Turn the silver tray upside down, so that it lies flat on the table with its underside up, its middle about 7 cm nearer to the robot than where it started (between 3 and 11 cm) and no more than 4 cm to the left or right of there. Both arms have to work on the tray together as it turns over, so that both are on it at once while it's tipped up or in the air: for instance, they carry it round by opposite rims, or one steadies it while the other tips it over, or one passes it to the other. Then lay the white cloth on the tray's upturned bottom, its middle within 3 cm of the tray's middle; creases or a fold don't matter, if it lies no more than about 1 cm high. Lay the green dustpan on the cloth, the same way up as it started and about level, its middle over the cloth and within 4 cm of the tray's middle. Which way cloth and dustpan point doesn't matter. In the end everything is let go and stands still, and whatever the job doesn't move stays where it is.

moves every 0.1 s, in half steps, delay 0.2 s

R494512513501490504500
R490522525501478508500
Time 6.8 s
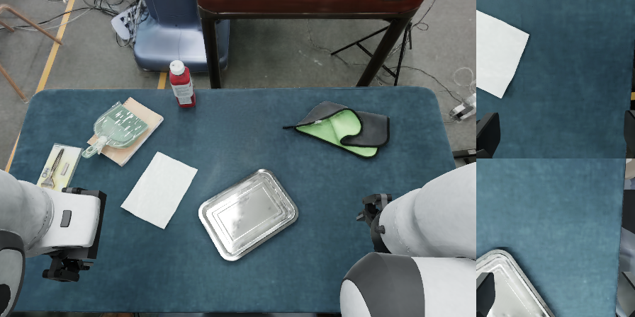C567 R558639265502600499501499400085e556554148 L432638268500600501501501400085e432555149

R477548551501458516489
R468572572502442525489
R459592588499430530482
R456604596499424532492
R455604602497422532485
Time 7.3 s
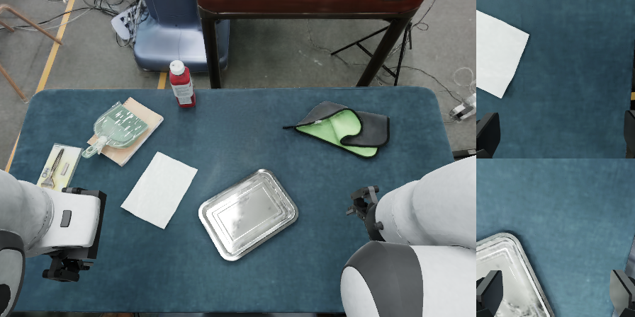C567 R555644273493600503527504404074e558552156 L432638268500600501501501400085e432555149

R456600608499422530493
R457596611499422530485
R459594613501422529492
R461594613501422529484
R463596613502422527492
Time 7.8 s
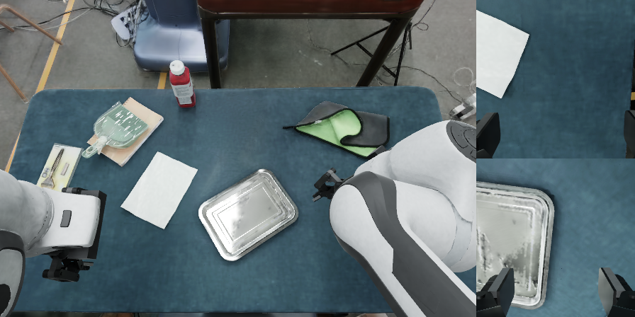C567 R547661289473596495569516429051e561547185 L432638268500600501501501400085e432555149

R464596608501420529485
R463596603501420529492
R469592590509424534488
R473590579514430537495
R481584554521436544492
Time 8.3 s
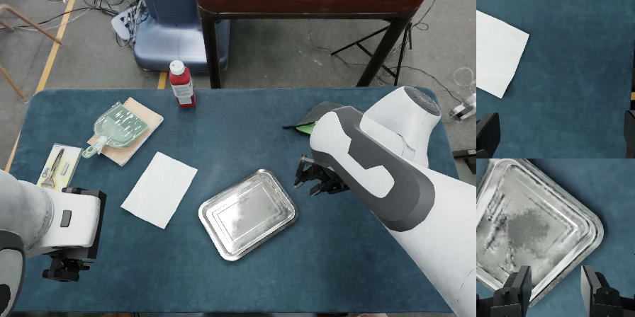C567 R540677306462591482591532473035e555554216 L432638268500600501501501400085e432555149

R488578535526440551500
R493572519530446554494
R494566511533450556500
R494556509530458552500
R492548509527462545500
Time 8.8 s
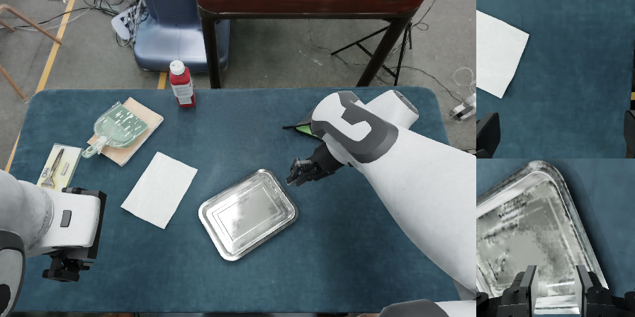C567 R539693312445581479580558516024e555564235 L432638268500600501501501400085e432555149

R490536511519472534500
R488524512514480527500
R486512512507490517500
R486504510504496513500
R489498508501498508500
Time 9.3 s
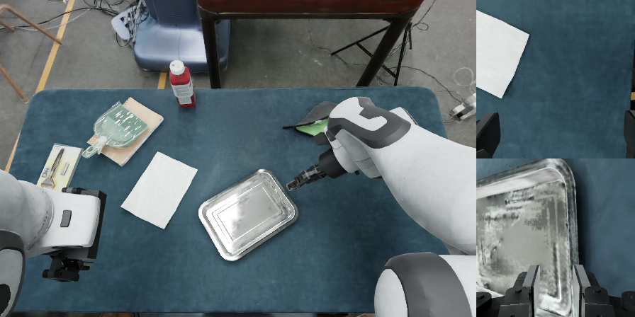C567 R539700312435572477563568537024e559571242 L432638268500600501501501400085e432555149

R489496506501500508500
R491498505501500508500
R493500503499500506500
R496502501
R498502502
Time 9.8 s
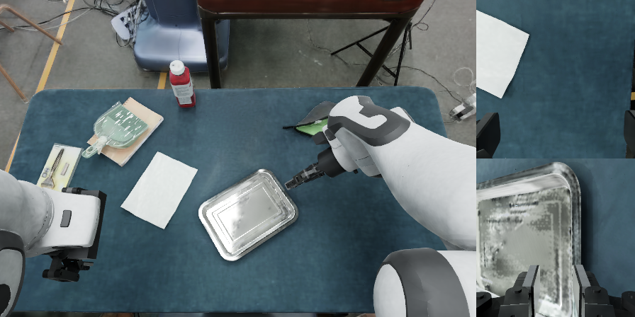C567 R538700313433571477561570538024e560572243 L432638268500600501501501400085e432555149

R497502504
hold
hold
hold
hold
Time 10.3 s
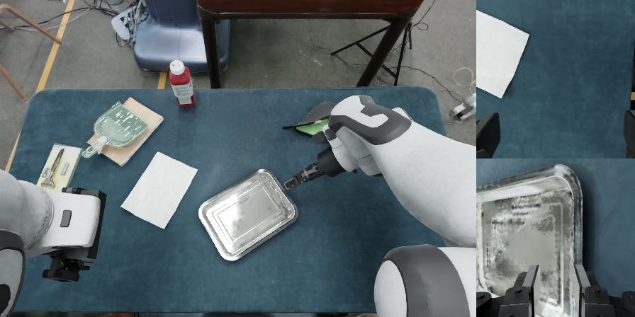C567 R537700314432570477560571538024e561573244 L432638268500600501501501400085e432555149

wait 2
R500504500496496497500
R498510500493492495500
R498514502491490494500
R500520500487486490500
R502526500486484488500
R502524500486486486500
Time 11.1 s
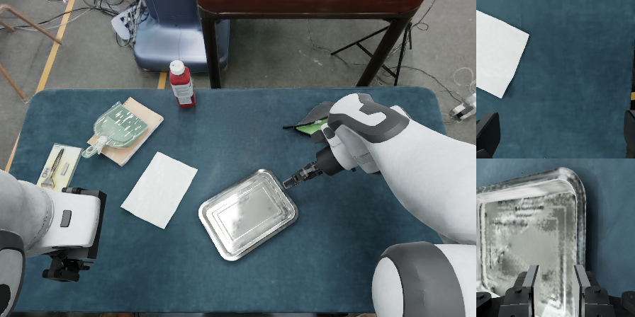C567 R536700314432569474558572538024e560574245 L432638268500600501501501400085e432555149

R504524501488488486500
R504524501488488486500
R507522497490490488500
R509522497492492489500
R509524497492492489500
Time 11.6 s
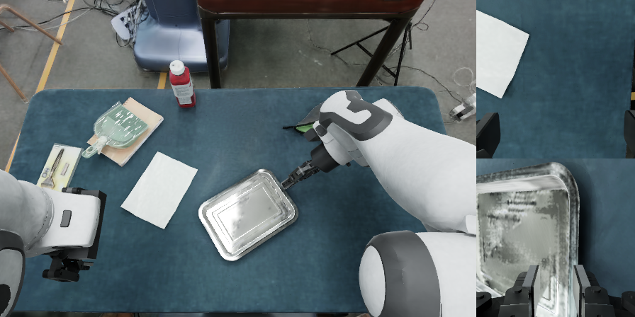C567 R535704315436569466558572538024e559579249 L432638268500600501501501400085e432555149

R509520495494494489500
R507520495493494491500
R507522495493496491500
R507518495495496491500
R509518495495496491500
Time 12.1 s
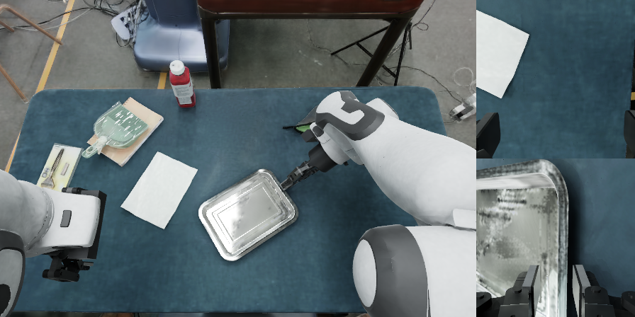C567 R536707315437569465558572538024e559581251 L432638268500600501501501400085e432555149

R509518497495496491500
R509518497497496491500
R509520497497496491500
R509520497497496491500
R509520497497496491500
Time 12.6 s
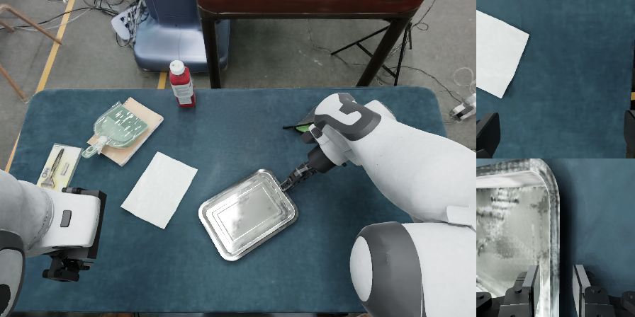C567 R536709314437569464558573537024e559583252 L432638268500600501501501400085e432555149

R508520499497496491500
R508524499499496492500
R508526499499496492500
R508530499499496492500
R508532499499496492500
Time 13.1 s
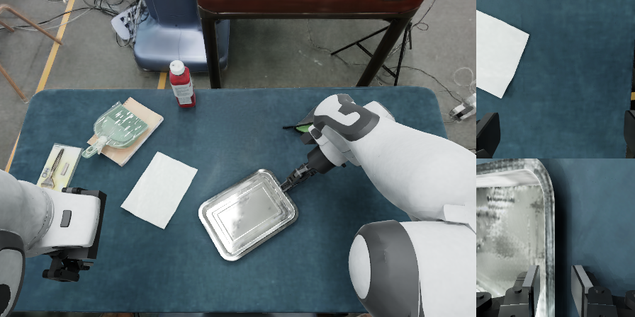C567 R536710314437569464558573537024e559583252 L432638268500600501501501400085e432555149

R508534499499496492500
R500500500500500500500
R500500500
hold
hold
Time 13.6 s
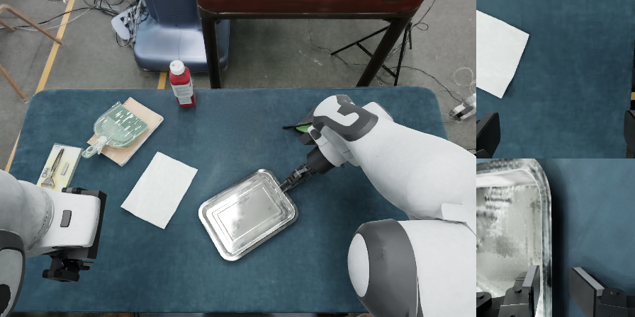C567 R535711314436568463557573537024e559584253 L432638268500600501501501400085e432555149

R493500495
R487500492
R482498489
R480498485
R481500483
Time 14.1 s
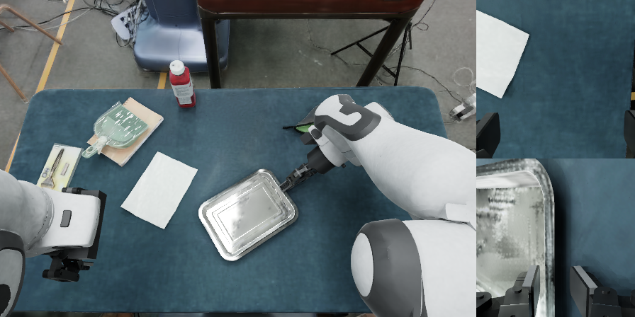C567 R535710314436567463556574537024e560584252 L432638268500600501501501400085e432555149

R479500478
R483502479
R485502479
R489504480
R491504480499502494500
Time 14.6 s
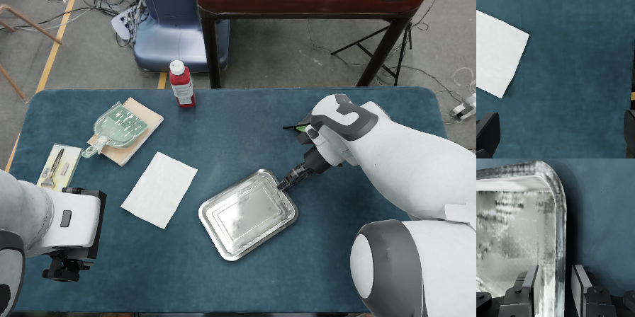C567 R533710314435567463555574538024e560584252 L432638268500600501501501400085e432555149

R491504480499502494500
R491504480
R493504483
R493504483499502496476
R494504485499502496476
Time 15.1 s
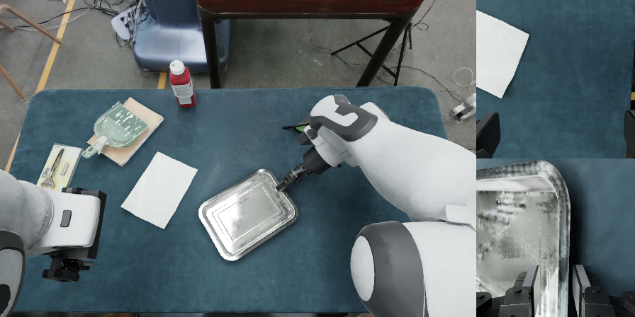C567 R532710314436568463556574538024e559583252 L432638268500600501501501400085e432555149

R494504485498502498477
R499498494498502498491
R504498501502500498491
R508498503502500498491
R507498505
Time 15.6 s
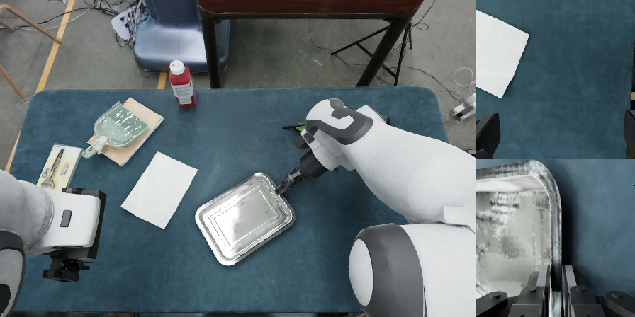C567 R530710311437568463557573537009e559582251 L432638268500600501501501400085e432555149

R507498505
R507498505
R505498505
R505498505
R505498505
R506500503
R504500503
hold
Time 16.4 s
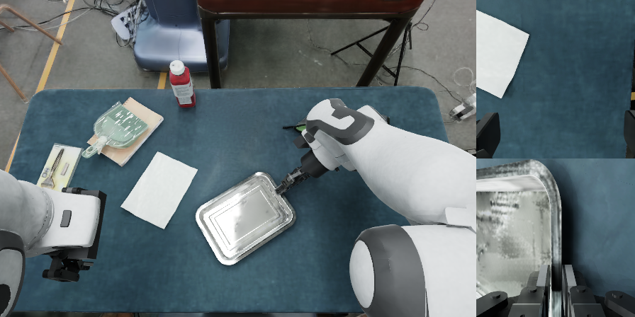C567 R531710312437568464558573537009e559581251 L432638268500600501501501400085e432555149

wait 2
R500486500 L504500503500500498500
R498470500 L508500503499500496500
R494432497 L515500509499502492500
R493400493 L522502512498502488500
R486366484 L534502518497504481494
R482344475494500501491 L543504523496506477494
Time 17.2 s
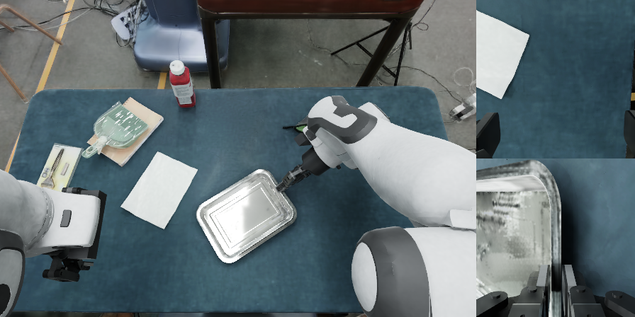C567 R531705314437569465558572539009e558578248 L432638268502600501501501400085e431555149

R475334466494500499492 L550506531494508475491
R468332458494498499493 L553508535494508473500
R465344452490502496494 L553508537494508473493
R464356447487506496495 L553508537492508472500
R471388442473524493495 L553508537492508472493
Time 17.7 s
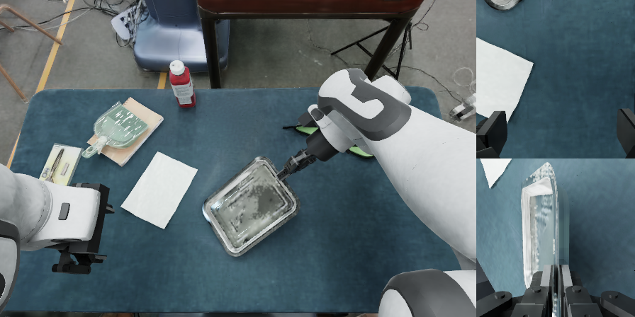C567 R527676313436569466558572539005e558566236 L439638271515599500499500400075e429553153

R480414440461540492495 L553508537494506475500
R486438437451554490495 L553508537494506475493
R488448437445562491495 L553508537494508475500
R487448441444568493495 L553506537494508473493
R489446443444570493495 L551506537494508473500
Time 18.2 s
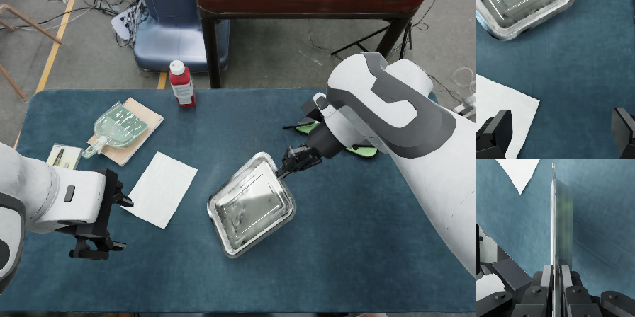C567 R525661306435569468570571509005e558556223 L448639275530595496495498400065e427550160

R488444447446572493495 L551506537494508473493
R486446449447572491495 L551508537494508475500
R485452455449572492495 L551508537494508475493
R485458457449572490495 L551508537494506475500
R486464461449572490495 L551506535494506475494
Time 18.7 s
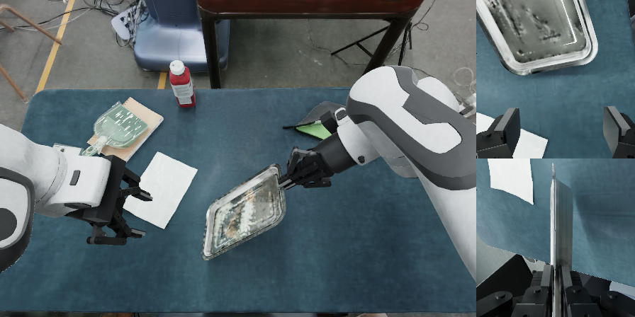C567 R525654298428566476568558456005e558551212 L456639280544590493492497400058e425548168

R486468461449572492495 L551506535494508473500
R486470463449572492495 L551506533494508473494
R486470463449572492496 L549506532492508472500
R484470465449570492496 L550506531492508474493
R481470466451570492496 L548504530492510474500
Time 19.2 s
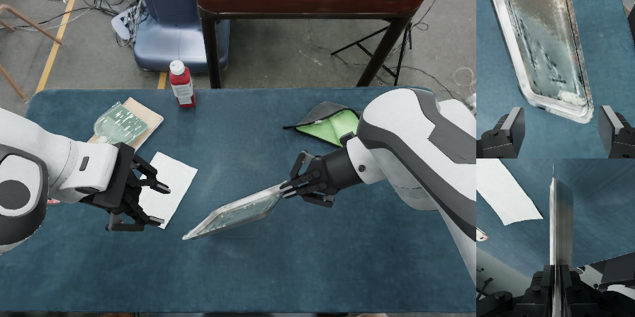C567 R525651293427568487544532416005e558548199 L464639285557582491489497401048e425547177

R481470468457562493496 L544504528493510479494
R480472472464554494496 L539504525493508481500
R482476477474540498496 L531504519494506485500
R485480483480530501496 L524502516494506487500
R486484488487518504496 L516500511496506489500
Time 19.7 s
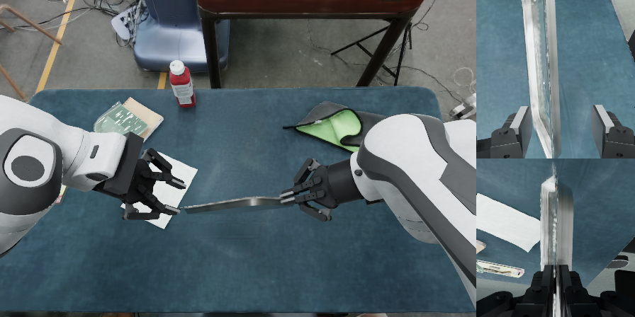C567 R524649289430572496512506401004e558546188 L470640288566574488486496401042e426546184

R487486492491512505500 L513500508497504491500
R488486496495508505500 L511500506497504493500
R488486498497506506500 L512500504497504495500
R488484498497506506497 L512500504497504495500
R488484498497506506497 L509502506
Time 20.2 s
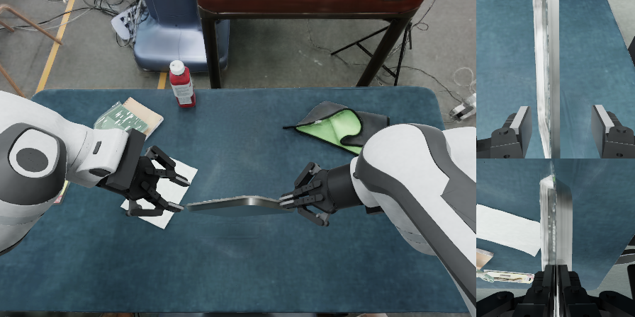C567 R524648288431572497506501400003e558546185 L471640289568572486485496401042e426546187

R490486496 L505502505
R493488495 L501504504
R495492495
R497496495
R499498496
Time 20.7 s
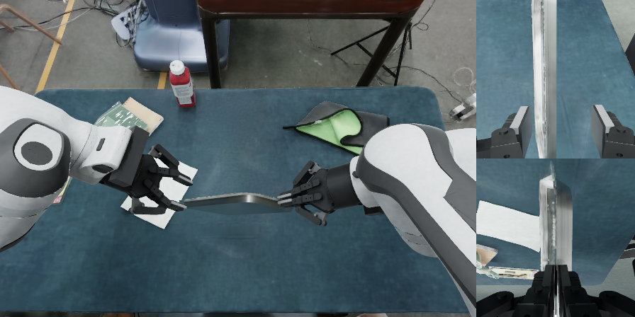C567 R523647288429571499503500400003e558546184 L473641290569571484483495402042e427546190

L500496498
L500496498
L501496496
L501498496
L501498496
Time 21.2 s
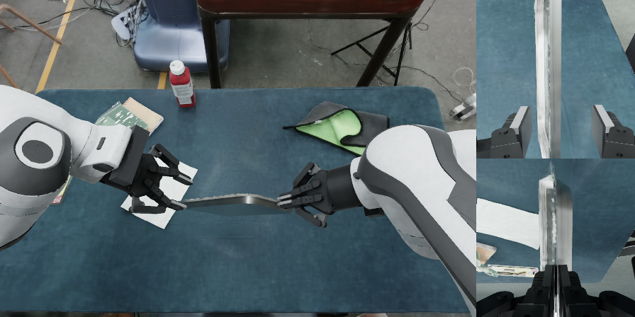C567 R523646287429570498503500400003e557546183 L473640290569571484483495402042e427546190

L501498496
L501498496
L501498496
L501498496
L501498496
L501498496
L501498496
L501498496
L501498496
hold
hold
L499502496
L499502496
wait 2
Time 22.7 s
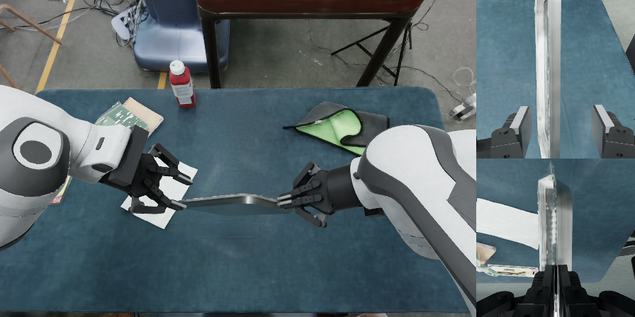C567 R523646287429570498503500400003e557546183 L473640290569571484483495402042e427546189

hold
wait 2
L510512504502500502495
L520524503503502505495
L536542504505504505488
L549556508507504507493
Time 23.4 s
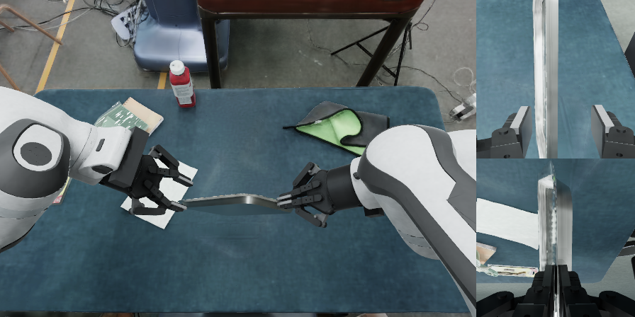C567 R523646287429570498503500400003e557546183 L473641289569571484482495402037e427546189

L551562510505504507489
L548564514505504505495
L534556518504504503494
L523548520
L513536520
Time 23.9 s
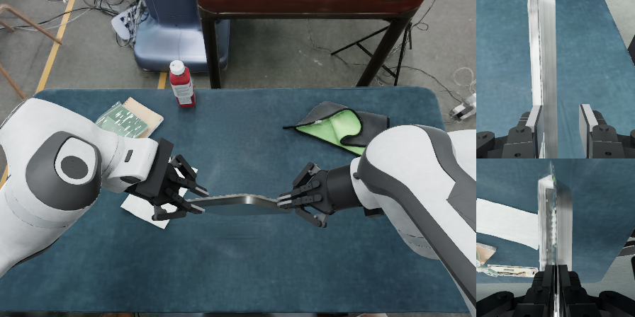C567 R523647287429570498503500400003e558546183 L482648288566573485481496402025e428546191

R496496501 L511530520
R496498501 L509524520
L507522519
L505520519
L505520521
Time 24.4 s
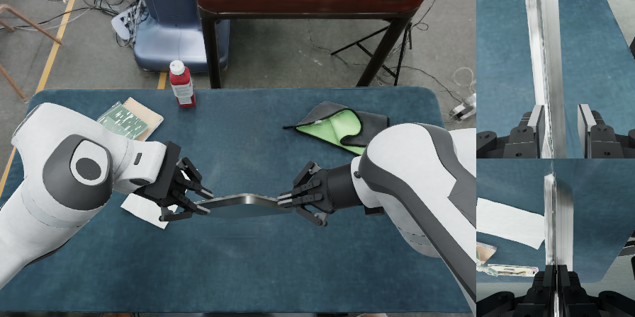C567 R523646288429570498503500400003e558546184 L483649288566573484481496402024e429546193

L505520519
L504514515
L502506512
L502498511
L501494506500500500476
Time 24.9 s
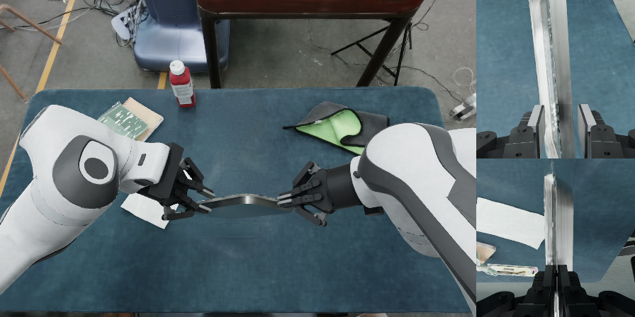C567 R523646288429570498503500400003e558546184 L483653290566574484480497402024e430547195

L500492502500500500476
L500494498500500500476
R497500493 L500494498498500500492
R497500493 L499496496498500500492
R497500493 L499496496498500500492
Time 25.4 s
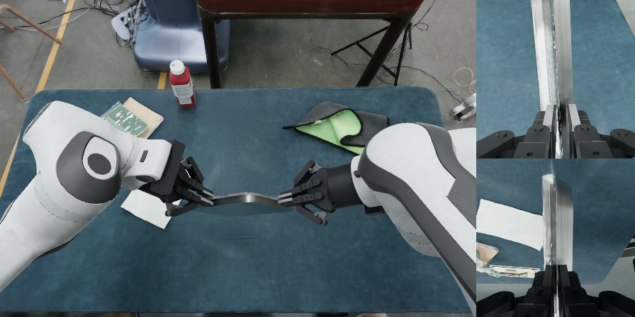C567 R523647288429570499503501400003e558546184 L483652290566574485480497402008e431547196

R497500493 L499496496
R497500493 L499496496
R497500493 L499496496
R497500493 L499496496
R497500493 L498496498
R497500493 L500496498
R497500495 L500496498
R497500495 L500496498
R497500495 L500496498
R497500495 L500496500
R497500495 L500496500
R497500495 L500496500
R497500495500498500531 L500496500
R497500495500498500531 L500496500
R497500495500498500531 L500496500
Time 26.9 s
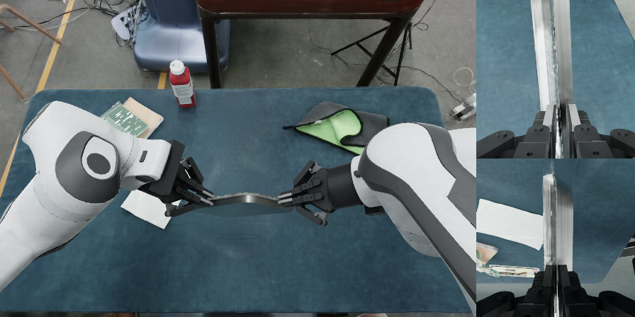C567 R523647288429570498503500400003e558546184 L483652290566574484480497402008e431547196

R502500502502500498519 L500496500
R503502505503502496507 L500496500
R505502505 L500496500
R505502505 L500496500
R505502505 L500496500
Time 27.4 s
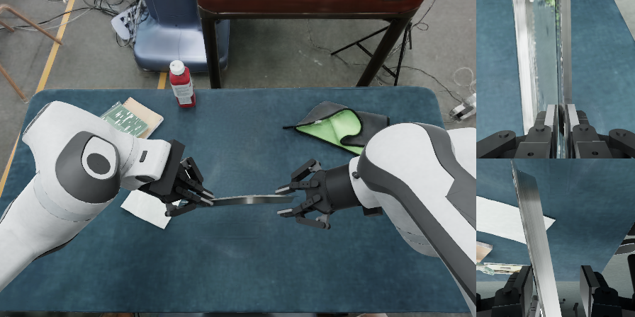C567 R522646287428570496504499400034e558546184 L483652290566574484480497402006e431547196

R505500505 L500496500
R506500503
R504500501
R504500499
R524482500
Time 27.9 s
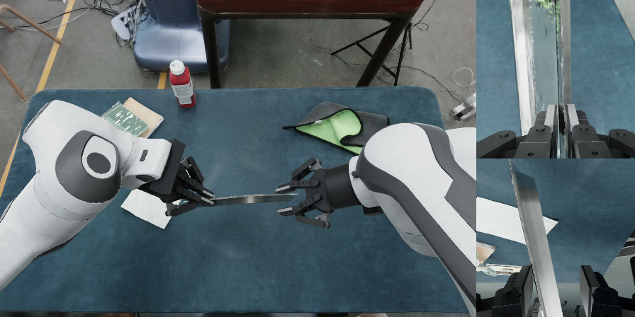C567 R522646288429570498504500400034e558546183 L483652290566574484480497402006e431547196

R545462499 L496500497
R577444490498502498506 L497502495
R600428482497504495506 L497502495
R614442462496512489506 L505506493494490501494
R615460444497518483500 L514508490486482502494
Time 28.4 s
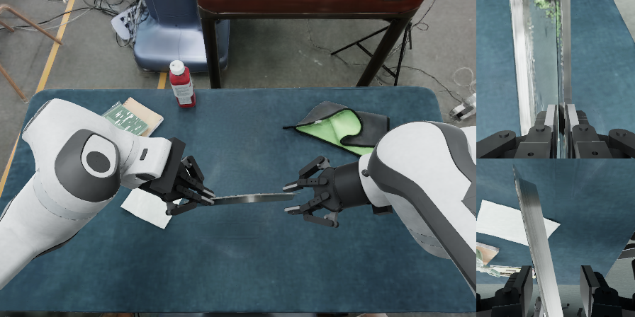C567 R529642288430572499502501400040e558546179 L484651291566573484480497402006e431547196

R609482427495520479500 L531514485469464501494
R604498412496522477500 L548520482460452499494
R597506406496522477500 L560526478452440498494
R594508408496522477500 L564532478447434499494
R586508419497522479500 L564536480447432501494
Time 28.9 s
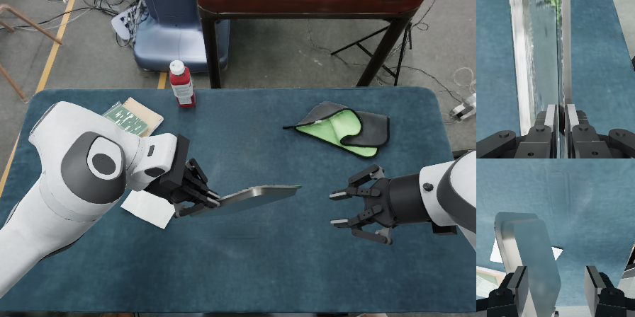C567 R550638278441580506490499401040e556548166 L489652288568571483500477403006e431547196

R578508430499520482500 L564538480445432501494
R564508442498516486500 L564542480445430501494
R555508452498514488500 L564546482445430501494
R540506464500510490500 L562550482445430503494
R533504473499508492500 L560554480445430503494
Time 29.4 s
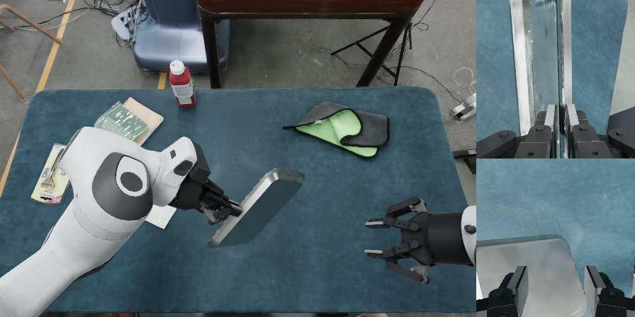C567 R563639267451586511479500402040e550552154 L501655284575566488537444426006e434547196

R521504481499504494500 L558556479444430505494
R516504486 L556558479444430505494
R512502490 L552560480444432505494
R512502490 L550560482444432505494
R510502491 L511576486459448505494
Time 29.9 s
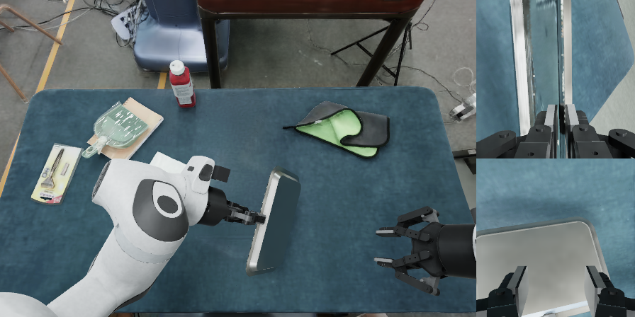C567 R566639264454588512476500403040e548554150 L514662281578563496560425472006e437547198

R510502491 L473592490473464506494
R510502491 L426600492487478506494
R507500493 L395602497493486505494
R503500494 L383604499499492504494
L381602497502494500494
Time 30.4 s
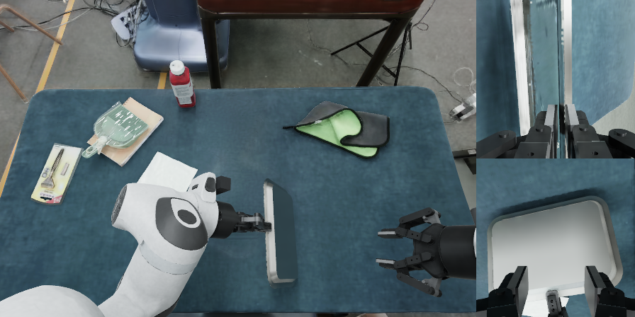C567 R567640264454588512476500403040e548554150 L510675278577564500564423501006e440549205

L388620494
L396632489
L413638488
L423642489499498506493
L437636490499498508492
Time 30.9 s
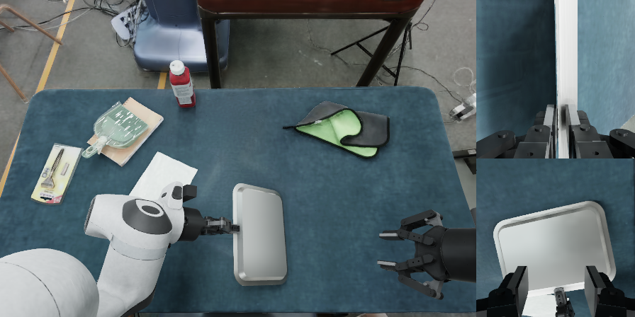C567 R567640263454588512475500403040e548554149 L495688279579561502561421501008e440552214

L447626491498500510491
L459606491498500510491
L469586493498500510491
L477562494501498508492
L483546493501498506493
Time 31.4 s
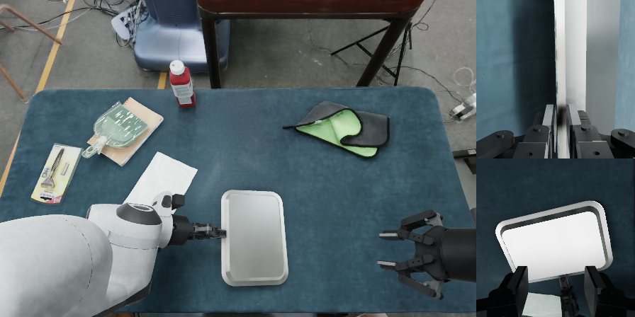C567 R567640263454588512475500403040e548554149 L487704278578562501562422502007e442558226

L485534493501498506493
L485530493501498506493
L485530493501498506493
L485530493501498506493
L485528493
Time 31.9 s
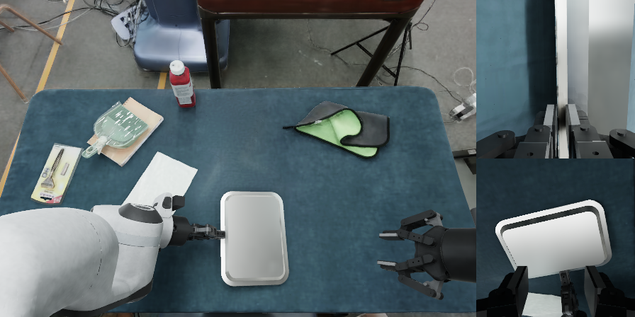C567 R567640263454588512475500403040e548554149 L487706278578562501562422502007e443560230

L487524494
L488518496501500506514
L492510499501500504512
L496502501502500502512
L502496502
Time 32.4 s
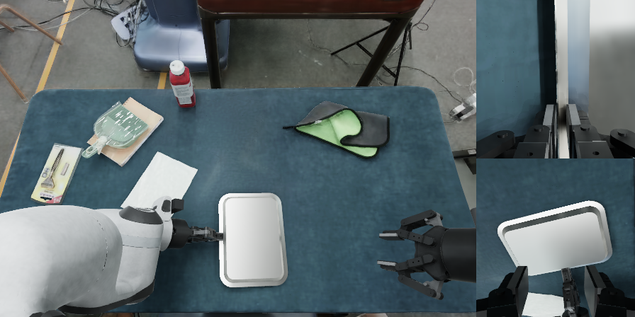C567 R567640263454588512475500403040e548554149 L485710277577564502564423502017e444561231

L504494503
L506490499
L506490499
L506490499
L506490499
L506490499
L506490499
L506490499
L506490499
L506490499
L506490499
L506490499
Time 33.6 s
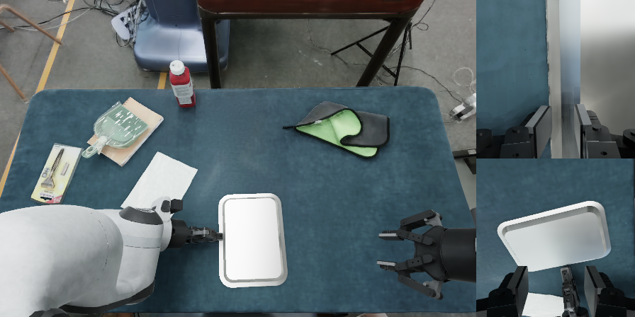C567 R567640263454588512476500403040e548554149 L485710277576565502565424502020e444561231

L506490499
L504492499
L502494498
L500496498
L500498498
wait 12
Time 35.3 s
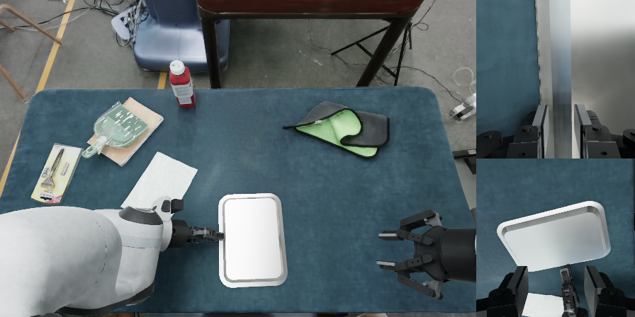C567 R567640263455588512476500403040e548554149 L485709277577564503564423501020e443560230

L490500500
L480498499
L458490499500500502500
L435482499499502504500
L416462506504508515510
L405442513508512524510
L416436533516518537513
L431434549520522548505
L448438558523524555508
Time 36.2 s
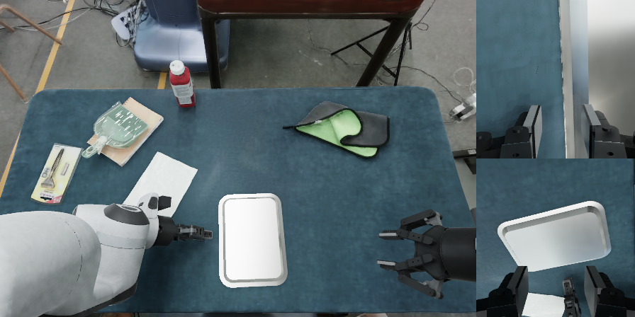C567 R567640263454588512476500403040e548554150 L473704279570571502571430497029e440557224

L459444564525526559505
L462466569524528561506
L461484575524528561500
L457516586524528561500
L454540596523528558500
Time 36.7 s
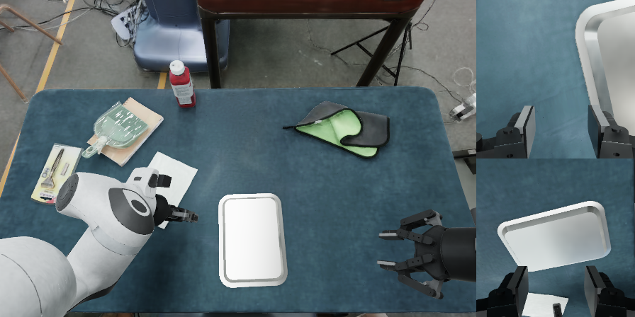C567 R567640263454588512476500403040e548554150 L464693290542591505589461476039e439551213

L458554594520524552500
L461566591517522547500
L465564575510516538500
L471556564507512530500
L480542549505508521500
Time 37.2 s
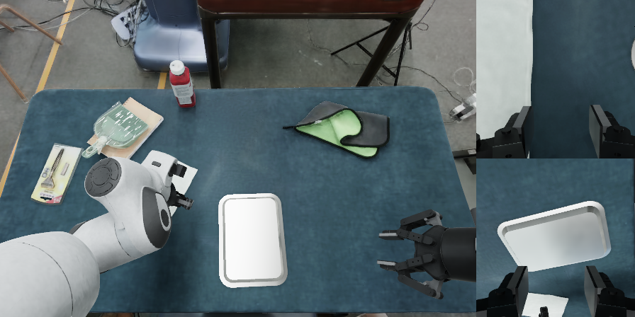C567 R567640263454588512476500403040e548554150 L458696302515598514591491460039e442553216

L484532538502506512500
L487524530500506510500
L488520526501504508500
L488520524501504508500
L488520524501504508500
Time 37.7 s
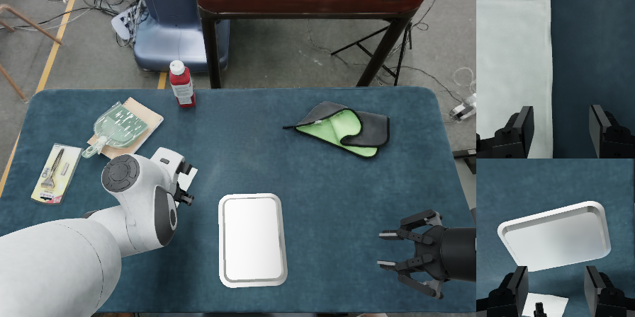C567 R567640263454588512476500403040e548554150 L457699305510598515591497458039e446556221

L490520523501502506500
L493518517
L496514510
L499506504
L500500498
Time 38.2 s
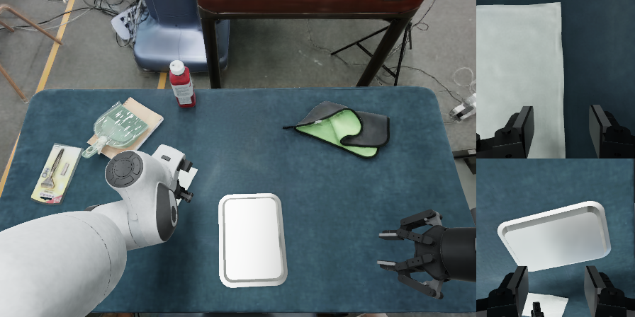C567 R567640263454588512476500403040e548554150 L456702308507599515590500457039e447557224

L503494496
L503492496
L503492494
L503492494
L503492494
L503492494
L503492494
L501492494
L501494494
L499496492
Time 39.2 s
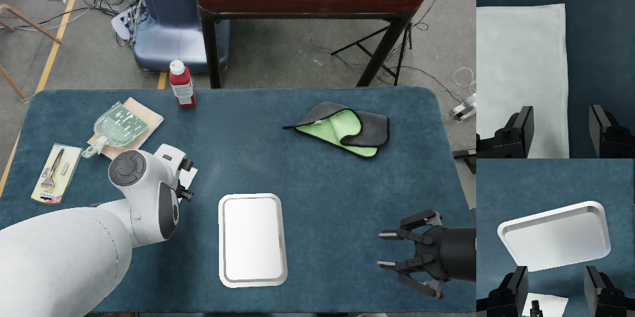C567 R567640263454588512476500403040e548554150 L456702309507598516590500457039e448558225

L499500492
L497502491
L497502493
hold
hold
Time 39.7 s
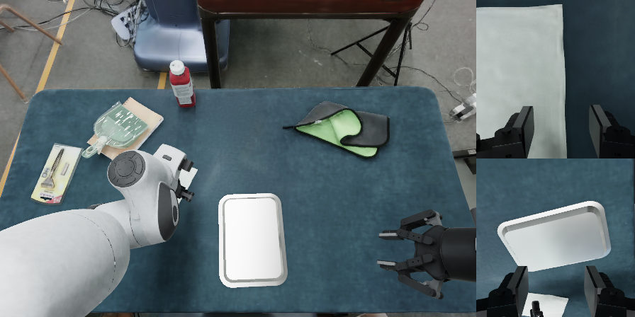C567 R567640263454588512476500403040e548554150 L456702308507598516590500457039e448557224

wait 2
L496504499493500503500
L494510497487500506500
L492510497485500508500
L494514501482500509500
L495516505482500509500
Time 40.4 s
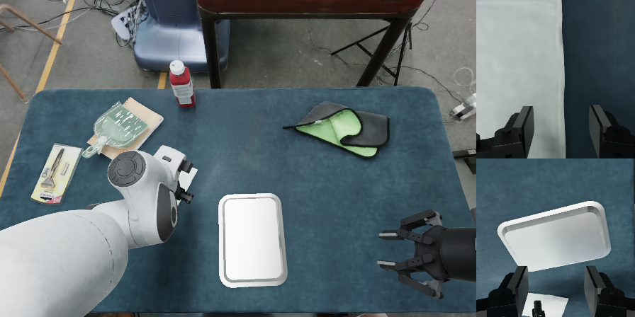C567 R567640263454588512476500403040e548554150 L455703306506599512591499458039e447557224

L499516508486500510500
L498522512486502510500
L496528513488502510500
L495530515490502511500
L495534517492500511500
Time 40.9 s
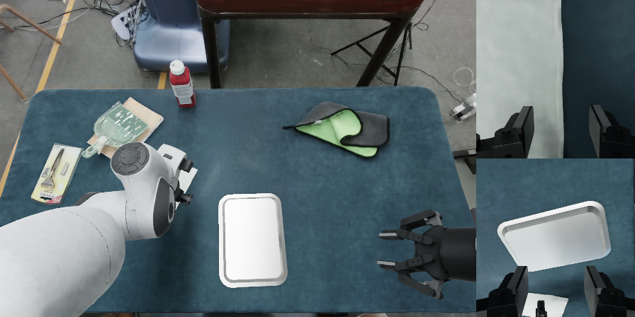C567 R567640263454588512476500403040e548554150 L455703304504600504591498458039e448557224

L495538517492500509500
L497536518492502509500
L497536520495502507500
L499536520495502507500
L499534520497502506500
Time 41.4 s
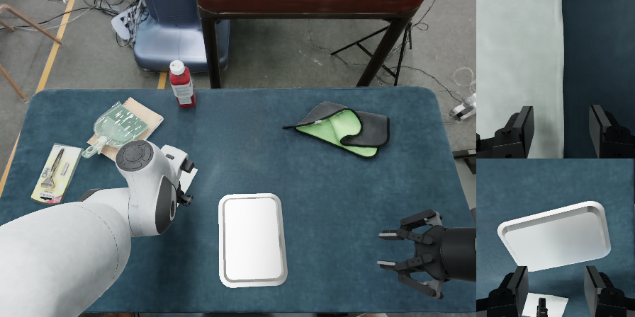C567 R567640263454588512476500403040e548554150 L454706304503600501591498458039e449559226

L501534520497502506500
L501534520
L503534521
L502536523
L502536523
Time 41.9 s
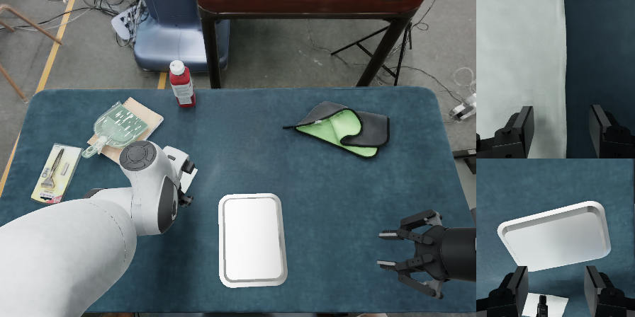C567 R567640263454588512476500403040e548554150 L454708304501600500591499458039e450560228

L500536524
L500538524
L500538524
L500538526
L500538526
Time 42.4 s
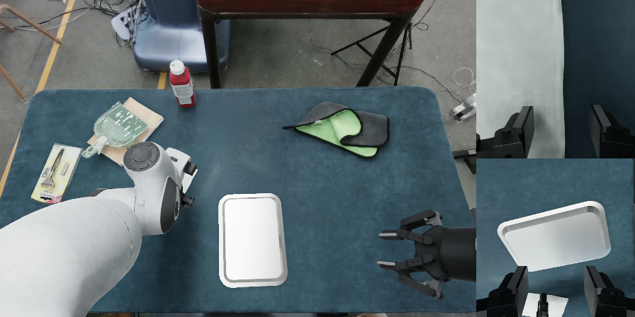C567 R567640263454588512476500403040e548554150 L454710303501600499591499458039e451561229

L500538526
L498538526
L498538526
L500500500500500500500
hold
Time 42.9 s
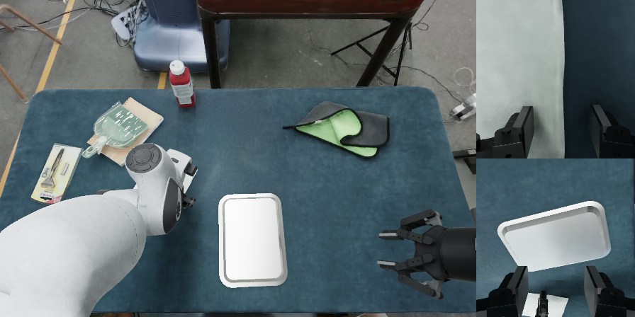C567 R567640263454588512476500403040e548554150 L454712303501600499591499459039e452562230

hold
hold
L500500500500500500460
L500500500500500500460
L500502498500500500461
L503504496498502500477
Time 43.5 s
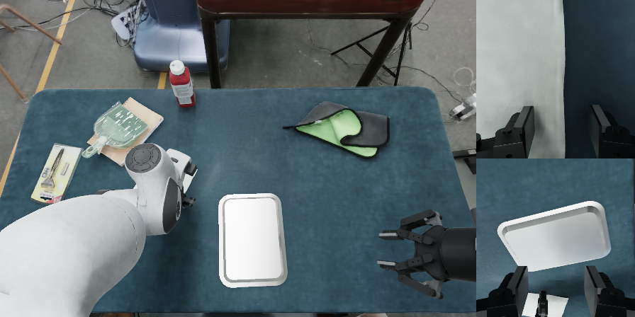C567 R567640263454588512476500403040e548554150 L454711304501600500591499459023e452562230

L505506495498502500491
L502504498498502500491
L500504498498502500491
L498504500
L498504500
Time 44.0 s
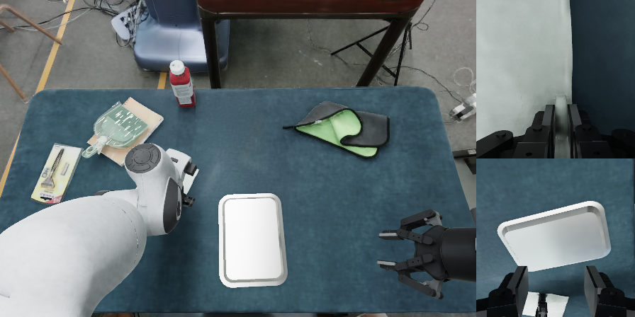C567 R567640263454588512476500403040e548554150 L454711303501600499591499459009e452562230

L498504500
L498504500
L498490500
L498474500
L500440502
L501406504
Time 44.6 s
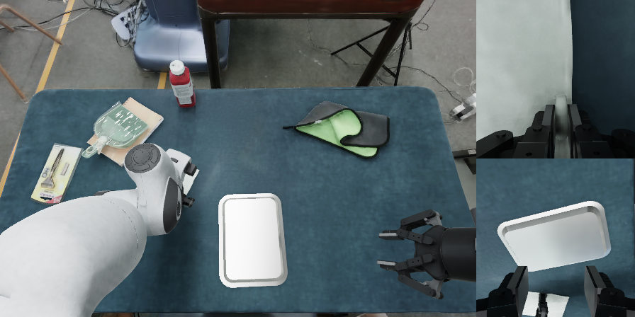C567 R567640263454588512476500403040e548554150 L454711303501600498591498459009e451561228

L503376509
L505358507
L504388503506496499491
L502426498506496501491
L499464496506496503491
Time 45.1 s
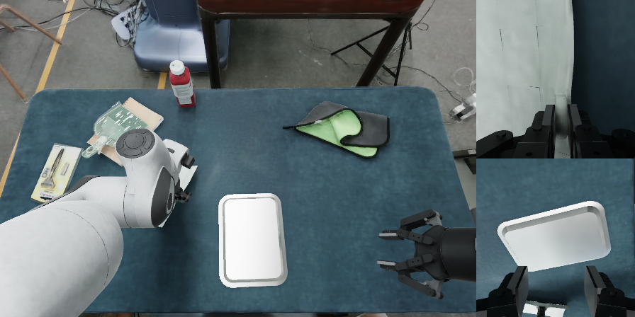C567 R567640263454588512476500403040e548554150 L454695304502600497590497457009e448556221

L495490493
L494496497
L496494501
L497492506
L499492508
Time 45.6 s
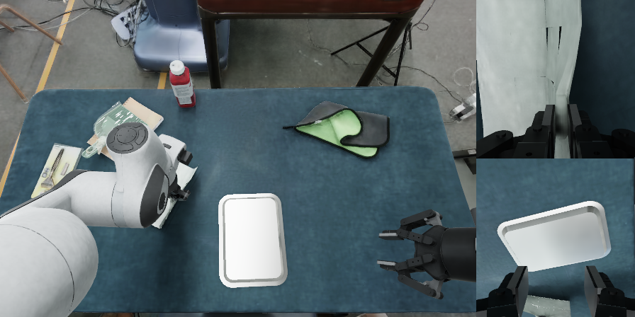C567 R567640263454588512476500403040e548554150 L454692303501600497591498458009e444553216

L499492506
L499494504
L500496500
hold
hold
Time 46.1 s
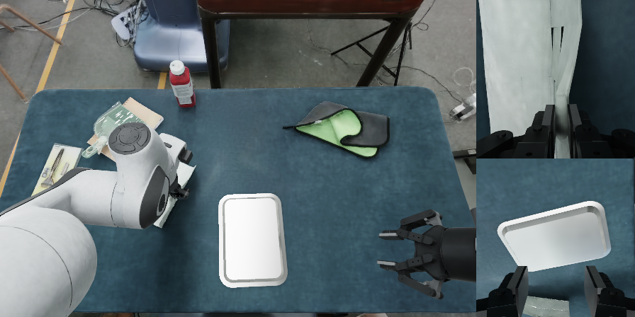C567 R567640263454588512476500403040e548554150 L454691304500600499591500459009e444553216

hold
hold
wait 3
L509482493498498500491
L519464485500494500491
L544434465498484498491
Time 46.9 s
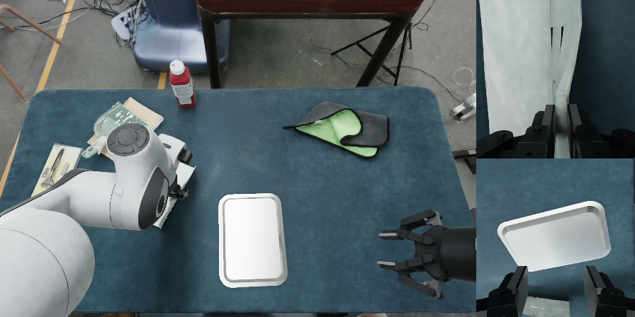C567 R567640263454588512476500403040e548554150 L454690303500600500591500459009e442552214

L566408442498478498491
L591406416496468497491
L606412400497460495491
L614434387497456495491
L617454381496456497491
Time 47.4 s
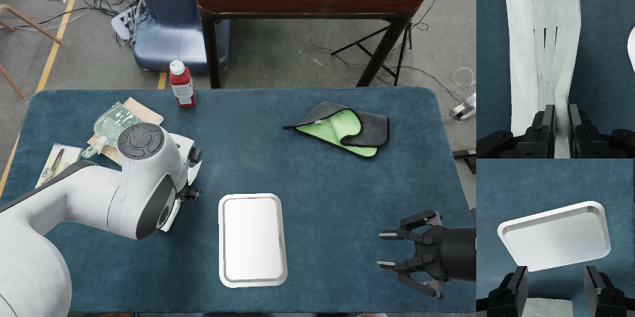C567 R567640263454588512476500403040e548554150 L466678296500600501597501474009e437549205

L613484391496462499491
L610506401496468501491
L603536430496480501491
L598558457496488501491
L598580484496492501491
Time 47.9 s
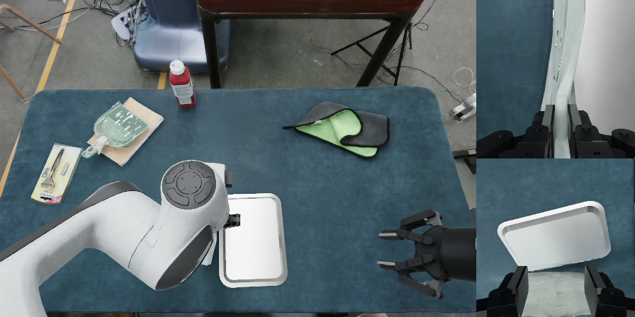C567 R567640263454588512476500403040e548554150 L489673276501600501600499498009e434547196

L599600502496494501491
L600612510494496501491
L603616517494496501491
L602616521493496503491
L602614521495496503491
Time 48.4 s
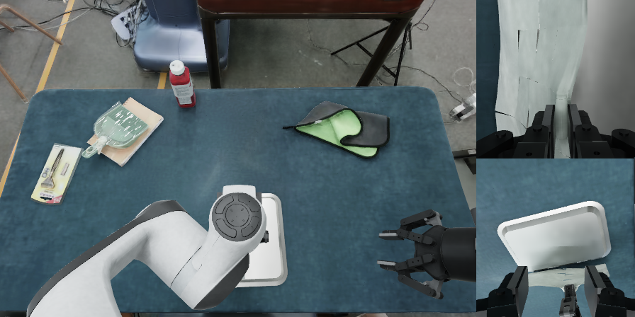C567 R567640263454588512476500403040e548554150 L503686272502600502600498499009e445549202

L600606521
L600598519
L593582515494498499491
L585568516494498499491
L567552513494496499491
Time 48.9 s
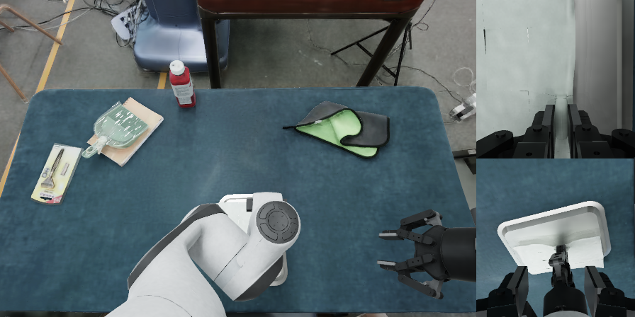C567 R567640263454588512476500403040e548554150 L519702273500600502600500499009e462557212

L553542513496496499491
L537532510496496499491
L527528507496496499491
L523524506496496499491
L519524505494496499491
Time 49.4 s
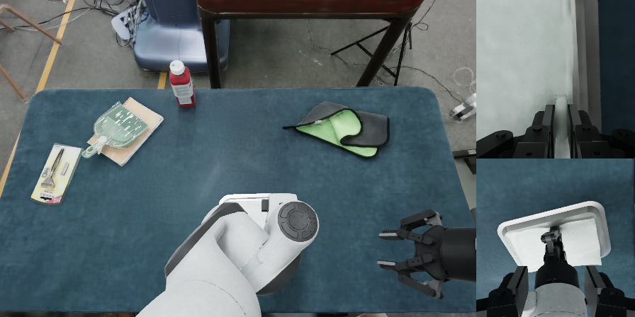C567 R567640263454588512476500403040e548554150 L524705274500600502600500499009e468561215

L519524505494496499491
L519524505494496499491
L517522505
L512518502
L506510501498502500523
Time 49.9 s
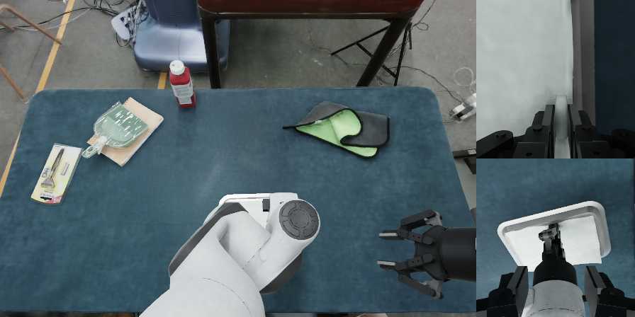C567 R567640263454588512476500403040e548554150 L526706275501600501600499501009e469562216

L500502500498502500523
L496502497498502500523
L494502497498502502512
L492500497
L492500497
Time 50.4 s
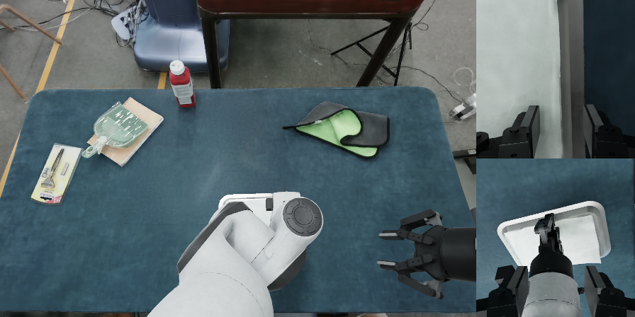C567 R567640263454588512476500403040e548554150 L528708275501600500600499501032e471563217

L492500499
L492500499
L492500499
L494500499
L494500499
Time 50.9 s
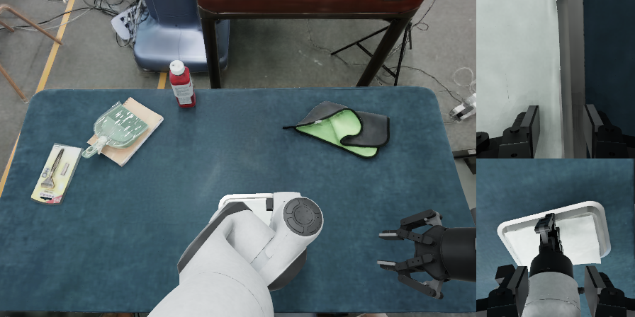C567 R567640263454588512476500403040e548554150 L527708275501600499600499501032e471563217

L494500499
L496500499
hold
hold
hold
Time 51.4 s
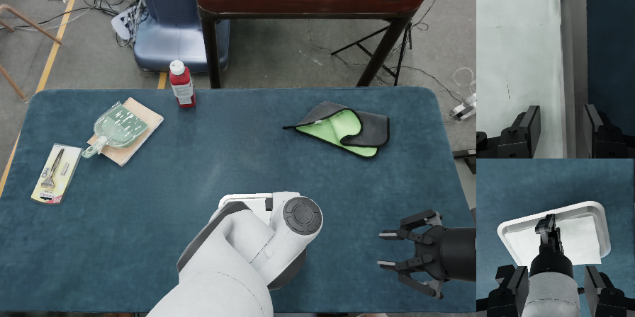C567 R567640263454588512476500403040e548554150 L527708275500600499600500501032e469563217

hold
L498478500
L496456501
L467432515502504498509
L440408531502508498509
L405402549503512496516
L375402558504516499508
L356414559504518499514
L350424558504518499507
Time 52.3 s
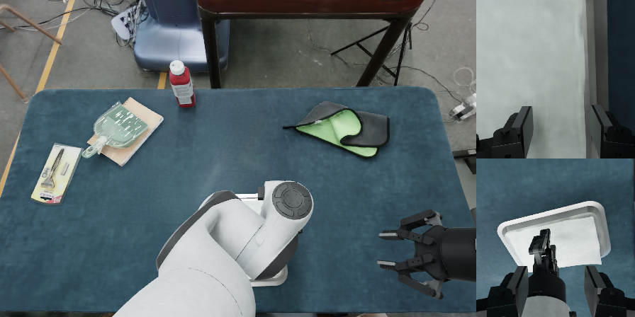C567 R567640263454588512476500403040e548554150 L517699282500600498600500496047e463559216

L353442555504520499507
L355456555504520499500
L357468557504520499500
L358474560504520501500
L360476562504520501500
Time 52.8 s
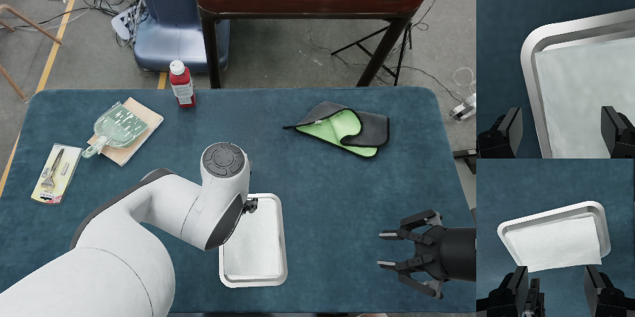C567 R567640263454588512476500403040e548554150 L485691297501600497599499484055e450554216

L362476562504520501500
L365476567504520499500
L367476571504520499500
L370478578504518499500
L371482582502518498500
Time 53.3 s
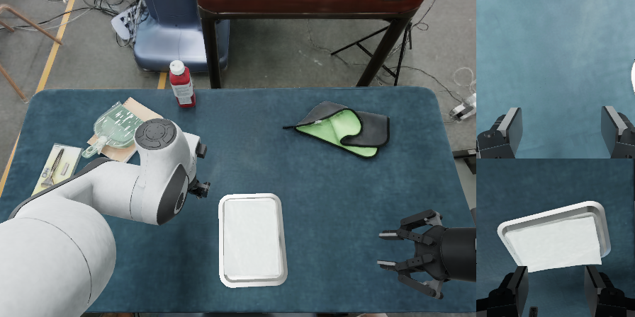C567 R567640263454588512476500403040e548554150 L459691307500600498596499473055e444554219

L372488588502518500500
L371494592502518500500
L371498594502518500500
L369500596502518500500
L368500598502518500500
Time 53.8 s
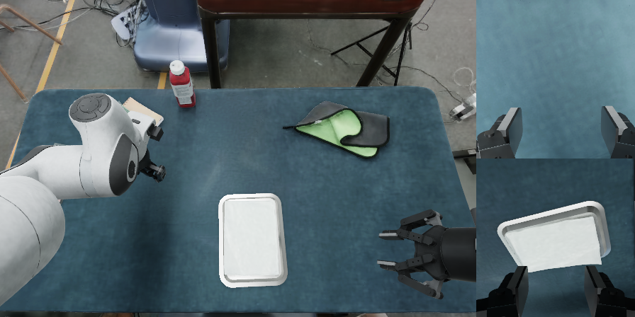C567 R567640263454588512476500403040e548554150 L432688319501600499592499461055e438557225

L366498599502518500500
L368496598502518500500
L370496598502518500500
L388496591502514500500
L405496584502512500500
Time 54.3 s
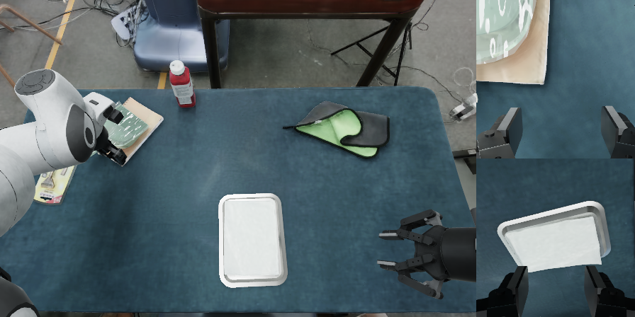C567 R567640263454588512476500403040e548554150 L402688333501600498586499450055e431564236

L436496568502510500500
L462496557502508500500
L487494544
L500492535
L506490527
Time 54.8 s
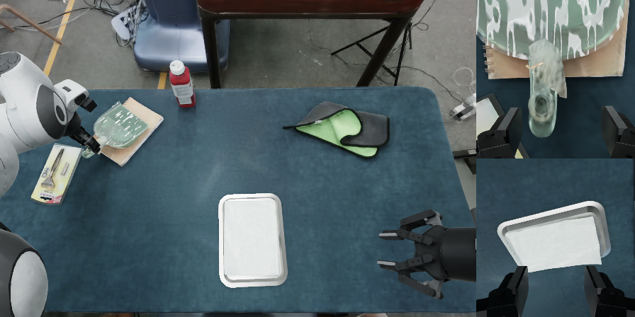C567 R567640263454588512476500403040e548554150 L390689340500600498584499445055e427570243

L506488523
L505488521
L503490519
L500494512
L499500506
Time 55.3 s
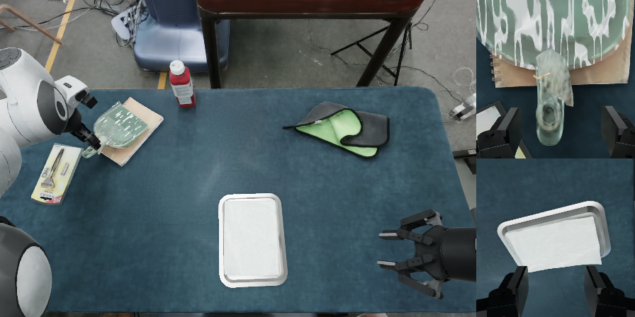C567 R567640263454588512476500403040e548554150 L391688343500600499583499445055e427571244

hold
hold
hold
hold
hold
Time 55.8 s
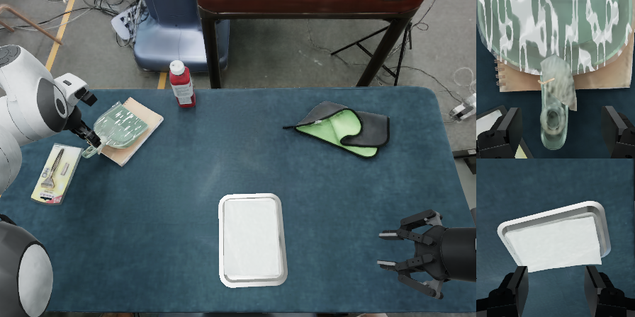C567 R567640263454588512476500403040e548554150 L391688343500600499583499445055e427572245

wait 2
L498512502
L495528503500504500500
L493552505
L491574507502506500500
L490580511504504503494
L492580511504502503494
L494560511504502503493
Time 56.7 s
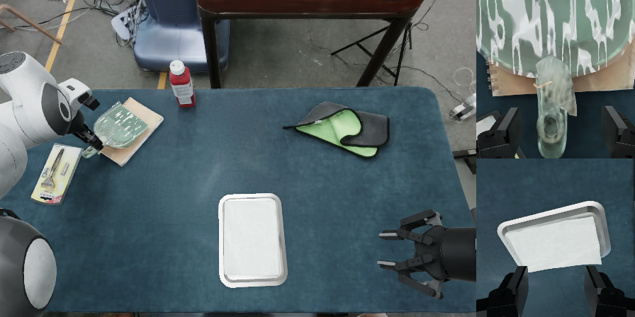C567 R567640263454588512476500403040e548554150 L390697343501600498582498443052e426575248

L496542512
L496520512
L496506512
L494498509
L494498509
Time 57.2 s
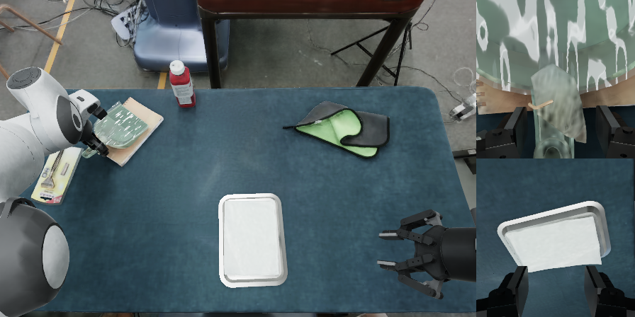C567 R567640263454588512476500403040e548554150 L390704343501600497582498443048e425579251

L497498508
L497500506
L497500504502500500460
L500502502502500500460
L500502500500500500460
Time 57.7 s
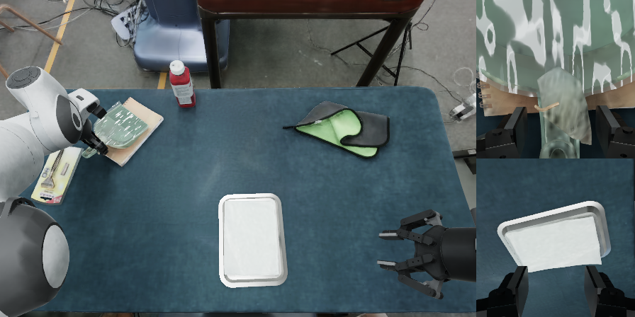C567 R567640263454588512476500403040e548554150 L390704344501600499582499443047e425579251

L500502500500500500469
L500502498500500500478
L500502498500500500478
L500502498500500500478
hold
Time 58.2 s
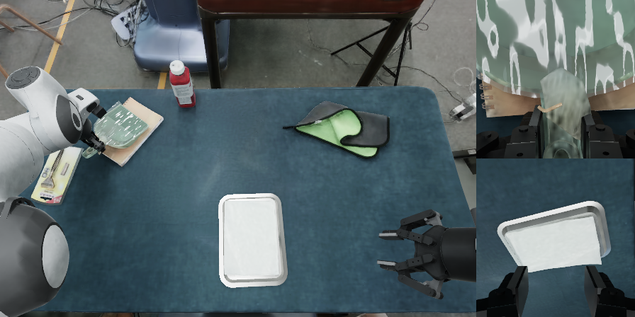C567 R567640263454588512476500403040e548554150 L390704344501600499582499443023e425578251

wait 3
L500492498
L500482498
L500460498
L500440498
L500426498
L501418496
L500432490
L498448486
L499466482494500501490
L499476482493500503490
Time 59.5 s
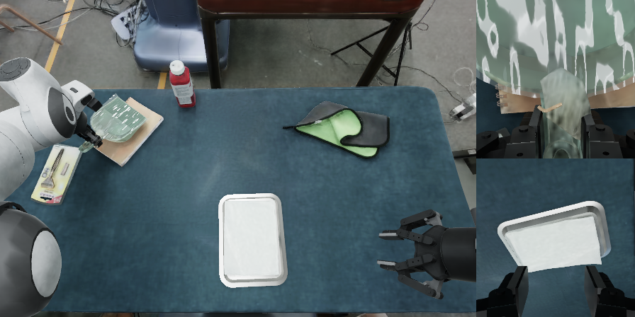C567 R567640263454588512476500403040e548554150 L390696347502600502582500443023e425576249

L499478482493500503490
L499478482493500503490
L499478484493500503490
L500480488
L503486492
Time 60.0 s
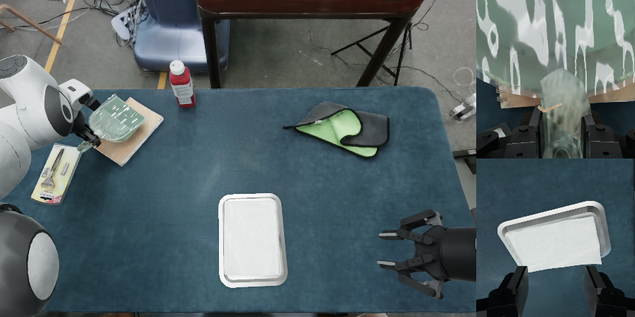C567 R567640263454588512476500403040e548554150 L389695345502600500582499442023e425575248

L503494496
L503502496
L503506496
L501506496
L498504500
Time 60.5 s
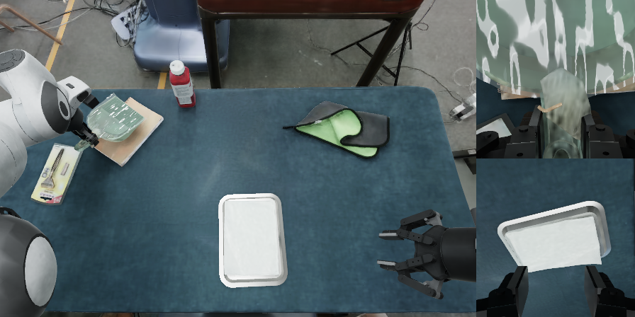C567 R567640263454588512476500403040e548554150 L390692344501600499582499443023e426574247

hold
L497500504
L499500504
L499500504
L499500504
L499500504
L499500504
L499500504
hold
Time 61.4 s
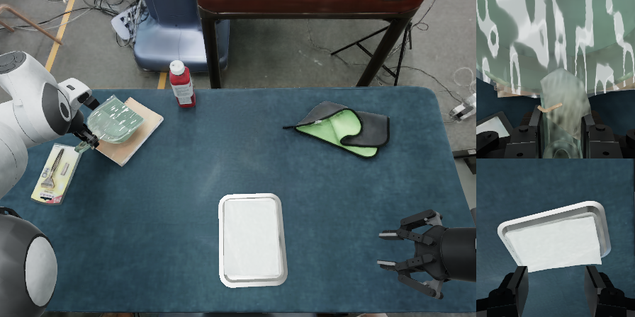C567 R567640263454588512476500403040e548554150 L390693344500600498582499443023e426574247

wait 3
L514502490
L528500480
L559500459
L587498437
L613494415
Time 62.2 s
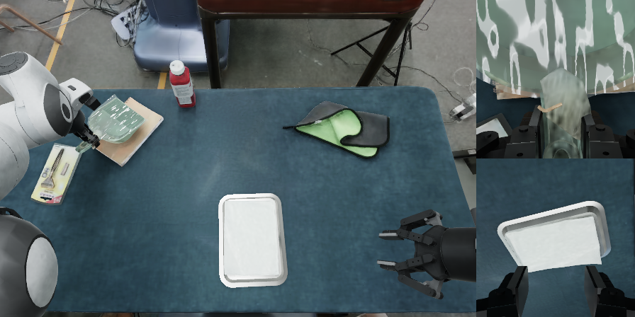C567 R567640263454588512476500403040e548554150 L392693343500600499582499443023e428572245

L626490401
L631488392
L630488390
L626488389
L623488391
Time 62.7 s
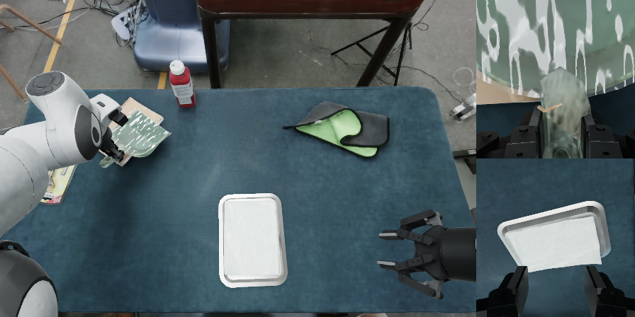C567 R567640263454588512476500403040e548554150 L414694329500600498582499443023e434564236

L623488393
L623488397
L622488399
L620488400
L620488400
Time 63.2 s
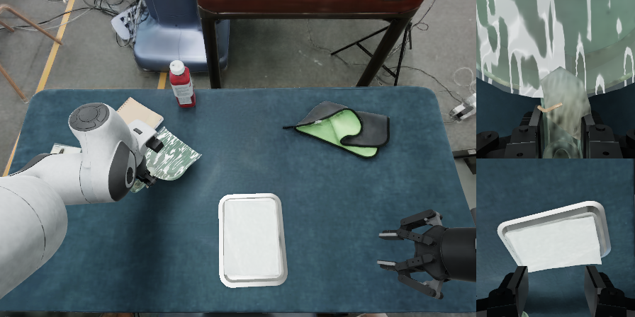C567 R567640263454588512476500403040e548554150 L438694311500600498582499442023e439556224

L620488402
L619488404
L619488404
L619490406
L617490408
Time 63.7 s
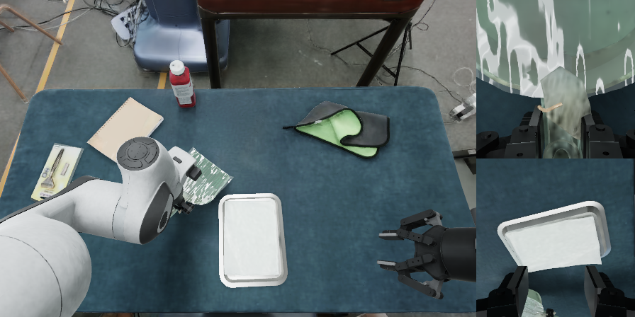C567 R567640263454588512476500403040e548554150 L462693294500600498582499442023e441552214

L616490410
L616490412
L609500419
L600510425
L586526435
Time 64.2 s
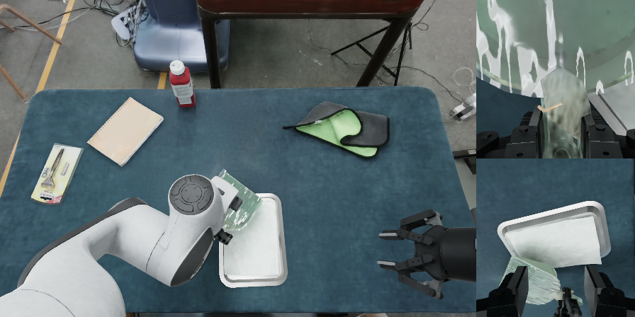C567 R567640263454588512476500403040e548554150 L488694275500600498582499442023e445550207

L574538445
L555546462
L542554477
L526550492
L514544502
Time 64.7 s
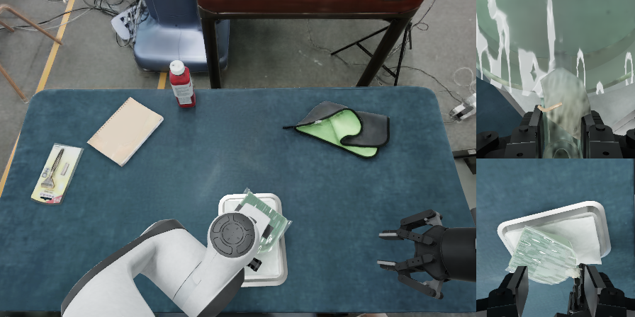C567 R567640263454588512476500403040e548554150 L499697265501600499582499442023e448550206

L509530508
L508520511
L510512512
L510510512
L510510512
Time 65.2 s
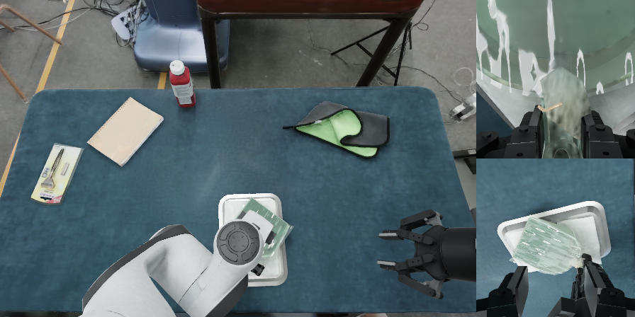C567 R567640263454588512476500403040e548554150 L500701263500600499582499442023e451552209

L510510512
L510510512
L508510511
L505508507500500500528
L503506505500500500528
L500502502500500500528
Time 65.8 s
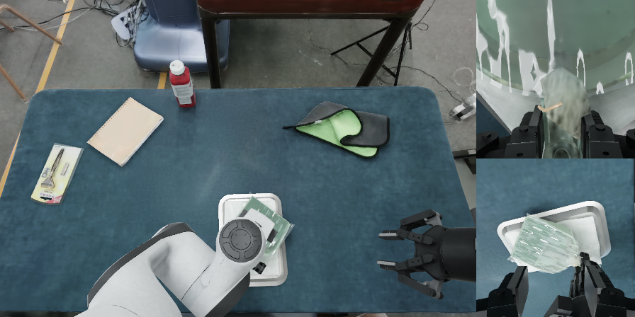C567 R567640263454588512476500403040e548554150 L501702265500600499582499443023e452553210

L498498500500500500519
L496496497500500500505
L496496497
L496496497
L496496497
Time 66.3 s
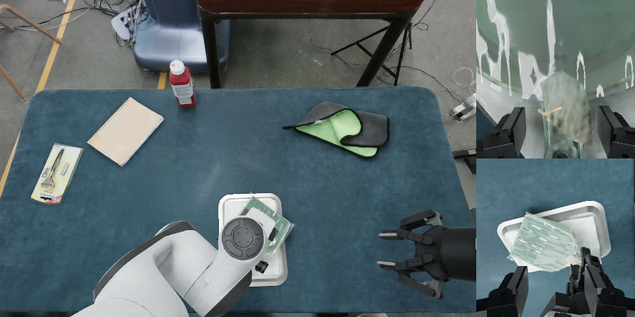C567 R567640263454588512476500403040e548554150 L501703265500600499582499443050e453553211

L496496497
L496496497
L496496497
L496496497
L496496497
L496496497
L496496497
L496496497
L496496497
L496496497
L496496497
L496496497
L496498497
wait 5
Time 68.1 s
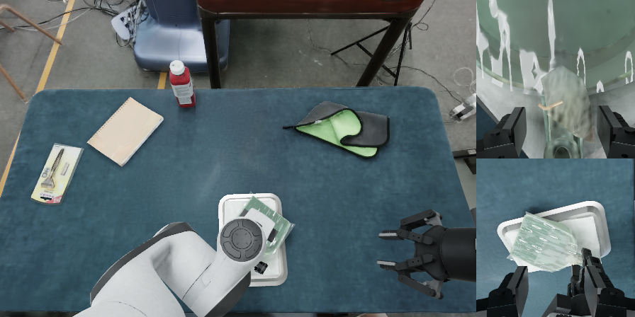C567 R567640263454588512476500403040e548554150 L501702265500600499582499443050e450552208

L500480502
L500458500
L494418501
L490382500
L467362501
L447354499
L419362497
L398374491
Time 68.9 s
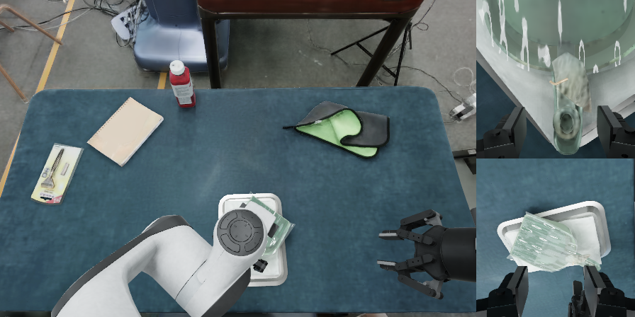C567 R567640263454588512476500403040e548554150 L498685265499600498583500444050e441548197

L390386490
L390392488503506496500
L407406489503506496500
L423418489503506496500
L449440492501506496500
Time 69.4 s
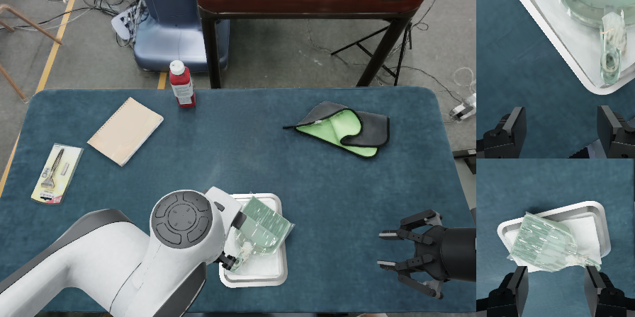C567 R567640263454588512476500403040e548554150 L478663265499600499583500445050e424547177

L467460492501506496500
L487480496500506498500
L496494497500506498500
L502500500498508498500
L504502501498506498500
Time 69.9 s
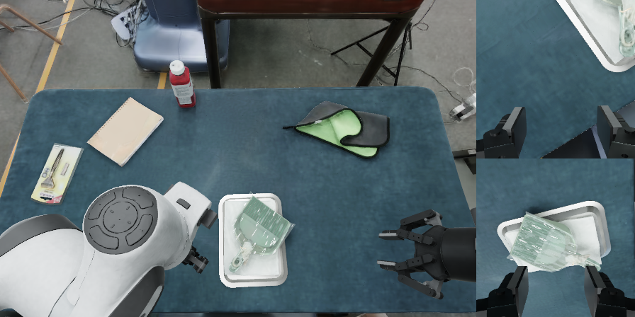C567 R567640263454588512476500403040e548554150 L471654264500600500584500445050e417550166

L506500501498506498500
L506500503500506498500
L506500503
L506500503
L506500503
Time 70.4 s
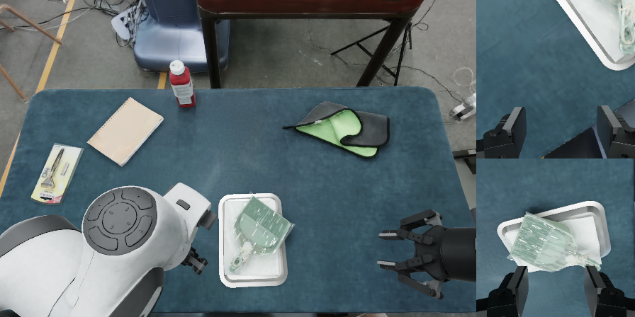C567 R567640263454588512476500403040e548554150 L470654264500600500582500443050e417550166

L506500503
L506500503
L506500501
L506500501
L506500501
L506500501
L506500501
L506500501
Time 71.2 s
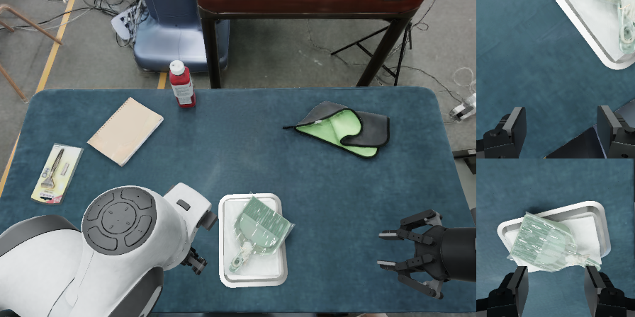C567 R567640263454588512476500403040e548554150 L470654264500600500582500443050e417550166

L504502499
L504502499
L504502499
hold
hold
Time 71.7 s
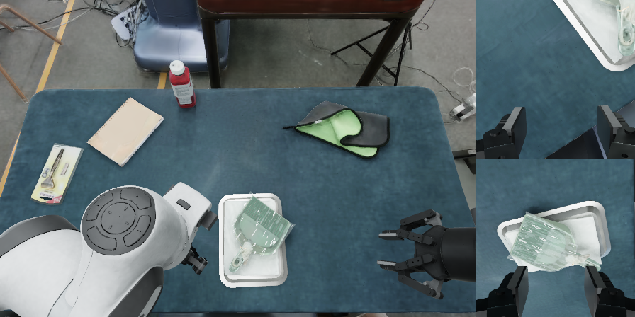C567 R567640263454588512476500403040e548554150 L471654264500600500582500443050e417550166

hold
hold
hold
hold
hold
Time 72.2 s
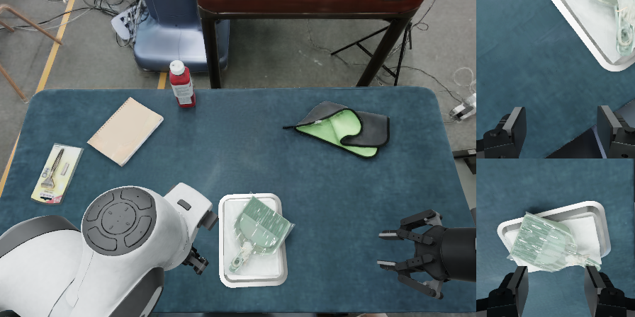C567 R567640263454588512476500403040e548554150 L471654264501600500582499443050e417550166

hold
hold
hold
hold
hold
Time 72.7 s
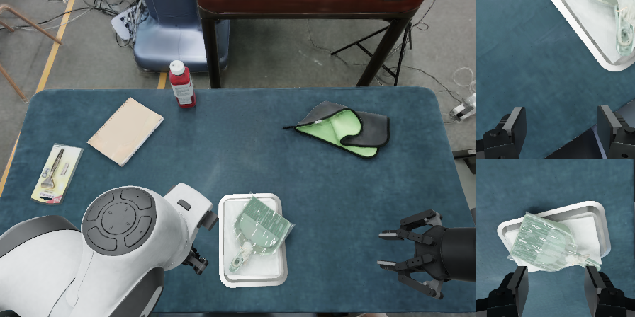C567 R567640263454588512476500403040e548554150 L471654264501600500582499443050e417550166

hold
hold
hold
hold
hold
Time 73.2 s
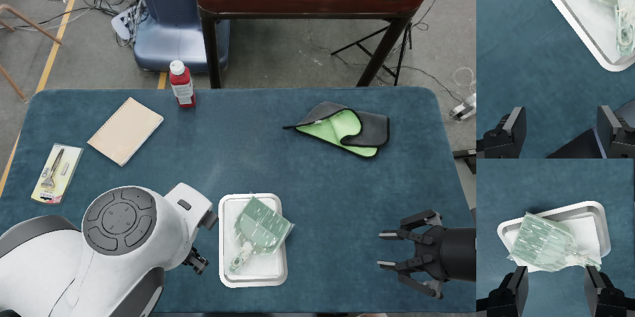C567 R567640263454588512476500403040e548554150 L471654264500600500582499443050e417550166

done
